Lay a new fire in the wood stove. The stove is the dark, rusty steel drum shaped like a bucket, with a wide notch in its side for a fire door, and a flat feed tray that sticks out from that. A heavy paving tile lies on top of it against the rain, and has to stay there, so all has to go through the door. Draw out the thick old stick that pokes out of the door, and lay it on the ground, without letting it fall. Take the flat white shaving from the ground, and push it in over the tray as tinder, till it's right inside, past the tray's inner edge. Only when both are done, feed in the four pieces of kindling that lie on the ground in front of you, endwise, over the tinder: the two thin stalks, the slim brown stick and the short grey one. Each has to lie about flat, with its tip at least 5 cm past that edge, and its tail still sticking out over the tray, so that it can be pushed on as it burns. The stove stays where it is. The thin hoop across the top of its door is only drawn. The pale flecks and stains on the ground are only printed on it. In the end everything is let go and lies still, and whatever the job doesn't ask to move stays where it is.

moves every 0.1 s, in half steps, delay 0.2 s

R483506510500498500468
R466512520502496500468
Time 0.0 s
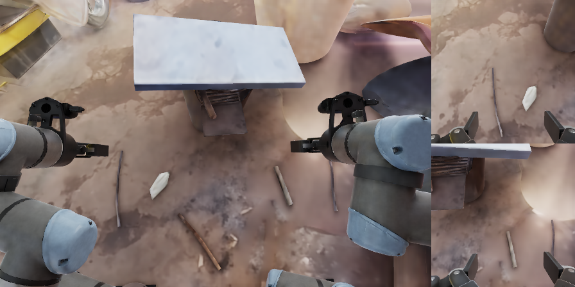C560 R563642329499588548600499506087 L416646325498590543600501501088

R434526539504492502468
R408536556504488502490
R379548574506484501478
R358554584506480503494
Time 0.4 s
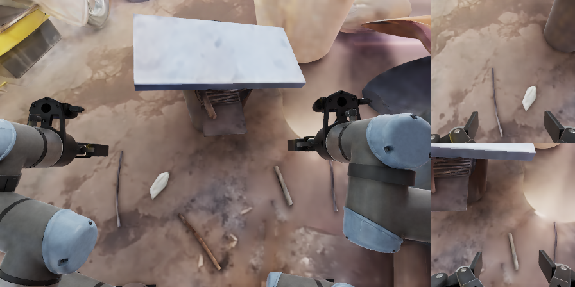C560 R559643332498588548600499507069 L416646325498590543600501501088

R345560591508478503500
R335564594508478503500
R332564597508478503500
R332566597508478503500
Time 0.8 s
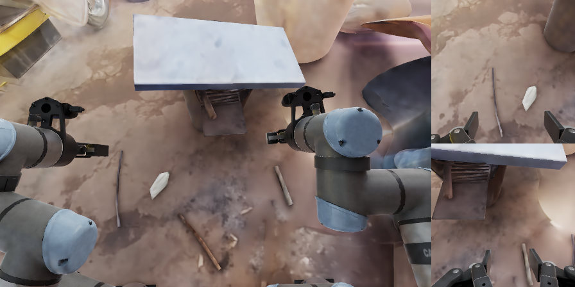C560 R544649341493586550599499515055 L416646325498590543600501501088

R332564597508478503500
R332562597508478503500
R345558589508480503500
R358552582506482501500
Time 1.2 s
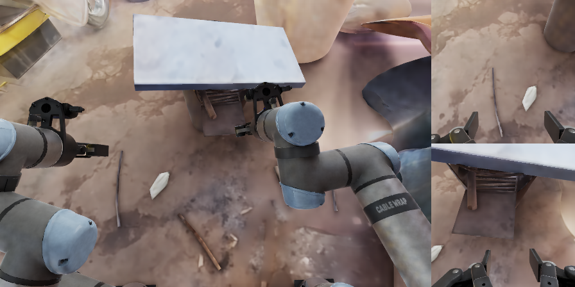C560 R524657353487584552597500524055 L416646325498590543600501501088

R388542564506486501500
R413534550504488502500
R441522533502492502500
R464514520
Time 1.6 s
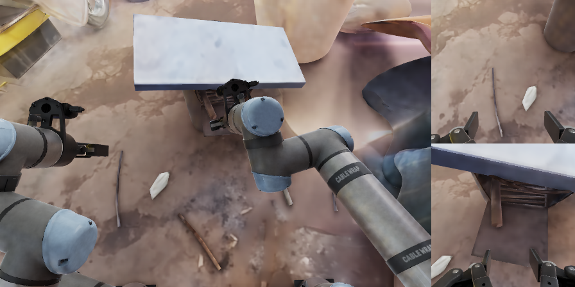C560 R507663363482583554595500531055 L416646325498590543600501501088

R479506510
R489502505
R494500503
hold
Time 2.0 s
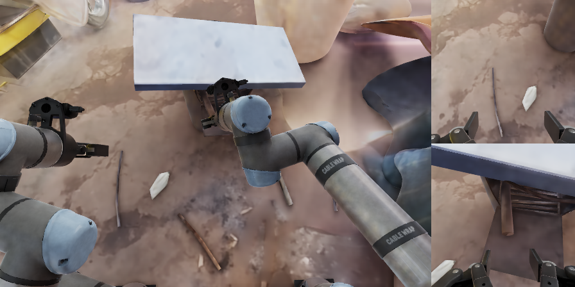C560 R502665366481582554594500534055 L416646325498590543600501501088

hold
hold
hold
hold
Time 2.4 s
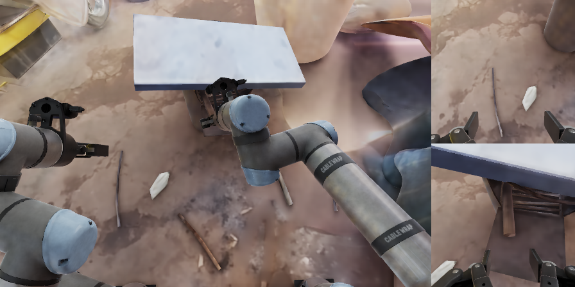C560 R501665367480582554594500534055 L416646325498590543600501501088

R498510514
R491518531
R484532558
R476544579502502498500
R475548585
R475550585
R478546573
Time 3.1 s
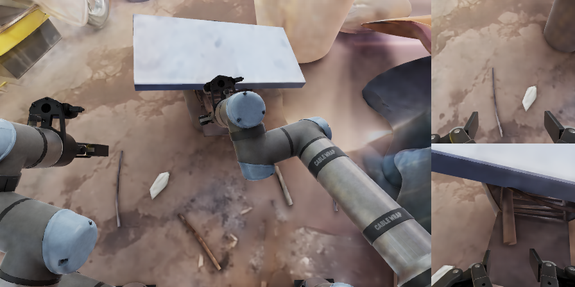C560 R499668372480582554594500534055 L416646325498590543600501501088

R480542558
R485536548
R488532538
R491522527500500500460
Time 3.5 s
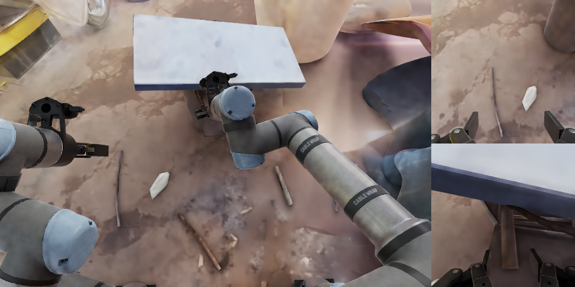C560 R497674381481582554594499533055 L416646325498590543600501501088

R496516517500500500460
R497508510500500500460
R499504506
R500502504500500500460
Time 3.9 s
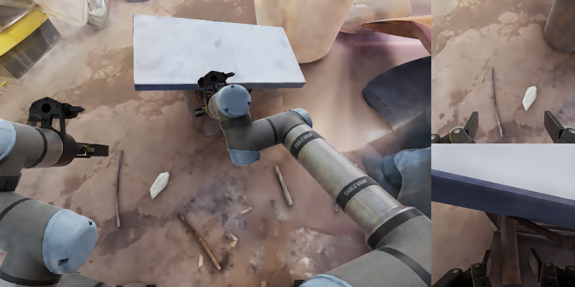C560 R495677385481582554594499533050 L416646325498590543600501501088

R500502502500500500469
R500502502500500500470
R502502500500500500470
R502502500500500500470
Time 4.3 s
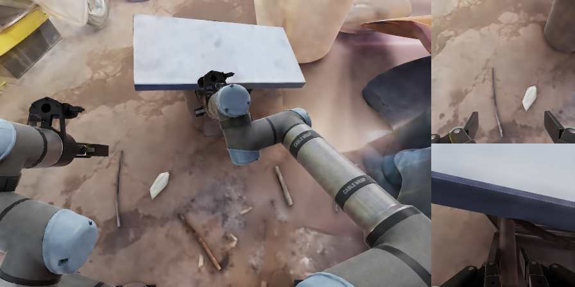C560 R495677385481582554594500533029 L416646325498590543600501501088

hold
hold
hold
hold
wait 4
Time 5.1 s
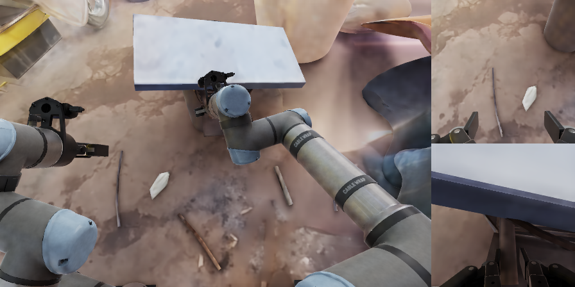C560 R495677385481582555594500533029 L416646325498590543600501501088

R501486488
R503472475
R509466451
R513460430
R519464395
R526468366
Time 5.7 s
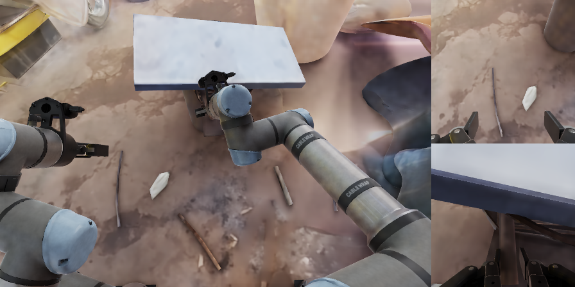C560 R496675383481582554594499533029 L416646325498590543600501501088

R531472338
R535474319
R537476309
R537476305
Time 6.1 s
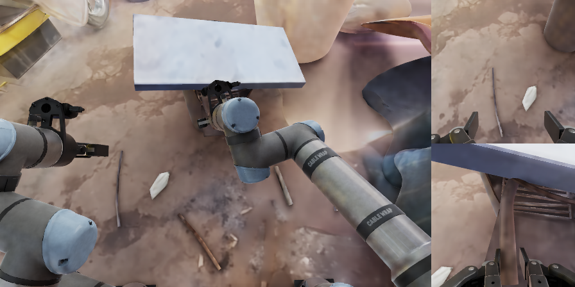C560 R499671368481582554594499533029 L416646325498590543600501501088

R537478319
R532480334
R528484366
R521488395
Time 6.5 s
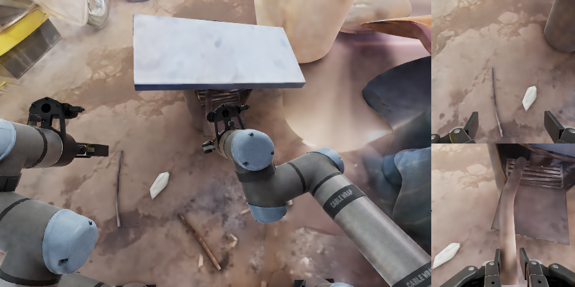C560 R503669346481582554594499533029 L416646325498590543600501501088

R515492430
R507494457
R504496477
R501496488
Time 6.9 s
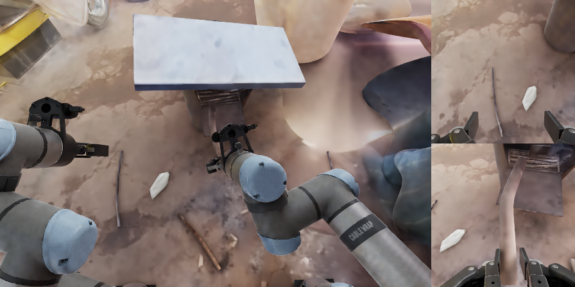C560 R506667332481582554594499533029 L416646325498590543600501501088

R499498494
R500498496
hold
hold
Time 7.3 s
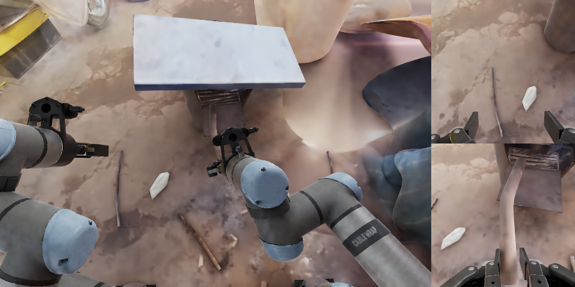C560 R506667330481582554594499533029 L416646325498590543600501501088

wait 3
R488500497500490500490
R473500495500482500490
R446502488500462502490
R424504484502448502490
R416548485504452502490
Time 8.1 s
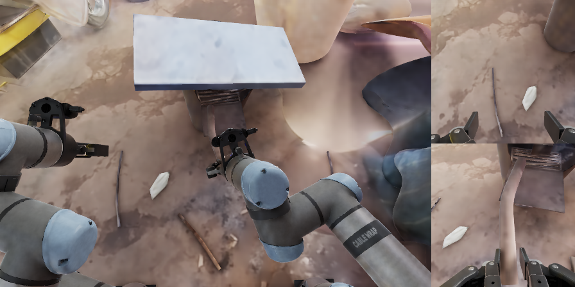C560 R505667330480582554593500536029 L416646325498590543600501501088

R416588487504462502490
R433636491504482502490
R447668494504500504490
R461688496504514504490
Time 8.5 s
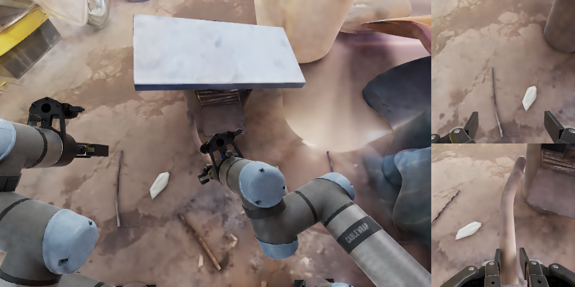C560 R496671328469581550585500553029 L416646325498590543600501501088

R470698499506522503490
R476702499506528503490
R478704498506530503490
R480700498506530503490
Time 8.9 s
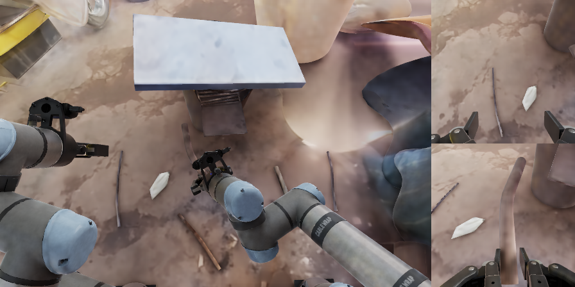C560 R490693328470580552586500550029 L416646325498590543600501501088

R480694498504528504490
R486674498504524502490
R488654497502518502490
R494630499502512502490
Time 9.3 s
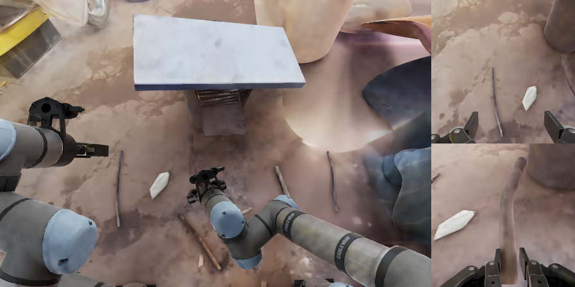C560 R487717328476578558592500539029 L416646325498590543600501501088

R496612498502506500490
R500586498
R500566498
R500542500500502500523
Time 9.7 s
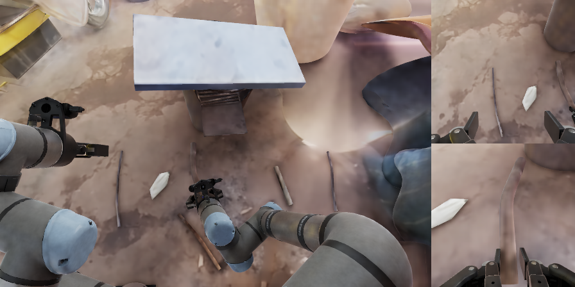C560 R486733328479577560594500534029 L416646325498590543600501501088

R500526500500500500523
R500514500500500500523
R500508500500500500523
R500504500500500500522
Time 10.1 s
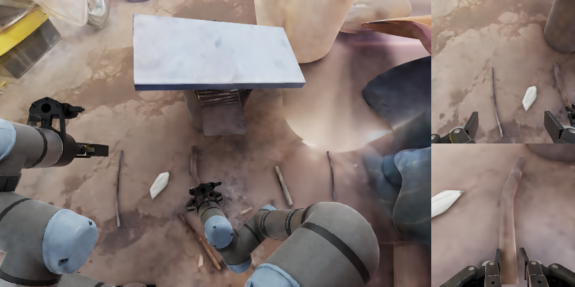C560 R486739328479577560594500533029 L416646325498590543600501501088

R500504500500500500506
hold
hold
hold
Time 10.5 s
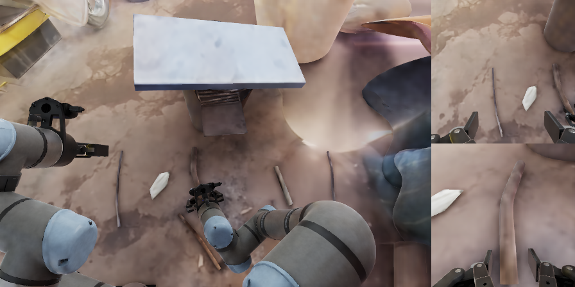C560 R486740328479577560594500533052 L416646325498590543600501501088

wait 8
R500476500
R500454500
R480424500498510500516
R460404498496520500516
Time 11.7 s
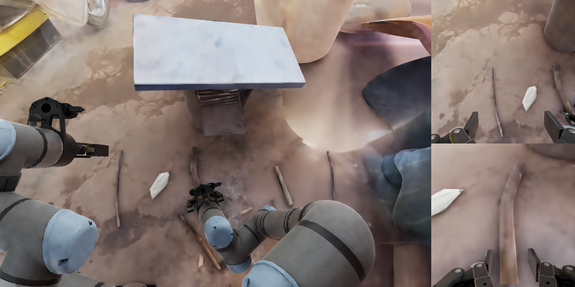C560 R486740328479577560594500533052 L416646325498590543600501501088

R413416497492542501516
R375434496488562501516
R346454493486576504507
R328466491486586502500
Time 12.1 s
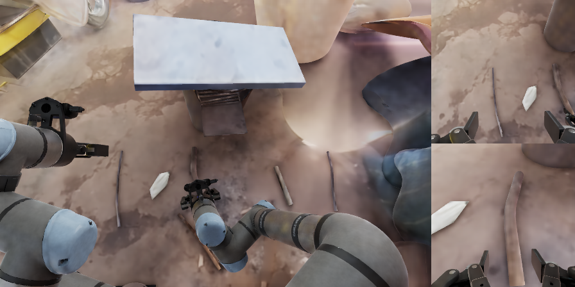C560 R482731328484578560597500525064 L416646325498590543600501501088

R318476488486590502500
R314480488486592502500
R316484488486592502500
R320488487486590502500
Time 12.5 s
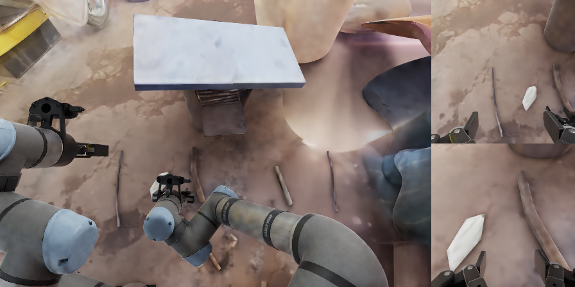C560 R462727327503583556600502492067 L416646325498590543600501501088

R361522497488572501500
R400552507492556499500
R443566514494536499500
R474570517496520500500
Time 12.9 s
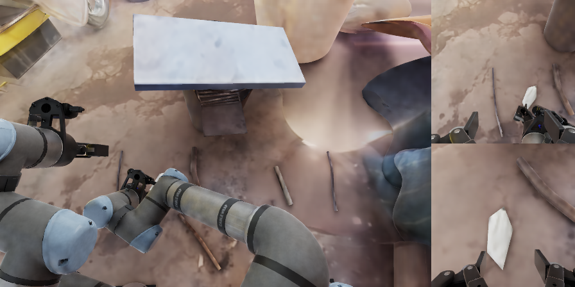C560 R441726326521586547590501457067 L416646325498590543600501501088

R489554513498510500500
R497536510
R499522508
R499512506
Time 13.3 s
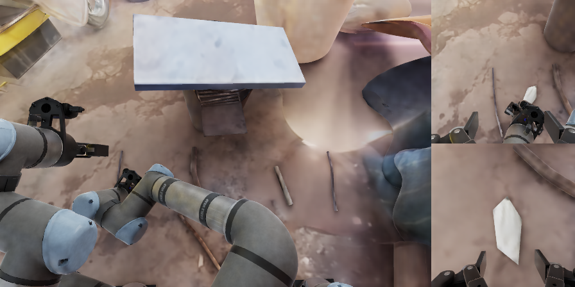C560 R436733328527587542585500447067 L416646325498590543600501501088

R498506504
R498504502
hold
hold
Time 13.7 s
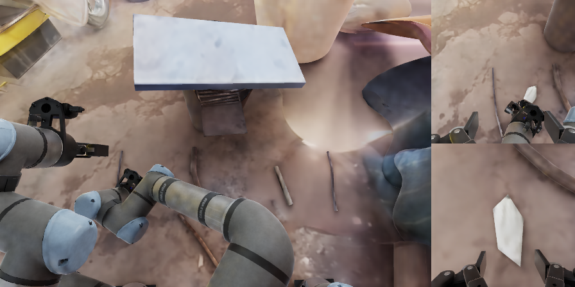C560 R436735328527587542584500447067 L416646325498590543600501501088

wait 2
R509508509500502500500
R516518518500504500500
R521528524
R525538527500506500500
R520540522
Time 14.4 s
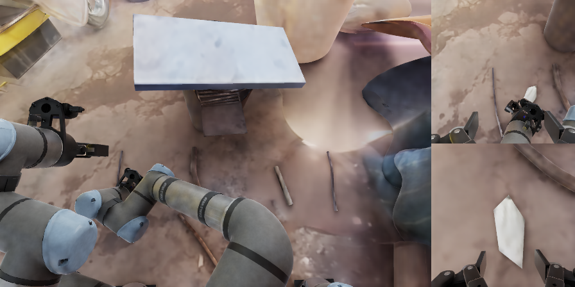C560 R436736330527587542584500446067 L416646325498590543600501501088

R516540518
R511530511
R507522505
R504514502
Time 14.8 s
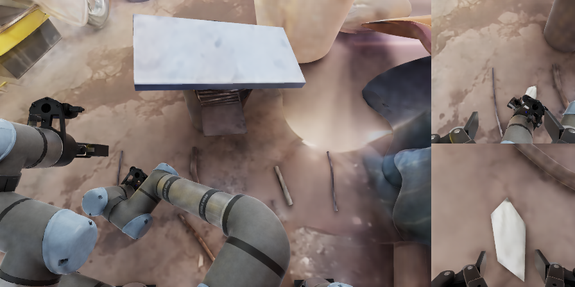C560 R438741333528587541583500444067 L416646325498590543600501501088

R504508500
R504504500
R502504500
hold
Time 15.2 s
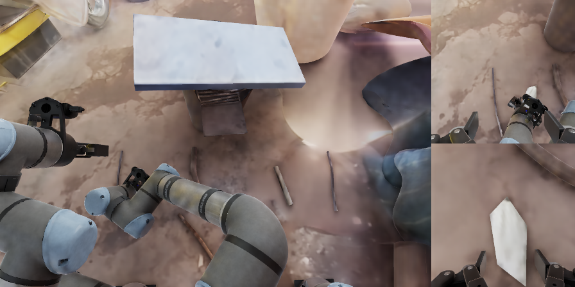C560 R439742333528587541583500444067 L416646325498590543600501501088

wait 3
R500500500
R500502500
hold
R500504500
R500506500
R500506500
R500506500
R500506500
R500506500
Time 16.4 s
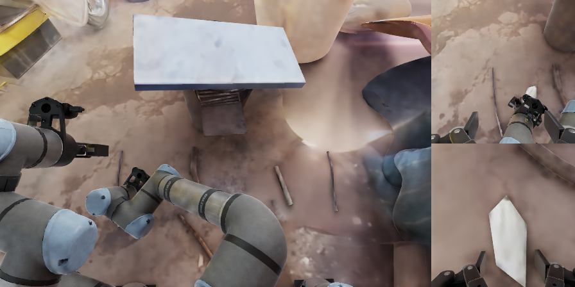C560 R439744333528587541583500444067 L416646325498590543600501501088

R500506500
R500506500
R500506500
R502508500
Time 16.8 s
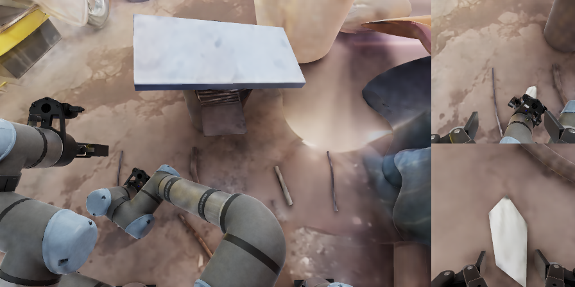C560 R439744333528587541583500444068 L416646325498590543600501501088

R500500500
hold
R500498500
R500496498
R500494498
R500492498
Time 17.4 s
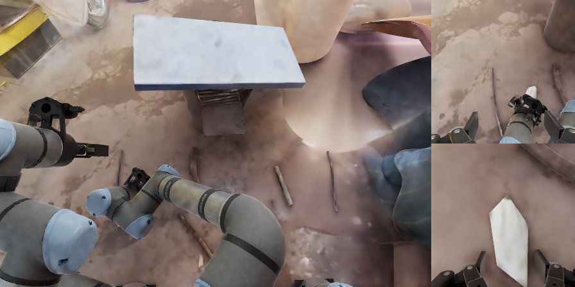C560 R439744333528587542583501444068 L416646325498590543600501501088

R498492500
R498488500500498500500
R500484500500496500500
R498484500500496502460
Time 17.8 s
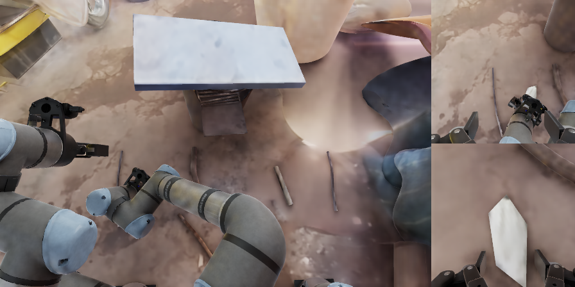C560 R439744333528587541583500444067 L416646325498590543600501501088

R498484500502496502460
R500488500502498502460
R500490500
R500492500500498500460
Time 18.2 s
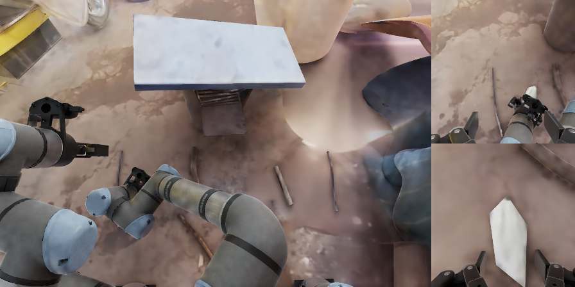C560 R439743333527587542584500445063 L416646325498590543600501501088

R498492500500500500460
R498494500500500500460
R498496500500500500460
R498496500
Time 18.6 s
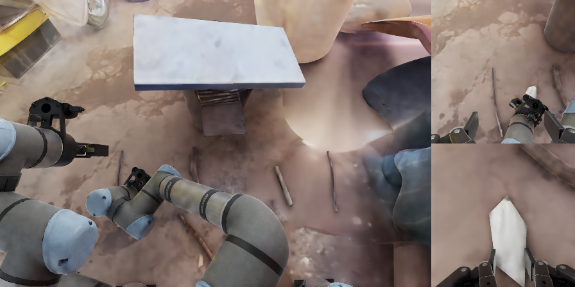C560 R439743333527587542584500445042 L416646325498590543600501501088

hold
hold
hold
R500478500
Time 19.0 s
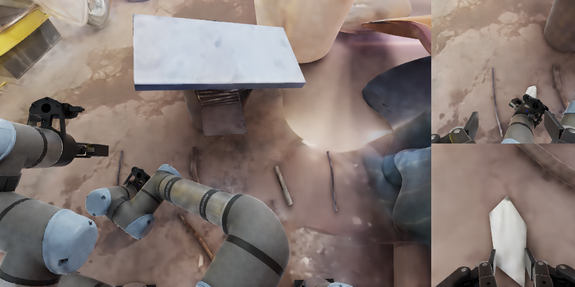C560 R439742333527587542584500445042 L416646325498590543600501501088

R500454498
R519414494500492500490
R539382490500482500490
R576362480500466500490
R608354472500454500490
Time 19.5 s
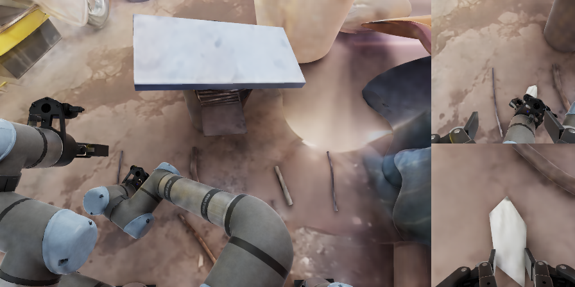C560 R439737333526587542584501446042 L416646325498590543600501501088

R631352468500442500490
R645352462500436500490
R653352461500432498490
R654352459500430498490
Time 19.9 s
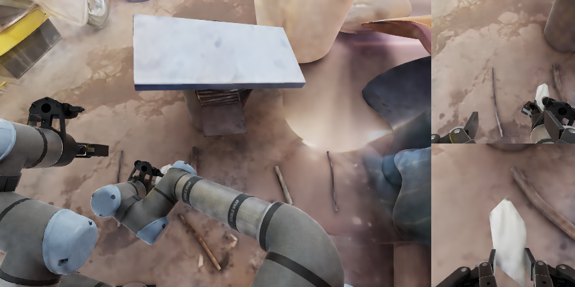C560 R450719330519587546592501461042 L416646325498590543600501501088

R656352459502430498490
R656352457502428500490
R656354457502428500490
R656354457502428500490
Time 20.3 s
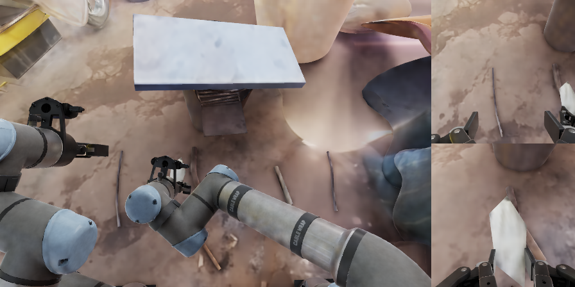C560 R468700326505587549599500489042 L416646325498590543600501501088

R658356469502428500490
R661358482502428500490
R657376523502430500490
R653390560502434500490
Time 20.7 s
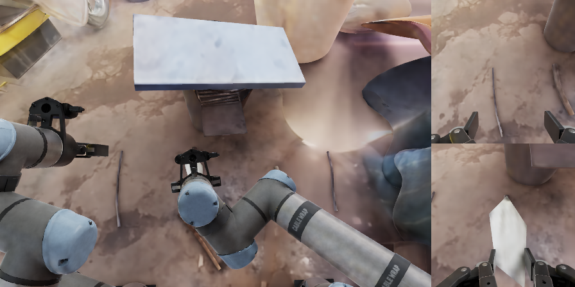C560 R487682321490587549598501519042 L416646325498590543600501501088

R635424608502444500490
R619452646502452500490
R598478676502462500490
R582498694500470500490
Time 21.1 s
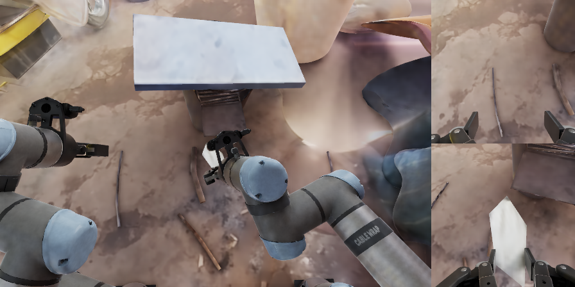C560 R505669327477587544589500545042 L416646325498590543600501501088

R569512692500476500490
R558518683500482500490
R546518648500486500490
R537516619500490500490
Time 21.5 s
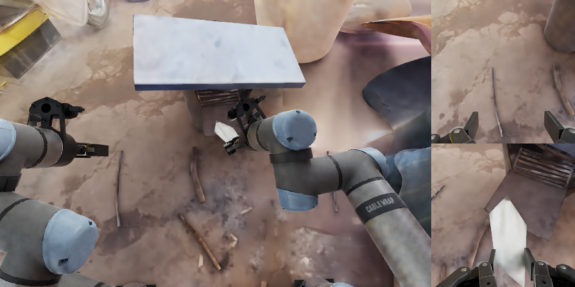C560 R515667349471586541582500557042 L416646325498590543600501501088

R525512578500494500490
R515508549
R509506527
R505504513
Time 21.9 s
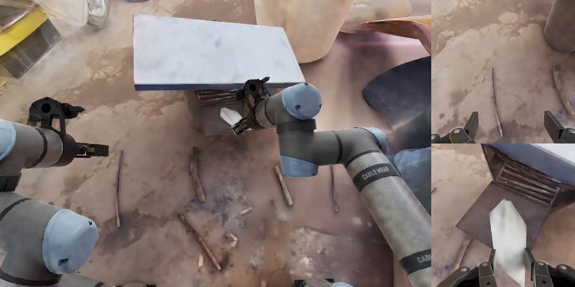C560 R520668364469586540579500561042 L416646325498590543600501501088

R503504508
R502504504
R500504502
hold
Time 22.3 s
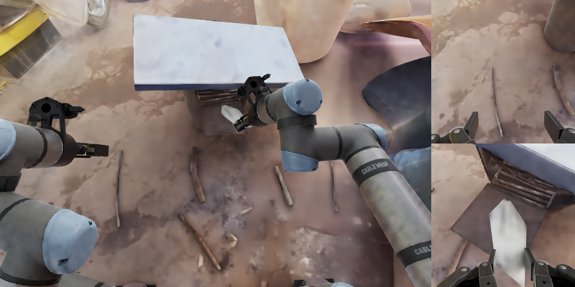C560 R521668366469586540579500561042 L416646325498590543600501501088

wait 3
R489508511
R481514524
R466524542
R456530557
R449534566
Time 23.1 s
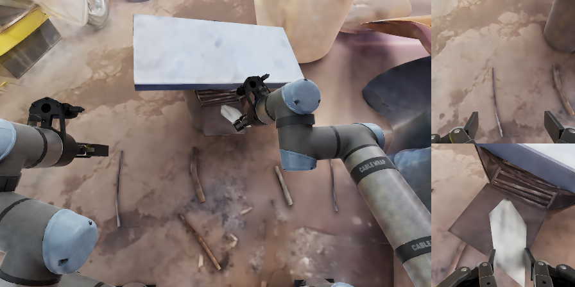C560 R520670368469586540579500561042 L416646325498590543600501501088

R443538571500498500490
R450536562
R459534551
R472530535
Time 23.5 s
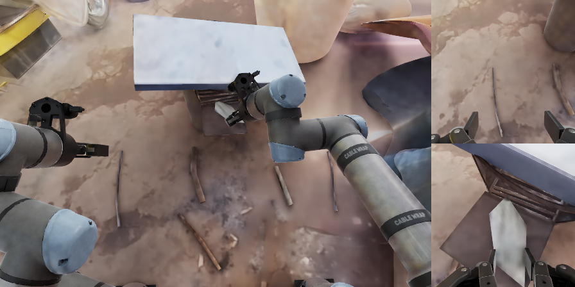C560 R514674375469586540579500561042 L416646325498590543600501501088

R482528522
R489520511500500498516
R495514507500500498516
R498508502500500500516
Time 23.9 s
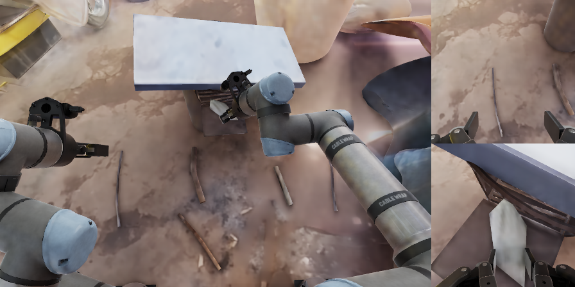C560 R511678380469586539578500562042 L416646325498590543600501501088

R498504502500500500516
R498500500500500500516
hold
hold
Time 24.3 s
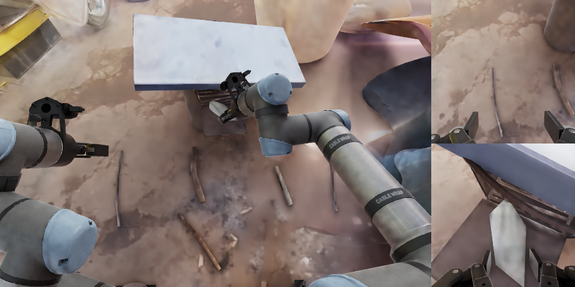C560 R510679380469587539578500562056 L416646325498590543600501501088

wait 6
R500498502507500505500
R500498502515500512500
R500496500529500523500
R502494500540500532500
R502490500551500541500
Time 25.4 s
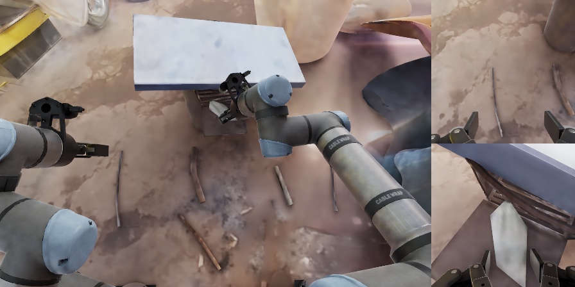C560 R510679380467585541578500562057 L416646325498590543600501501088

R502488498559500546500
R502486496559500546500
R503486494557500544500
R503492492546500537500
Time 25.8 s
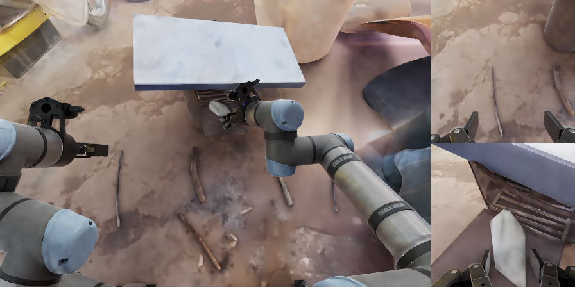C560 R510678381455570556579500562057 L416646325498590543600501501088

R503496492537500530500
R503506494524500519500
R501514494515500512500
R502514496509500507460
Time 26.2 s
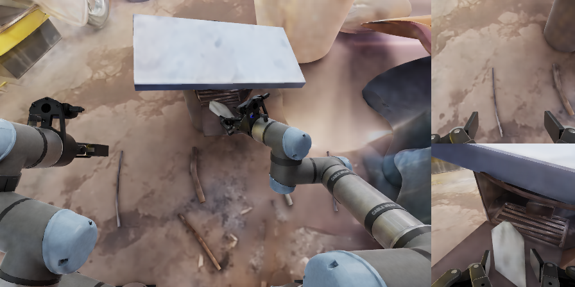C560 R510677381446548569579500562057 L416646325498590543600501501088

R502512498504500504460
R502508498502500502460
R502506500
R502504500500500500460
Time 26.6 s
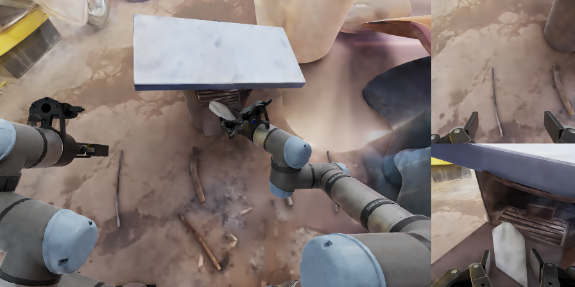C560 R510678380444542571579500562052 L416646325498590543600501501088

R502504500500500500460
R502504500498500500460
R502504500498500500460
hold
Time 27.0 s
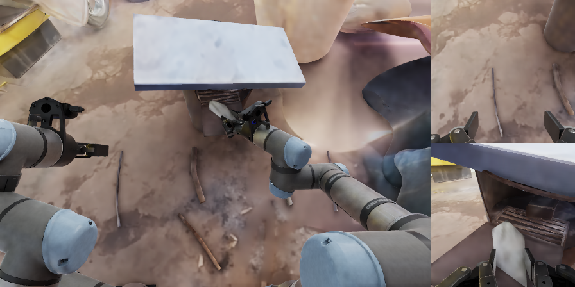C560 R510678380444542571578500562041 L416646325498590543600501501088

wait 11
R496496504
R491488509
R481488528500496498490
R471488547500492500490
R459490569500488500490
R453494582500486500490
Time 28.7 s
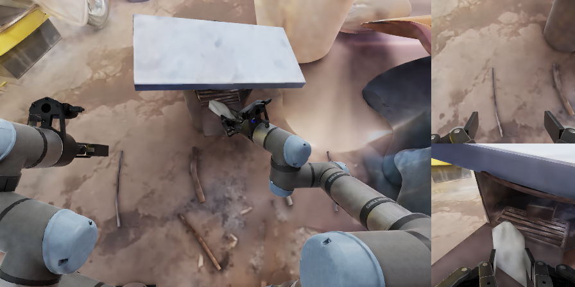C560 R509678382444543571578500562041 L416646325498590543600501501088

R447496590500484500490
R448498592500484500490
R453498584502486500490
R458500573502490500490
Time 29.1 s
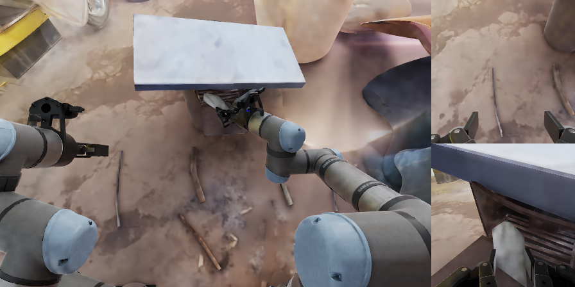C560 R504677391440543568575501566041 L416646325498590543600501501088

R463502562502494500490
R468504554
R476510539
R483514528
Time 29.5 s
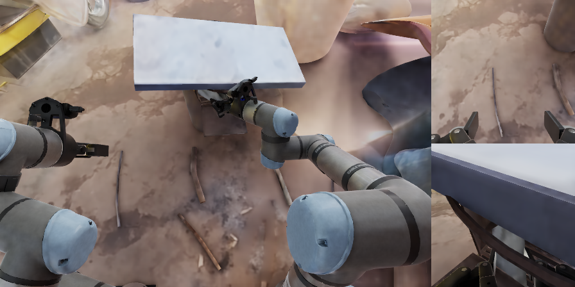C560 R499677400437542565572500569041 L416646325498590543600501501088

R490512515500500500514
R493508509500500500511
R496504504500500500511
R496500502500500500511
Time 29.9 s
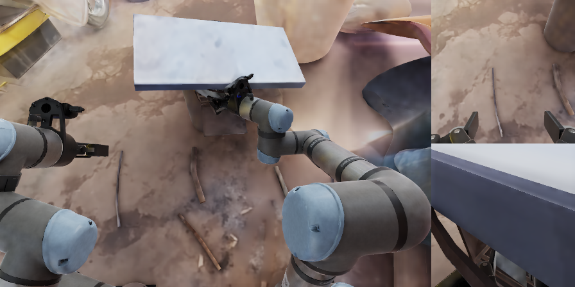C560 R497679404437542565572500570041 L416646325498590543600501501088

R498500500500500500511
R498498500
hold
hold
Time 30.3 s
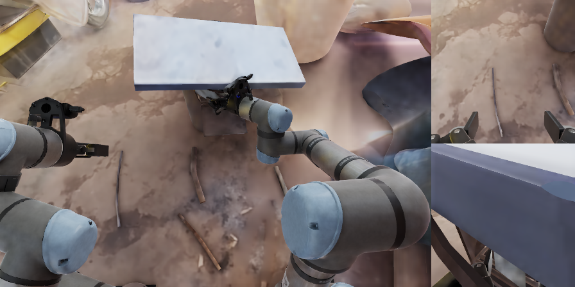C560 R497679404437542565572500570052 L416646325498590543600501501088

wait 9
R507486493
R513472487
R534468464
R554468446
R583466416496502496500
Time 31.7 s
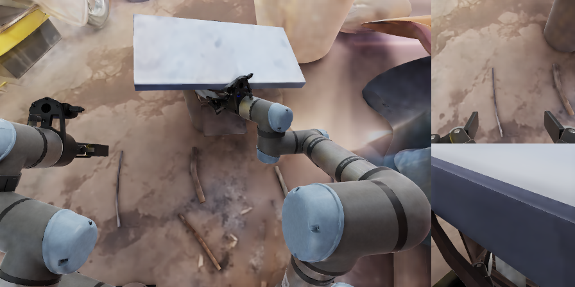C560 R497678404437542565572500570052 L416646325498590543600501501088

R607466392491504491500
R625464374480510482500
R638464362471516475500
R652474361467524475490
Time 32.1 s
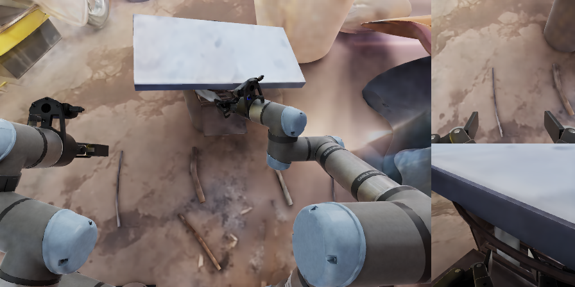C560 R506673395438544565572500569052 L416646325498590543600501501088

R662486364467528475490
R671504371470534481490
R676520376472536487490
R674544382475538491500
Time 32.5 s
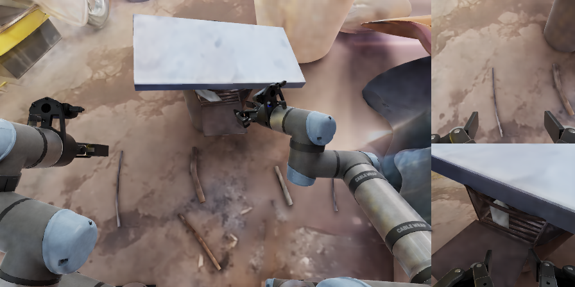C560 R524669379448558563578501563049 L416646325498590543600501501088

R673562389475538493500
R667582393477538492500
R664596396477538492500
R660606398477540494500
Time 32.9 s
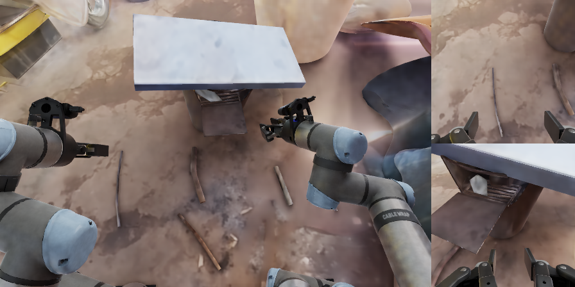C560 R545673365461567564587503550042 L416646325498590543600501501088

R658612398479540494500
R656616400479540494500
R656616400479538494500
R656616400479538494500
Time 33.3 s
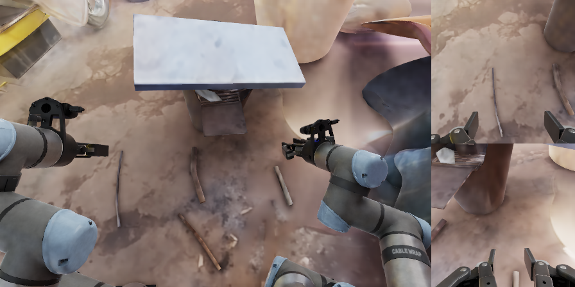C560 R565684353474573563594504534042 L416646325498590543600501501088

R656616400477538494500
R654616401477538494500
R654616399477538494500
R654616399479538494500
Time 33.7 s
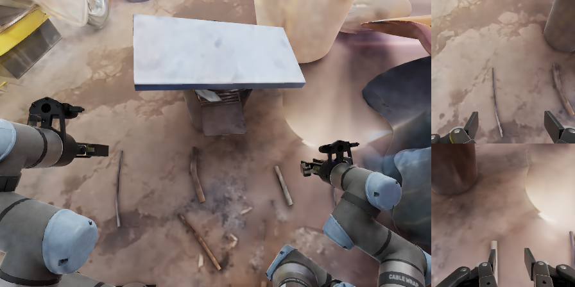C560 R584698341486579559598504518042 L416646325498590543600501501088

R654616399479538494500
R649616405479538494500
R641616410481536496500
R610620440485528496500
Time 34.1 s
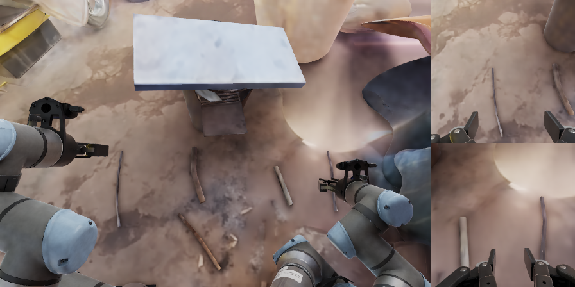C560 R603712330497584553600502502042 L416646325498590543600501501088

R581624467490520497500
R549608491494512499500
R527592505496506500500
R513564507
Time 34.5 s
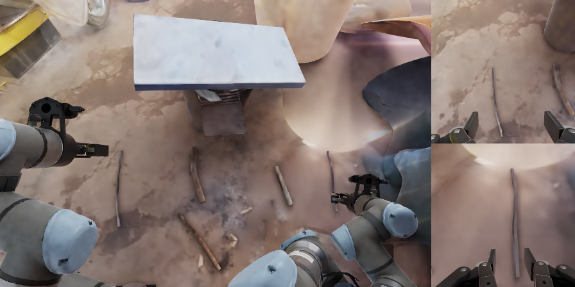C560 R617726322505588548599500490042 L416646325498590543600501501088

R505540506
R500524502
R498512500
R498506500
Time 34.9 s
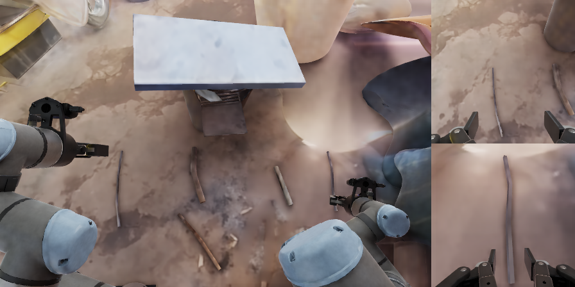C560 R620734322506588547599500488042 L416646325498590543600501501088

R498504500
hold
hold
hold
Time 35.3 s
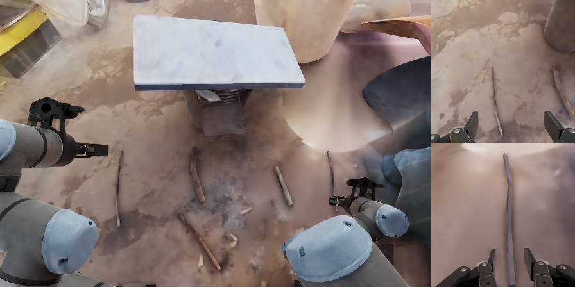C560 R620735323506588547599500488042 L416646325498590543600501501088

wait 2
R503510508500498500500
R506520517500494498500
R508530521500494498500
R509536523
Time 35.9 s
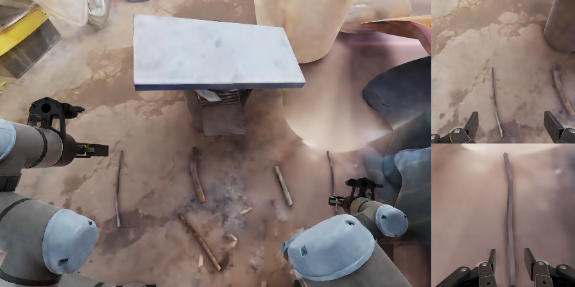C560 R619736323505588546599500488042 L416646325498590543600501501088

R508534517
R505530511
R503520508
R502514504
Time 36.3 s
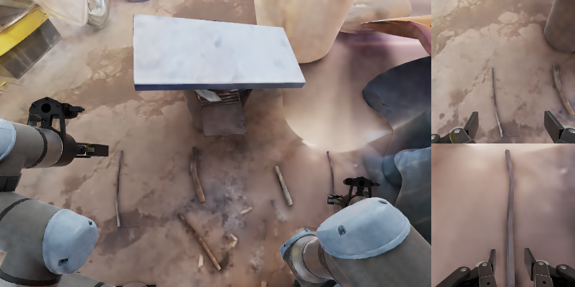C560 R620740325505588546599500490042 L416646325498590543600501501088

R500508502500500500460
R500504500500500500460
R500502500500500500460
hold
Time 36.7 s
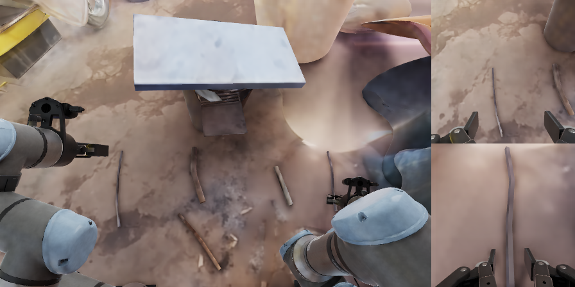C560 R621742326505588546600499490042 L416646325498590543600501501088

R500500500500500500467
R500500500500500500482
R500500500500500500491
R500500500500500500491
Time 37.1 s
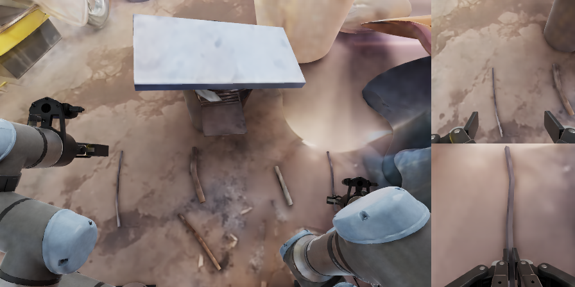C560 R621742326505588546600499490009 L416646325498590543600501501088

R500500500500500500491
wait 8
R500476500
R500452500
R482412500500496500491
R464380498500492500491
R425360496500486500491
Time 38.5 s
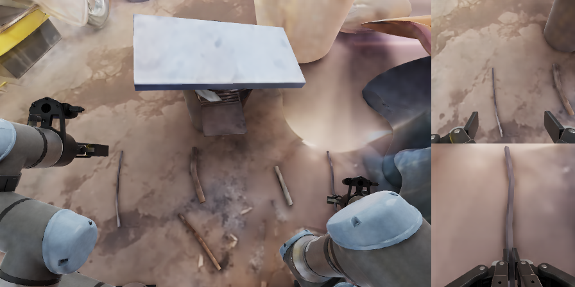C560 R620740326505589546600500490009 L416646325498590543600501501087

R393350494500480500491
R368344490502476500491
R352344488502474500491
R344344487502474500491
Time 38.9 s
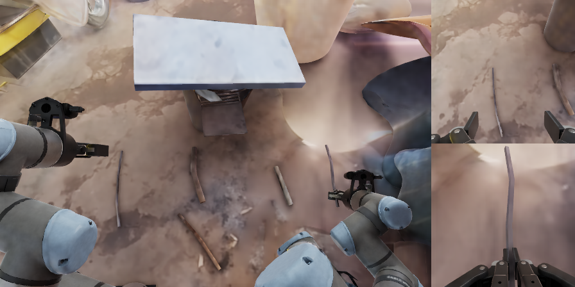C560 R613725326502589546600500495009 L416646325498590543600501501087

R340344487500472500491
R339344485500472500491
R339342485500472500491
R339342485500472500491
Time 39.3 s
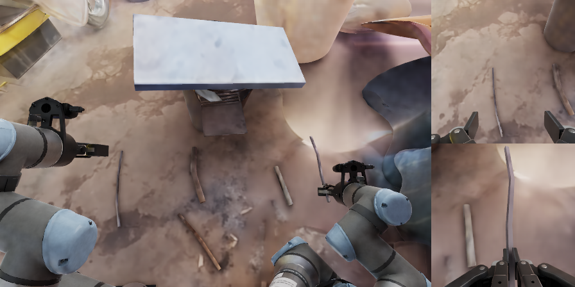C560 R595706325497588547600500506009 L416646325498590543600501501087

R339342485500472500491
R339344485500472500491
R338344488500472500491
R329360501502472500491
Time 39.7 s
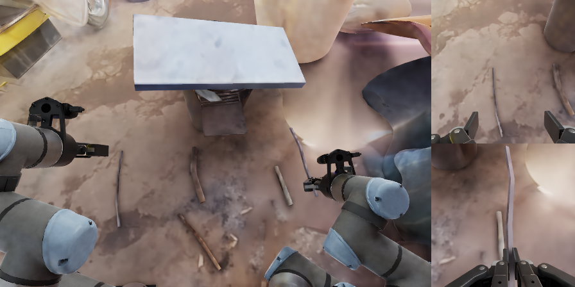C560 R576688323491588546598500518009 L416646325498590543600501501087

R320376512500472500491
R313410535502472500491
R305442553502472500491
R314470565502474500491
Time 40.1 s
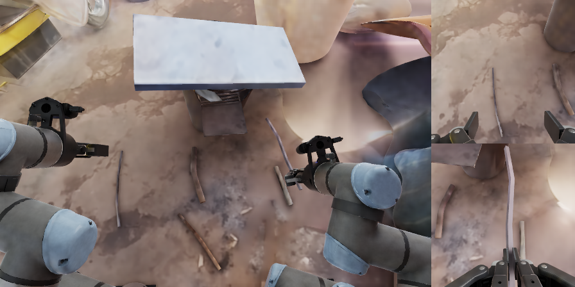C560 R556671323486589544596500530009 L416646325498590543600501501087

R327492571500476500491
R358502562500480500491
R389506550500486500491
R425506534500490500491
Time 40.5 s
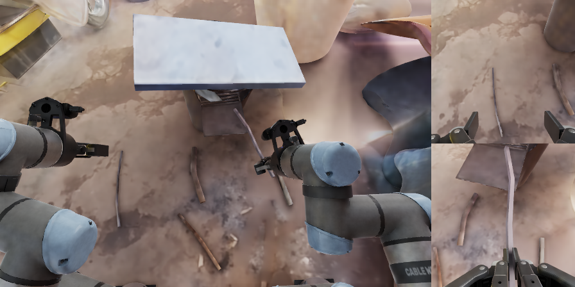C560 R534666330481588543592500540009 L416646325498590543600501501087

R456502521
R475500513
R489498507
R494498505
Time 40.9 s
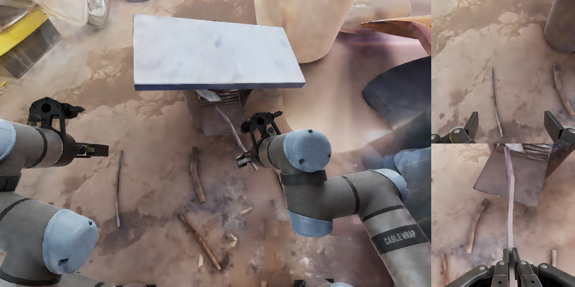C560 R524667335479589542590500544009 L416646325498590543600501501087

hold
hold
hold
hold
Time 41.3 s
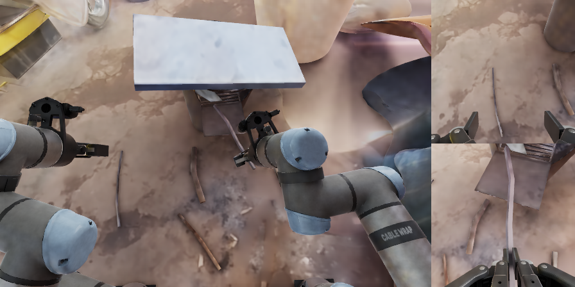C560 R522667335479589542589500545009 L416646325498590543600501501087

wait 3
R488504519500504500491
R476506539500506500491
R456510573500512500491
R439514601500516500491
R425518623500520500491
R416520638500522500491
R411522644500522500491
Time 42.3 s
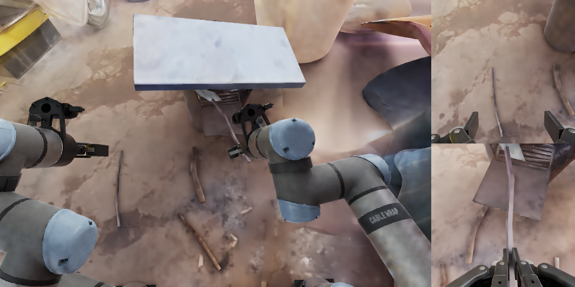C560 R518667343481588543591500541009 L416646325498590543600501501087

R409522647500522500491
R422526637500518500491
R433528626500514500491
R453534600500508500491
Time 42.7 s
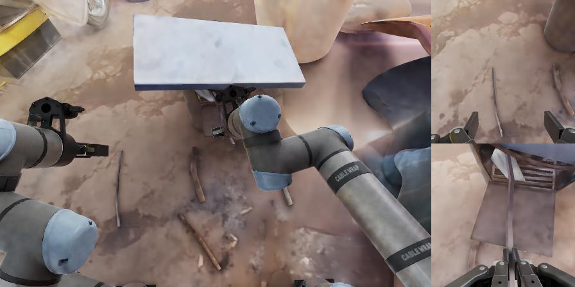C560 R508669360485588544595500533009 L416646325498590543600501501087

R466538574
R479540549
R487542532
R492532519500500500514
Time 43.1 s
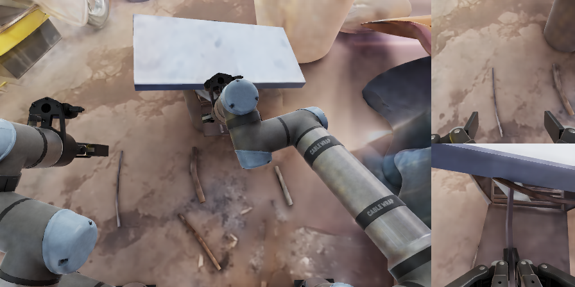C560 R502673373487588545596500528009 L416646325498590543600501501087

R495522511500500500512
R498516504500500500512
R500510500500500500512
R500506500500500500509
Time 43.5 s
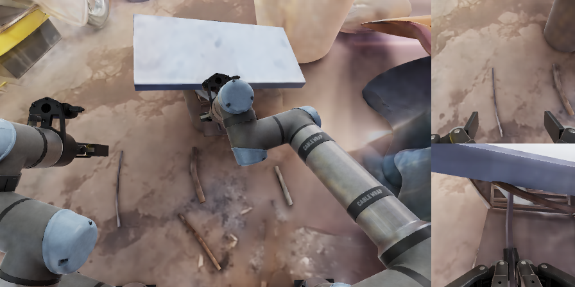C560 R500677376487588545596500528010 L416646325498590543600501501087

hold
hold
hold
hold
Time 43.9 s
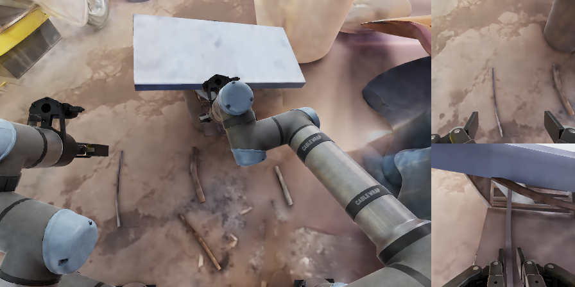C560 R500678376487588545596500528021 L416646325498590543600501501087

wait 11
R501478492
R504456485
R506426459500498500526
R507404437500498500526
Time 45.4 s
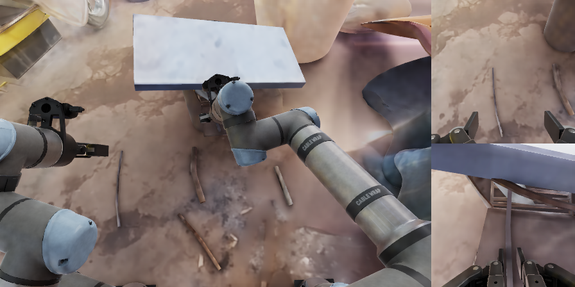C560 R501677376487588545596500528021 L416646325498590543600501501087

R504430391500494500526
R500462351500490500526
R501516327500486500516
R502560313500484500500
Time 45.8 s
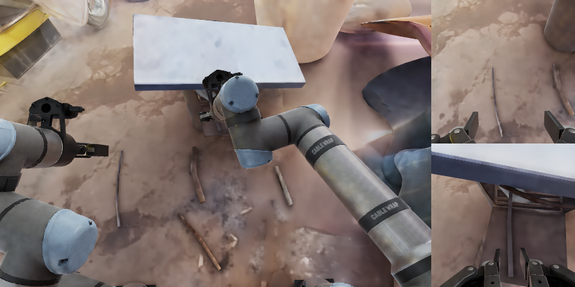C560 R501667369486588545596500529038 L416646325498590543600501501087

R503590309500482500500
R503606309500482500500
R505616308498482500500
R505620308498482500500
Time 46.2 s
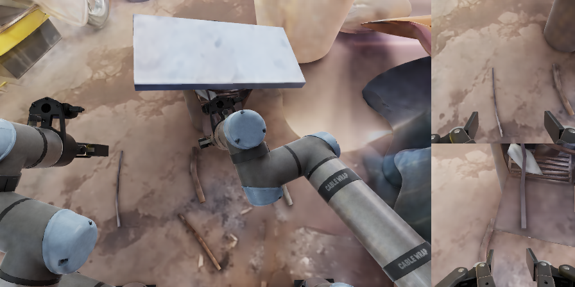C560 R501672347483588544594500535047 L416646325498590543600501501087

R505622308498482500500
R505622308500482500500
R507622308500482500500
R507622310500482500500
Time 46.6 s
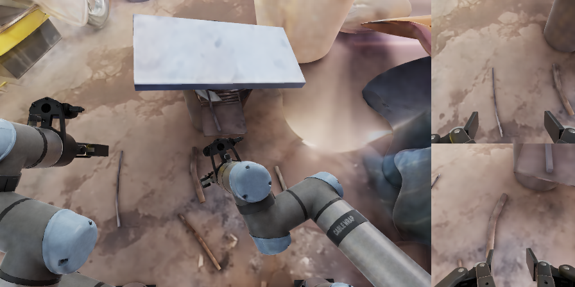C560 R501685324480588543591500542047 L416646325498590543600501501087

R507622310500482500500
R507622310500482500500
R507622310500482498500
R509622310500482498500
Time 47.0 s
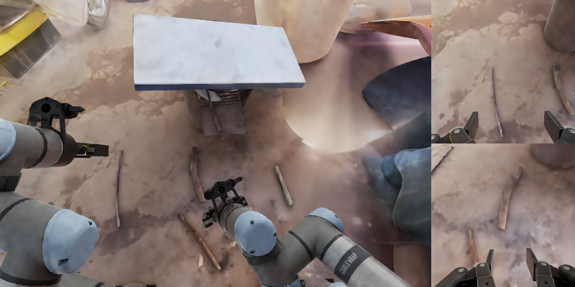C560 R502700302477588541587500549047 L416646325498590543600501501087

R508622316500484498500
R509622322500484500500
R502626367500488500500
R496630410500490500500
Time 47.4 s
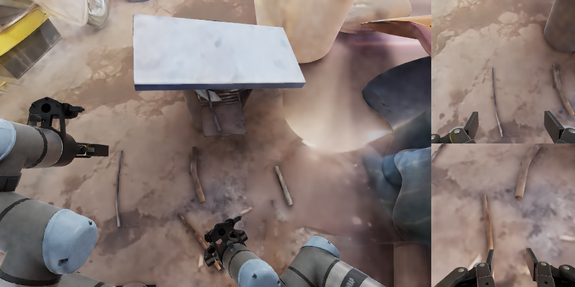C560 R502714279474588540583500555047 L416646325498590543600501501087

R493614452500494500500
R492598481
R495568492
R498544498
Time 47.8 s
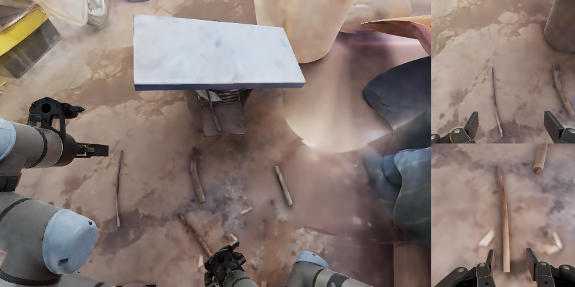C560 R501728267472588539581500559047 L416646325498590543600501501087

R500524500
R502514500
R502508500
R502506498
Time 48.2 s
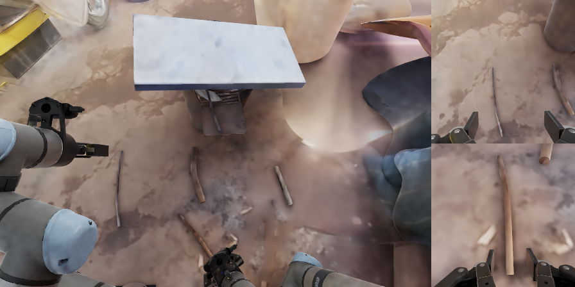C560 R500735266472588539581500559047 L416646325498590543600501501087

R502504498
hold
hold
hold
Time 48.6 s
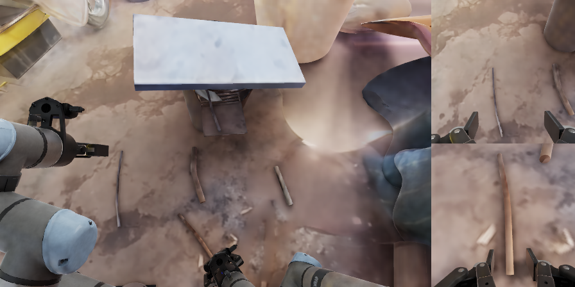C560 R501735266472588538581500559047 L416646325498590543600501501087

hold
R492506515
R481514530498502498500
R476524539
R473532543
R478534535
R484534524
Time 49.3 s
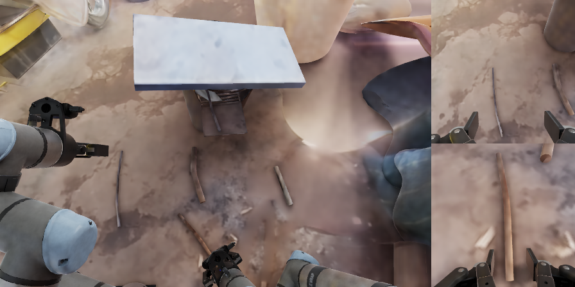C560 R499737268473588538581500559047 L416646325498590543600501501087

R490524515
R493516509
R495508507500500502460
R496504504500500502460
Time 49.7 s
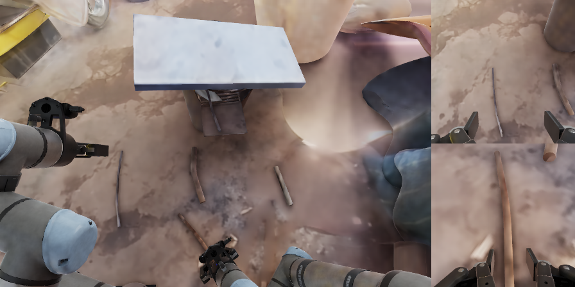C560 R497741271473589538581500559047 L416646325498590543600501501087

R496500504500500502460
R498500502
R500500502500500500463
R500500500500500500478
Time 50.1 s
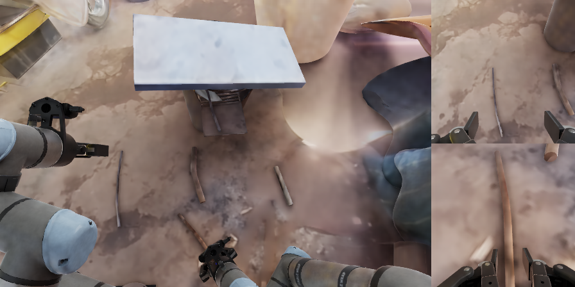C560 R497742272473589538581500559029 L416646325498590543600501501087

R500500500500500500488
R500500500500500500488
R500500500500500500488
hold
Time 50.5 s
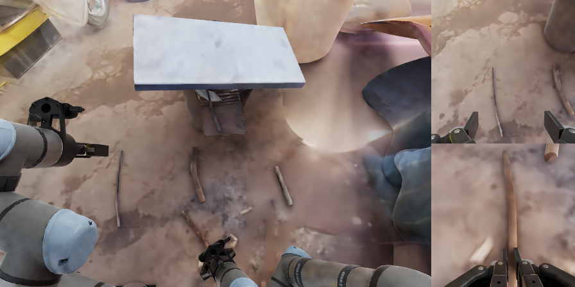C560 R497742272472588538581500559011 L416646325498590543600501501087

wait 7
R500476500
R500452500
R502410514500502500490
R501374530
R504346558500506500490
R509328580500510500490
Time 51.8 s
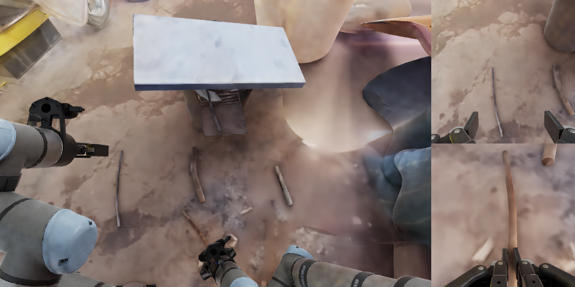C560 R497737272473589537581500558011 L416646325498590543600501501087

R513318597502512500490
R514312607502514500490
R516308613502514500490
R517308615500514500490
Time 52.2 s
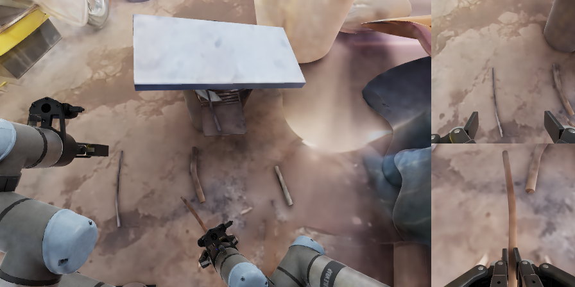C560 R497718281474589538583500556011 L416646325498590543600501501087

R517308617500514500490
R517308617500514500490
R517310621500514500490
R517310623500514500490
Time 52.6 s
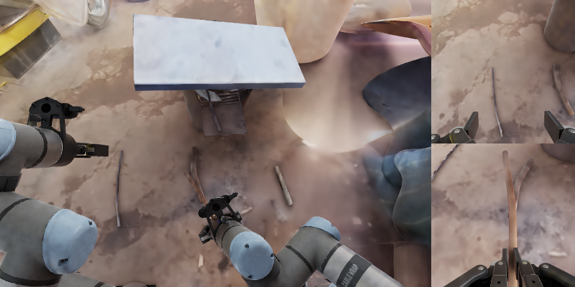C560 R499696295477589540586500551011 L416646325498590543600501501087

R528340642500516502490
R537368659500516500490
R546416664500516500490
R552454663502514500490
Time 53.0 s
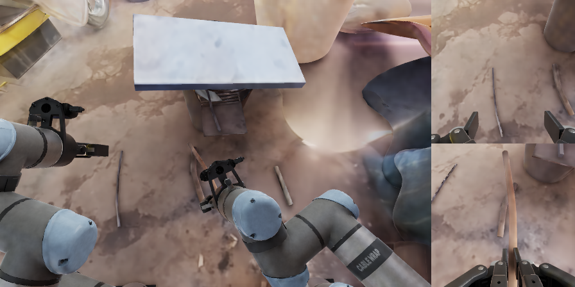C560 R501674310479589541589500545011 L416646325498590543600501501087

R547480636502510500490
R540494610502508500490
R528498573
R517500546
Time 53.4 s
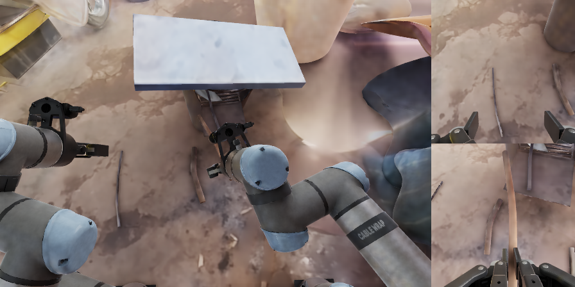C560 R507667329482589543592500540011 L416646325498590543600501501087

R509498525
R504498514
R501498508
R500498504
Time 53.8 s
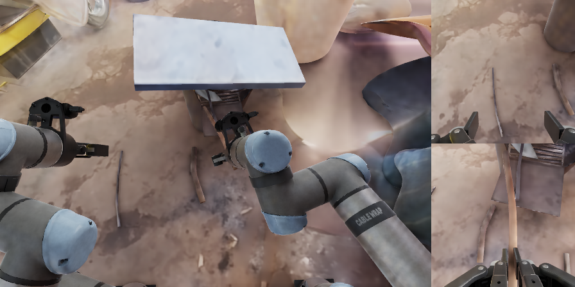C560 R509667335483588543592499538011 L416646325498590543600501501087

hold
hold
hold
hold
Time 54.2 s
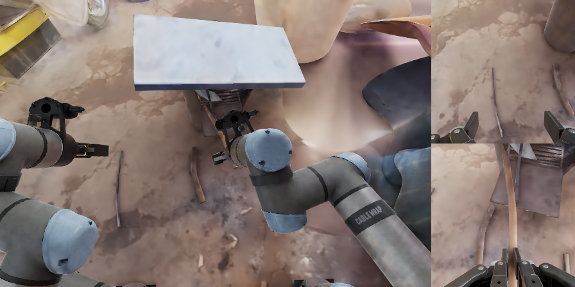C560 R510667336483588544592499538011 L416646325498590543600501501087

hold
R490502519500504500490
R480506538500506500490
R463510570498512500490
R450516598498516500490
R439518619500520502490
R432522634500522502490
R431524638500522500490
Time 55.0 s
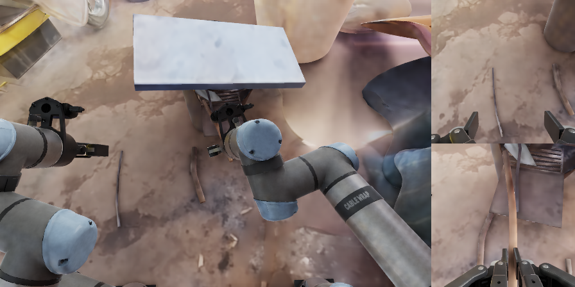C560 R506667344484588544594500534011 L416646325498590543600501501087

R431524638500522500490
R441526627500518500490
R452530616500512500490
R467534588500508500490
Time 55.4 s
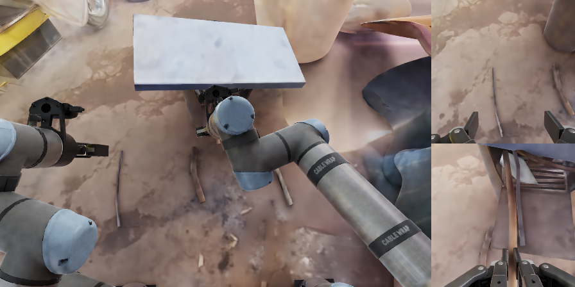C560 R498670360488588545597500526011 L416646325498590543600501501087

R479536565
R487538544
R493540529
R496530517500500500514
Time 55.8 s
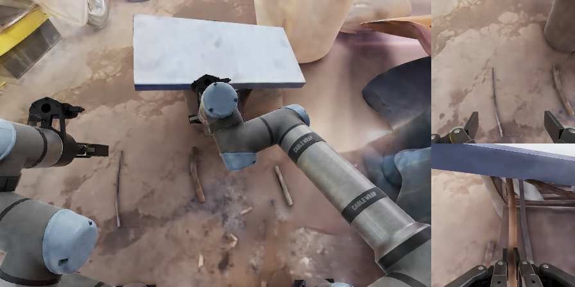C560 R493673371490588546598500522011 L416646325498590543600501501087

R499522510500500500512
R500516504500500500512
R500510500498500500512
R500506500498500500510
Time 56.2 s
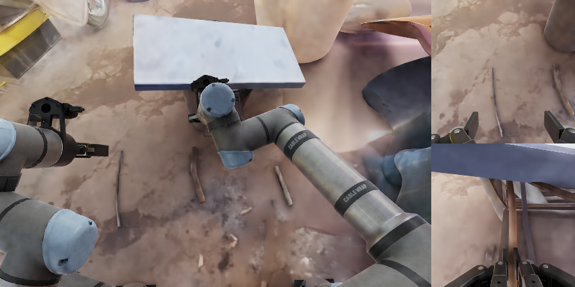C560 R492677374490588546598500522012 L416646325498590543600501501087

R502504498
R502504498
hold
hold
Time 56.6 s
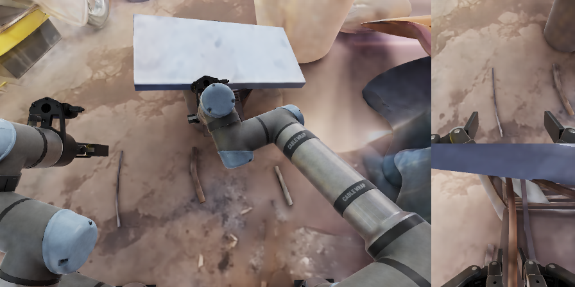C560 R492678374490588546598500522023 L416646325498590543600501501087

hold
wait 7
R501476494
R503456488
R513428470500500500530
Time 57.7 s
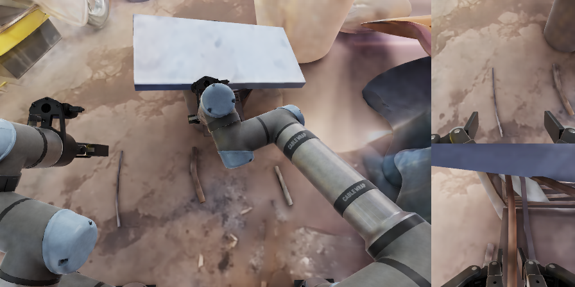C560 R493678374490589545598500522023 L416646325498590543600501501087

R523404455500500500530
R561428429500500500530
R595456409500500500530
R625494394498500498520
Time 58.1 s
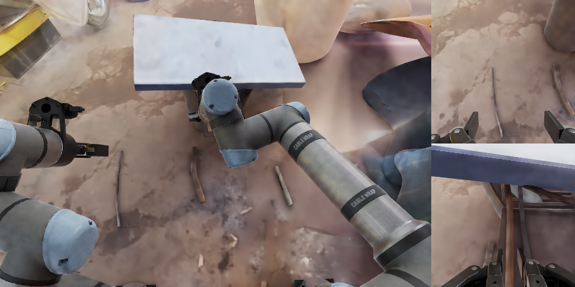C560 R494671371490589545598500522028 L416646325498590543600501501087

R644522384496500498505
R652548385
R657566386
R653588395
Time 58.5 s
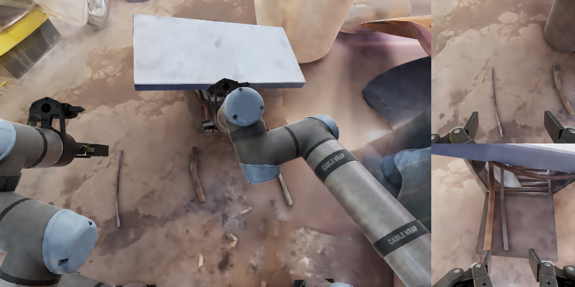C560 R508668359490589545598500522053 L416646325498590543600501501087

R650604403496500500500
R645620412
R640630418496500498500
R638636421
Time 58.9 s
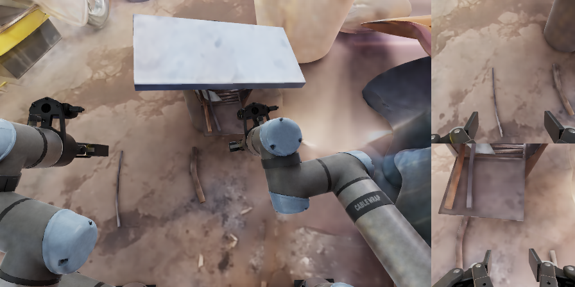C560 R527677347490589544598500522053 L416646325498590543600501501087

R636640423496498498500
R637640425
R637642425
R637642425496498500500
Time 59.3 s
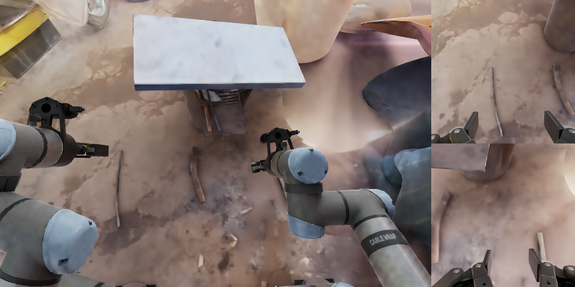C560 R544693337491590542598500522053 L416646325498590543600501501087

R637642425
R627640432
R620638437496500500500
R586634462
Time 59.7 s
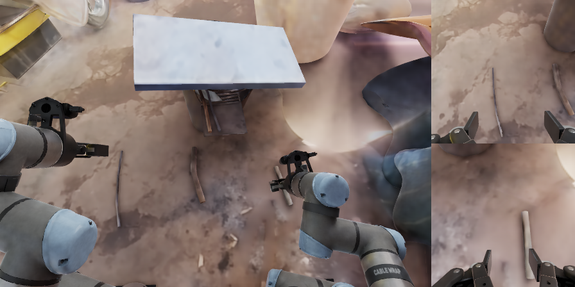C560 R561710328491591541597500523053 L416646325498590543600501501087

R559630484
R532610501
R513592509
R505562508
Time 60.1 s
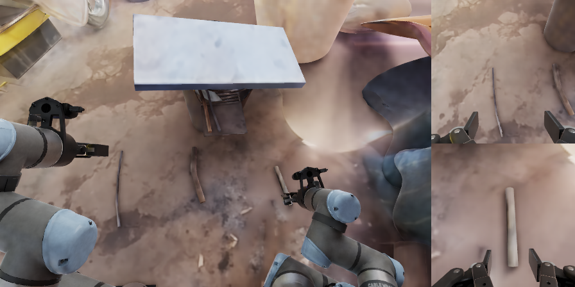C560 R572726323491591540597500522053 L416646325498590543600501501087

R501538506
R498522504
R498512502
R498506500
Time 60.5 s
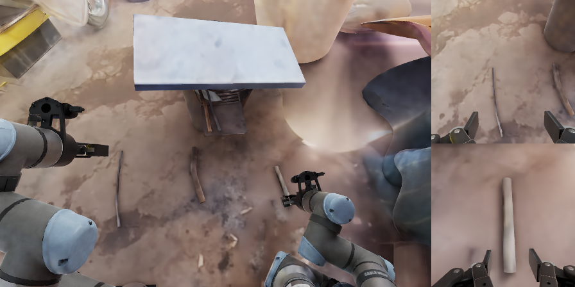C560 R574734324491591540597500522053 L416646325498590543600501501087

hold
hold
hold
hold
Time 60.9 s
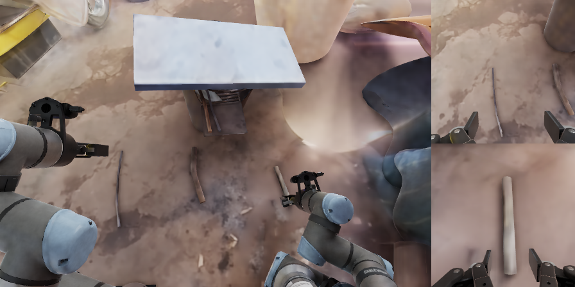C560 R574735324491591539597500522053 L416646325498590543600501501087

hold
R497510512
R495518527
R495528531
R496534533
R497534525
R498532518
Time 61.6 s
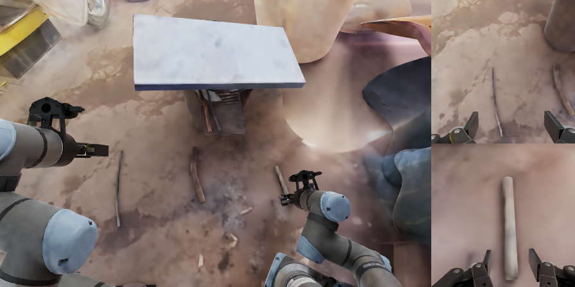C560 R573738326490592539597501522053 L416646325498590543600501501087

R499522512
R501514508
R500508504502500498460
R500504502502500498460
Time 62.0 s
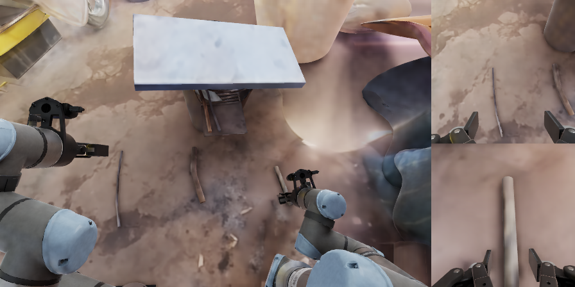C560 R573741329490592539597501522053 L416646325498590543600501501087

R500502500502500498460
hold
R500500500500500500460
R500500500500500500471
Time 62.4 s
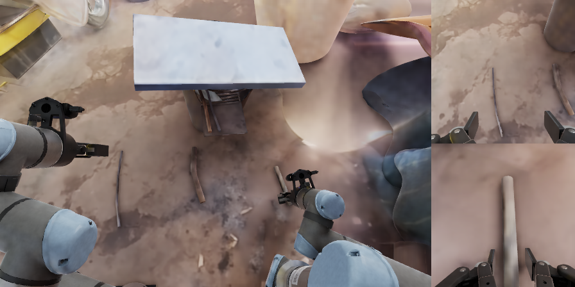C560 R573742329491591540597500522036 L416646325498590543600501501087

R500500500500500500480
R500500500500500500480
R500500500500500500480
hold
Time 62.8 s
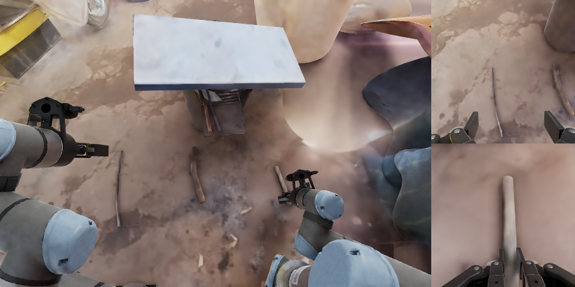C560 R573742329491591540597499522019 L416646325498590543600501501087

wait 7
R500476500
R500452500
R495410509500496500490
R490372515
R475340529500490500490
R464318538500486500490
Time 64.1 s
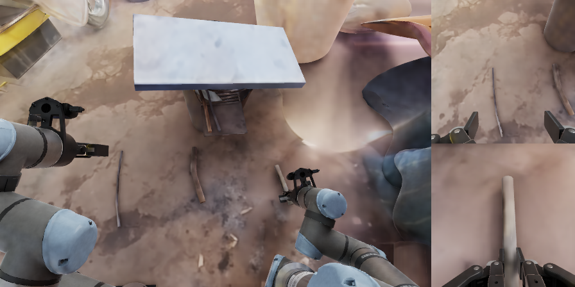C560 R572737329491591539597500523019 L416646325498590543600501501087

R455304547500482500490
R449296552500480500490
R446294554500480500490
R444292554500478500490
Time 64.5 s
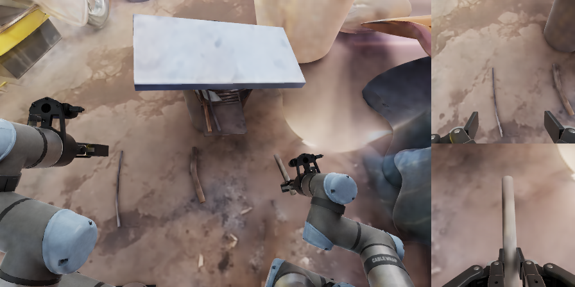C560 R569717334489592539596500528019 L416646325498590543600501501087

R444292556500478500490
R444292556500478500490
R440294559500478500490
R434298561500478500490
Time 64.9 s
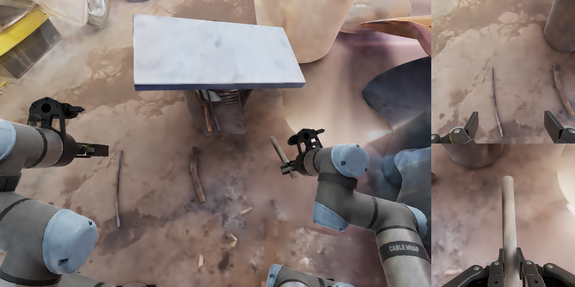C560 R563693341486592537593500536019 L416646325498590543600501501087

R403342569500476500490
R373382574500472500490
R359440572500474500490
R352484566500476500490
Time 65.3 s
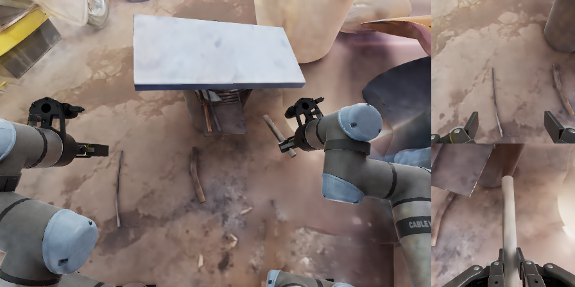C560 R554670348482592536589500545019 L416646325498590543600501501087

R375508554500480502490
R398518543502486502490
R431514528502490500490
R458510517
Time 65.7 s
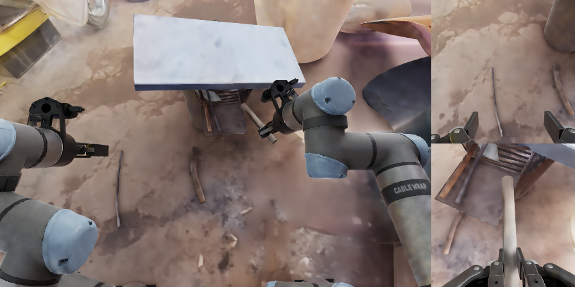C560 R538665356478592534584500554019 L416646325498590543600501501087

R477504511
R489500505
R494500505
R498498502
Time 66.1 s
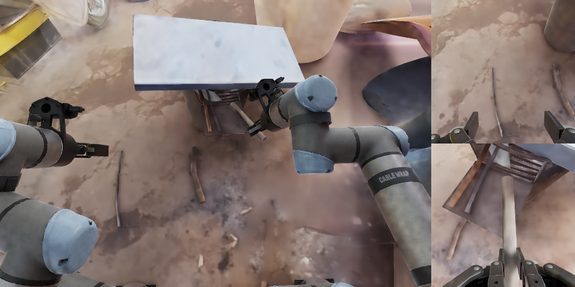C560 R531667358477591533583500556019 L416646325498590543600501501087

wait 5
R488504515500504502490
R475508533500510502490
R452516560498518502490
R432522582498524500490
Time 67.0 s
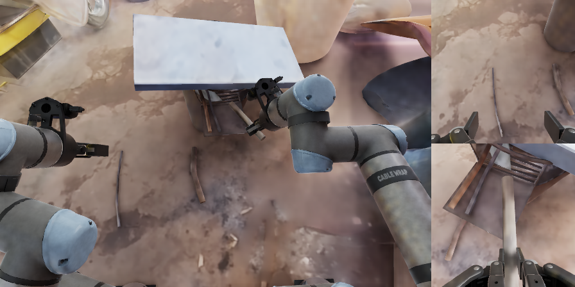C560 R531667359477591534583500556019 L416646325498590543600501501087

R420526597498528500490
R413530608500528500490
R423532603500522500490
R434532598500516500490
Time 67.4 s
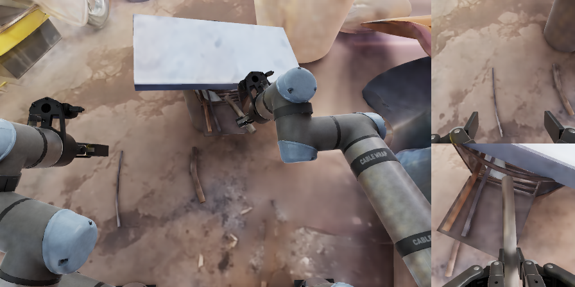C560 R524669368480591535587500549019 L416646325498590543600501501087

R452536576500510500490
R466538556
R478538537
R486538524
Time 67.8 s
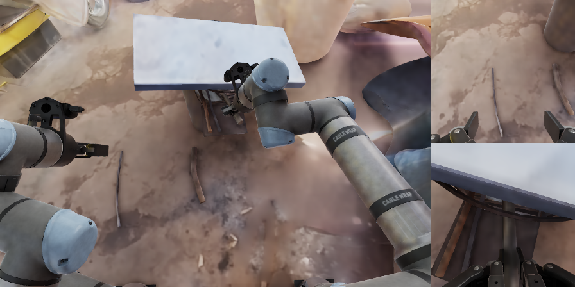C560 R516673380483591537591500542019 L416646325498590543600501501087

R491530513500500500514
R495520507500500500512
R496516502500500500512
R498510500500500500512
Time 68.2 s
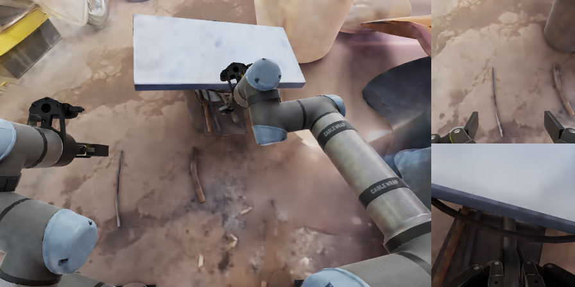C560 R514677383483591537591500541019 L416646325498590543600501501087

R498508498500500500511
R500506498
R500504498
hold
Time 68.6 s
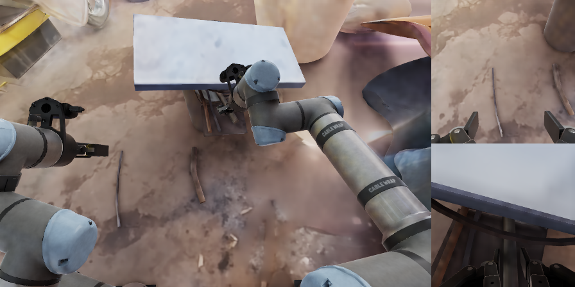C560 R513678384483591537591500541031 L416646325498590543600501501087

hold
hold
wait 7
R503476494 L497522494498498500460
R507454487 L495544487498496500460
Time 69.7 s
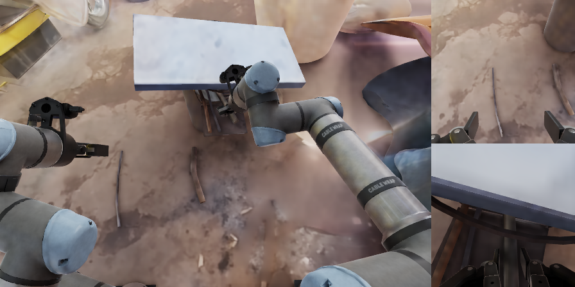C560 R513678383483591537591500541031 L416646325498590543600501501087

R523420473500500500523 L491588475494492499460
R540394459500500500523 L488622463494488499490
R586402444502498502523 L485656453492484497464
R625416430504496502523 L482680446490482497479
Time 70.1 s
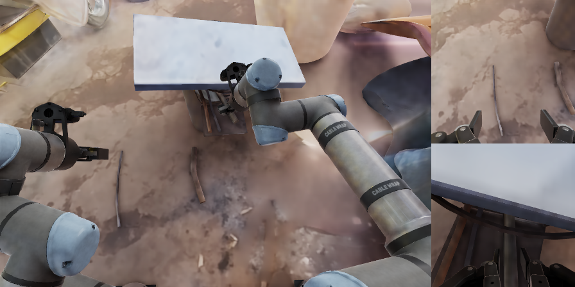C560 R514674382483591537591500541031 L416651323498591542600501502072

R659434422504494504514 L480694442488482497495
R680450414504494504500 L477704438488480497500
R690456413506494503500 L477708436488480497500
R695460410506494503500 L477708436488480497500
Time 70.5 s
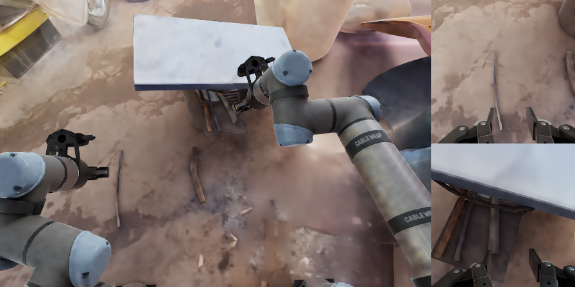C560 R528663375482591538591501542054 L414671317496592538600500509044

R697462410506494503500 L477710436488480497500
R697462410506494501500 L477710436488480497500
R682466416506494501500 L477704440488480497500
R668468421506496501500 L478698444490482497500
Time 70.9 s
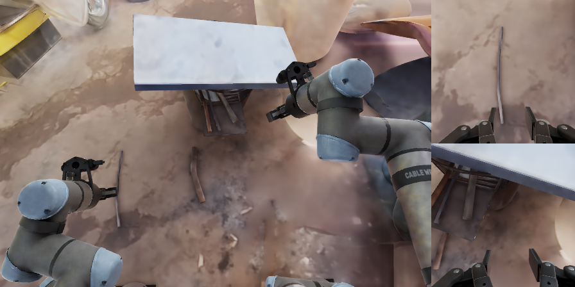C560 R551658364480590539590501544054 L411696310494594533598500517043

R634476435504496502500 L480680466492486497500
R605480448 L482664486494490499500
R569488466 L486632500496494498500
R542492479 L489606507
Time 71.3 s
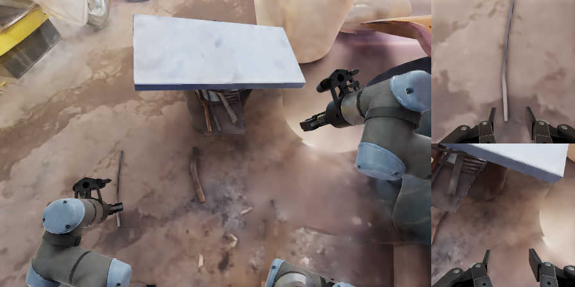C560 R572654355479589541589500546054 L409720304493596528597500524043

R523496489 L493570507
R511498495 L494544505
R506498497 L498524502
L498512500
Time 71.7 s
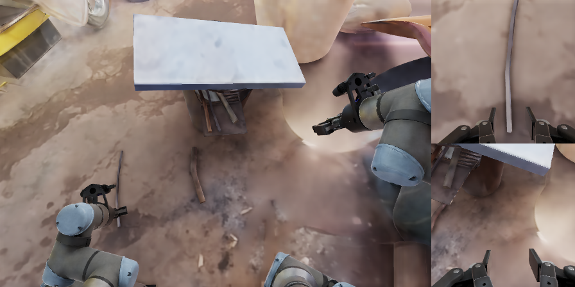C560 R578653352478589541588500547054 L407734305493596527596500526043

L500506500
hold
hold
hold
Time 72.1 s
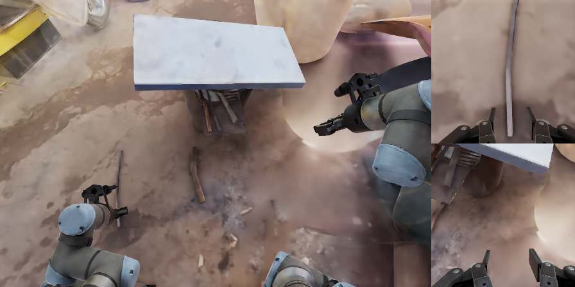C560 R579653352478589541588500547054 L407736305493596527596500527043

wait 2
L495508513
L489518527500496500500
L487528532
L488534536
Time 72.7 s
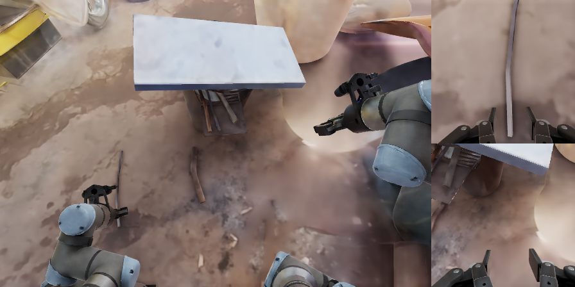C560 R579653352478589541588500547054 L407736305493596526596500527043

L491534527
L494532519
L497524512
L499516506
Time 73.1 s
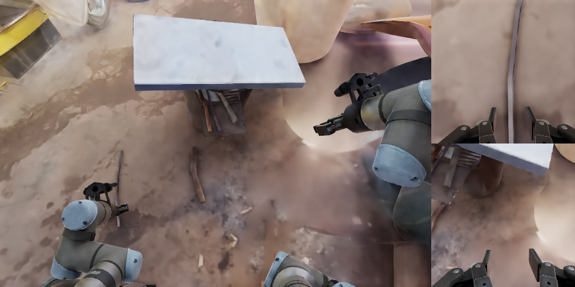C560 R579652352478589541588500547054 L405740309492596526596500528043

L500510502500500500460
L500504500500500500460
L500502500500500500460
hold
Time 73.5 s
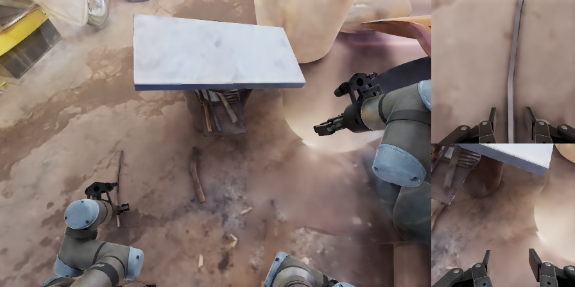C560 R579652352478589541588500547054 L405742310492596526596500528043

L500500500500500500465
L500500500500500500481
L500500500500500500492
L500500500500500500492
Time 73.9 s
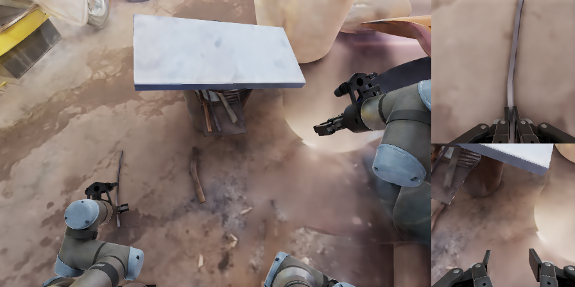C560 R579653352478589541588500547054 L405742310492596527596500528008

L500500500500500500492
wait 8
L500478500
L500458500
L516420502
L531390505
L569372507500502500492
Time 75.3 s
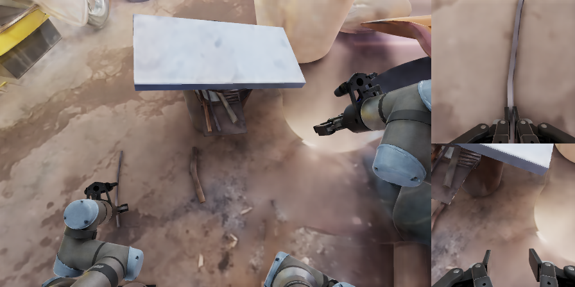C560 R579653352478589541588500547054 L405741310492596526596500528008

L599364507
L625362506500504500492
L642362507
L652362506502504502492
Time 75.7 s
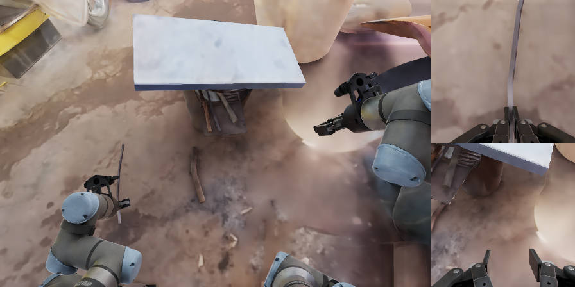C560 R579653352478589541588500547054 L412727311493596526596500528008

L655362505502504502492
L657362505502506500492
L657362505
L658362507
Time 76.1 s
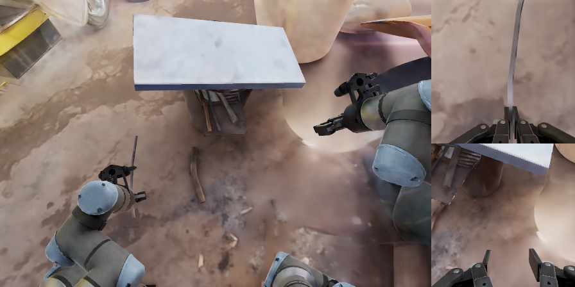C560 R579653352478589541588500547054 L430711312493596526597500526008

L658364507500504500492
L658364507500504500492
L660364507500506500492
L660364507
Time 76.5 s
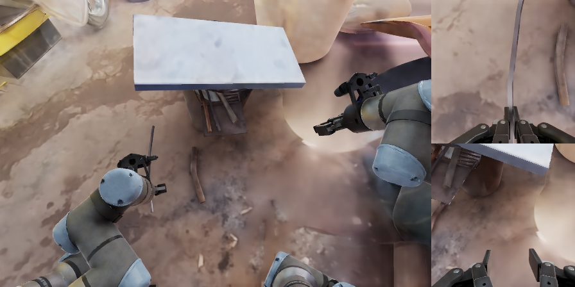C560 R579653352478589541588500547054 L449695313494596527597500524008

L660364509
L660366509502504500492
L662366509502504500492
L670394510502506500492
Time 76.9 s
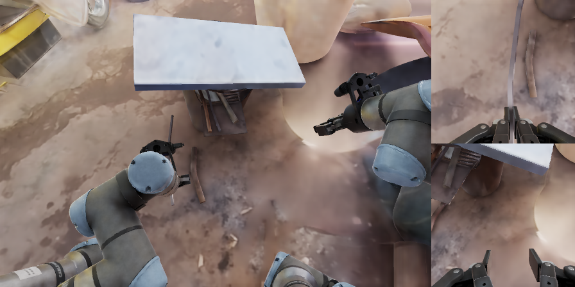C560 R579653352478589541588500547054 L468679314494596526598500522008

L678420511500506500492
L670462510500506500492
L660494511500506500492
L630512508
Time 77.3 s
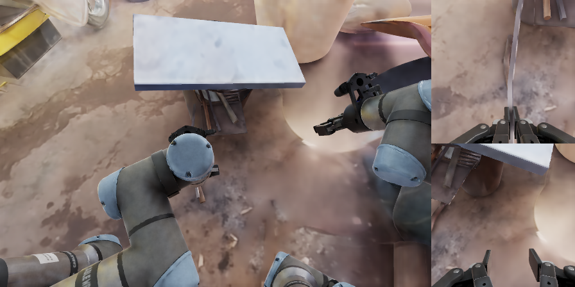C560 R579653352478589541588500547054 L488666315494596527598500520008

L603518507
L567514505
L541508504
L522504502
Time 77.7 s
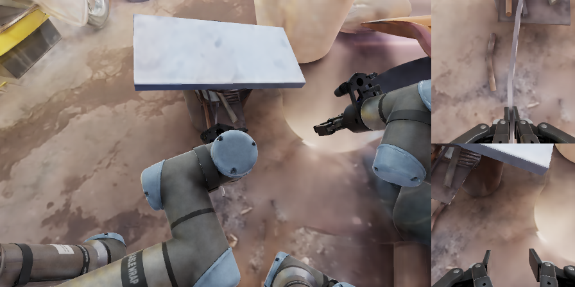C560 R579653352478589541588500547054 L505666316495596527598500518008

L512500501
L506498501
hold
hold
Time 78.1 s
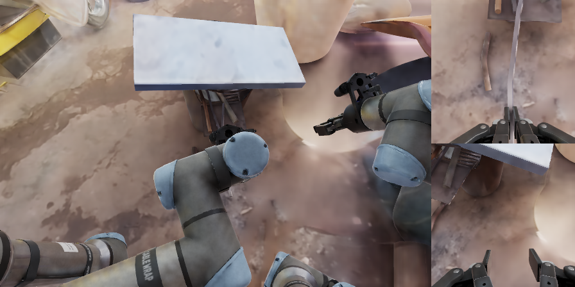C560 R579653352478589541588500547054 L509668316495596527598500518008

L496498500
L496498500
L496498500
L496500500
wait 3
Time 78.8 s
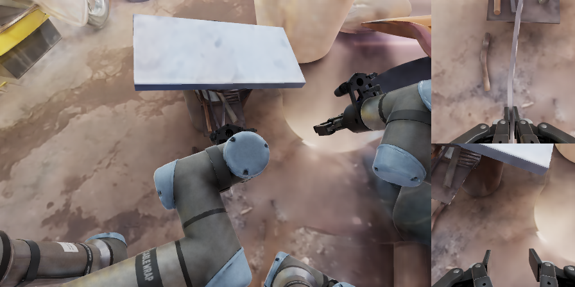C560 R579653352478589541588500547054 L509667317495596527598500518008

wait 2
L500504520
L500506540500496500492
L502508578500490500492
L506508608500486500492
L507508634500482500492
L506510650500480500492
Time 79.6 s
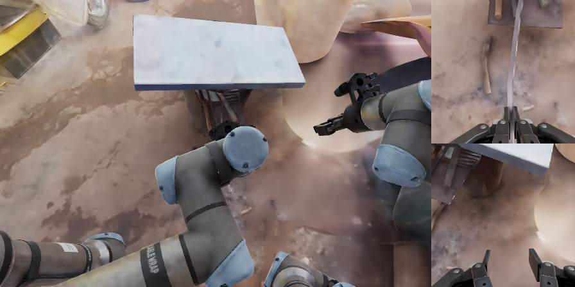C560 R579653352478589541588500547054 L508668321494596527598500519008

L505512660500478500492
L506512664500478500492
L504514669500478500492
L504514669502478498492
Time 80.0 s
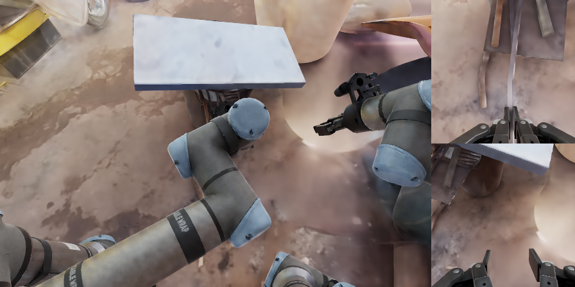C560 R579653352478589541588500547054 L509669338492596526596501527008

L504514665502478498492
L503514661502478498492
L497518643500484500492
L490522626500488500492
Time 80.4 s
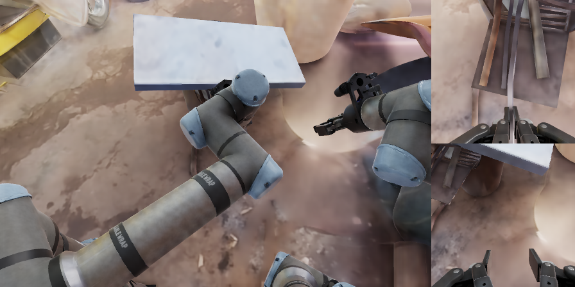C560 R579653352478589541588500547054 L509671357490596525593501536008

L488528594500494500492
L489532570
L493534545
L495536529
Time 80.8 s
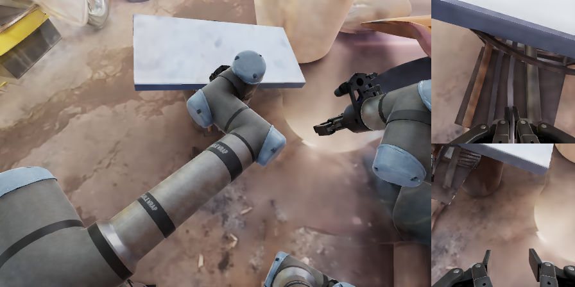C560 R579653352478589541588500547054 L508674373488596525591501541008

L498526518500500500514
L499520510500500500512
L501512506500500500512
L500508504500500500512
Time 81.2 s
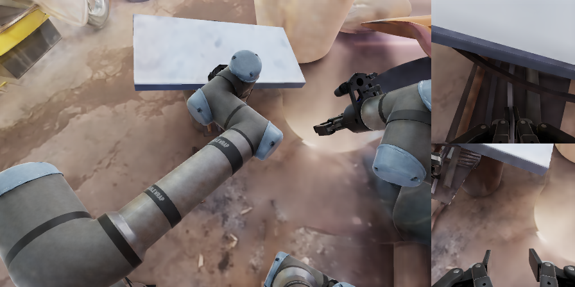C560 R579653352478589541588500547054 L507677377488596525591501541008

L502504502500500500510
hold
hold
hold
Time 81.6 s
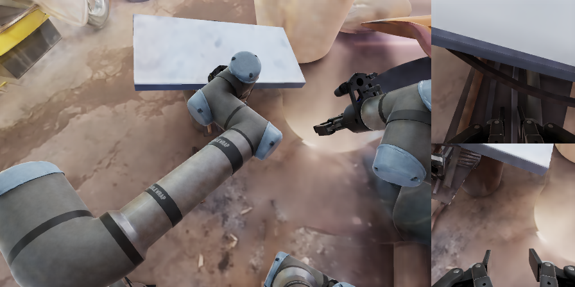C560 R579653352478589541588500547054 L507678377488596525591501541020

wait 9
L503484494
L505466489
L507436475
L512408464502502500500
L516412428510518501535
L521424395518534502535
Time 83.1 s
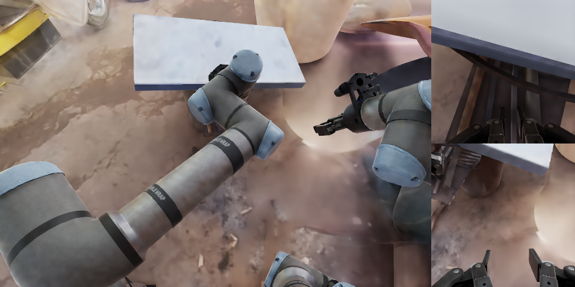C560 R579653352478589541588500547054 L508676376488596524591501541020

L524448367525548503535
L524470347529560505535
L522482351529560505527
L519490359527556505511
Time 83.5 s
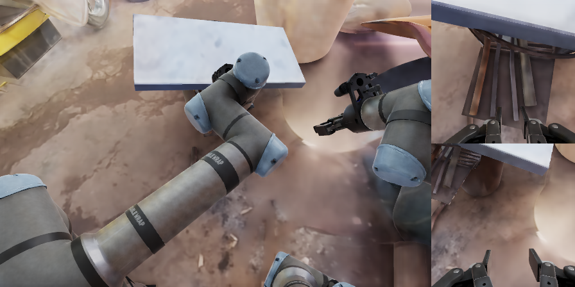C560 R579653352478589541588500547054 L510667365490594531595500531036

L514494388523546504500
L511496412519536504500
L508496443512524503500
L504496465508514501500
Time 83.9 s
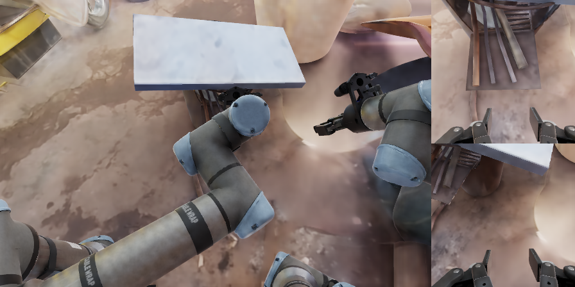C560 R579653352478589541588500547054 L513665349497590543600500508055

L502496482504508500500
L501498490
L502498496
hold
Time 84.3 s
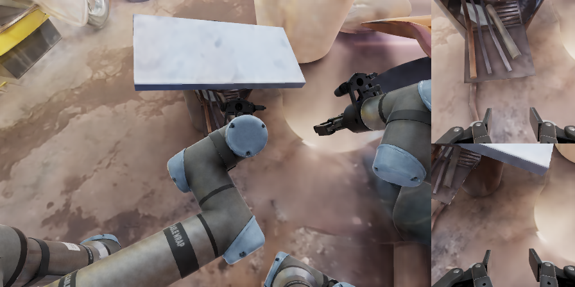C560 R579653352478589541588500547054 L513665343500588547600500500055

hold
hold
hold
hold
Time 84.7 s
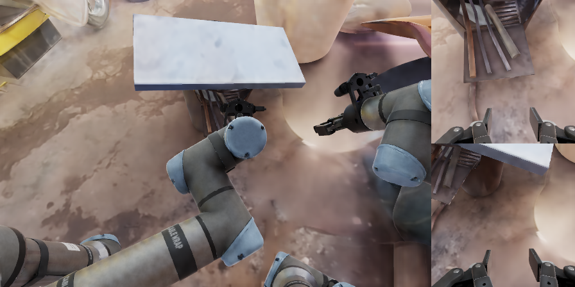C560 R579653352478589541588500547054 L514665343500588547600500499055

hold
hold
hold
hold
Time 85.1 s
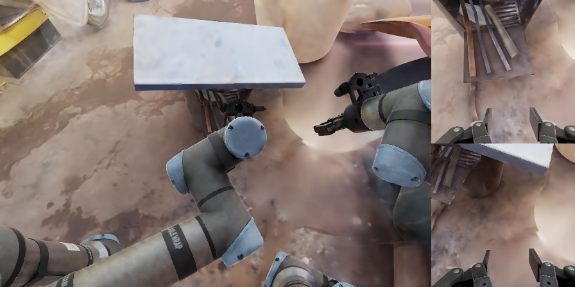C560 R579653352478589541588500547054 L514665343500588547600500499055

hold
hold
hold
hold
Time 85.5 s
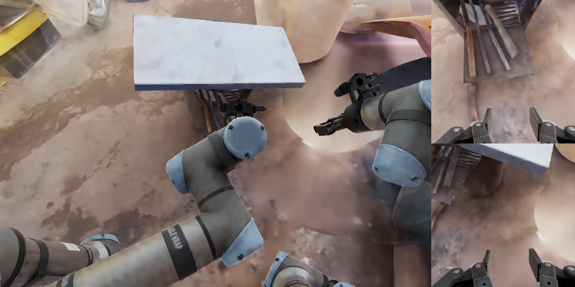C560 R579653352478589541588500547054 L514665343500588547600500499055

hold
hold
hold
hold
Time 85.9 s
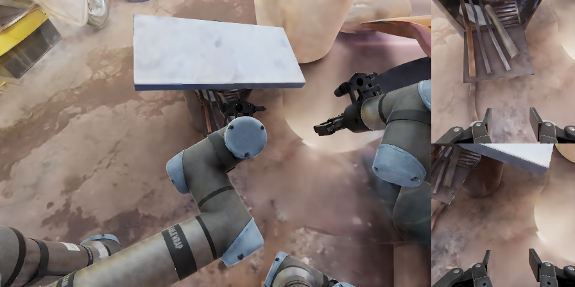C560 R579653352478589541588500547054 L514665343500588547600500499055

done
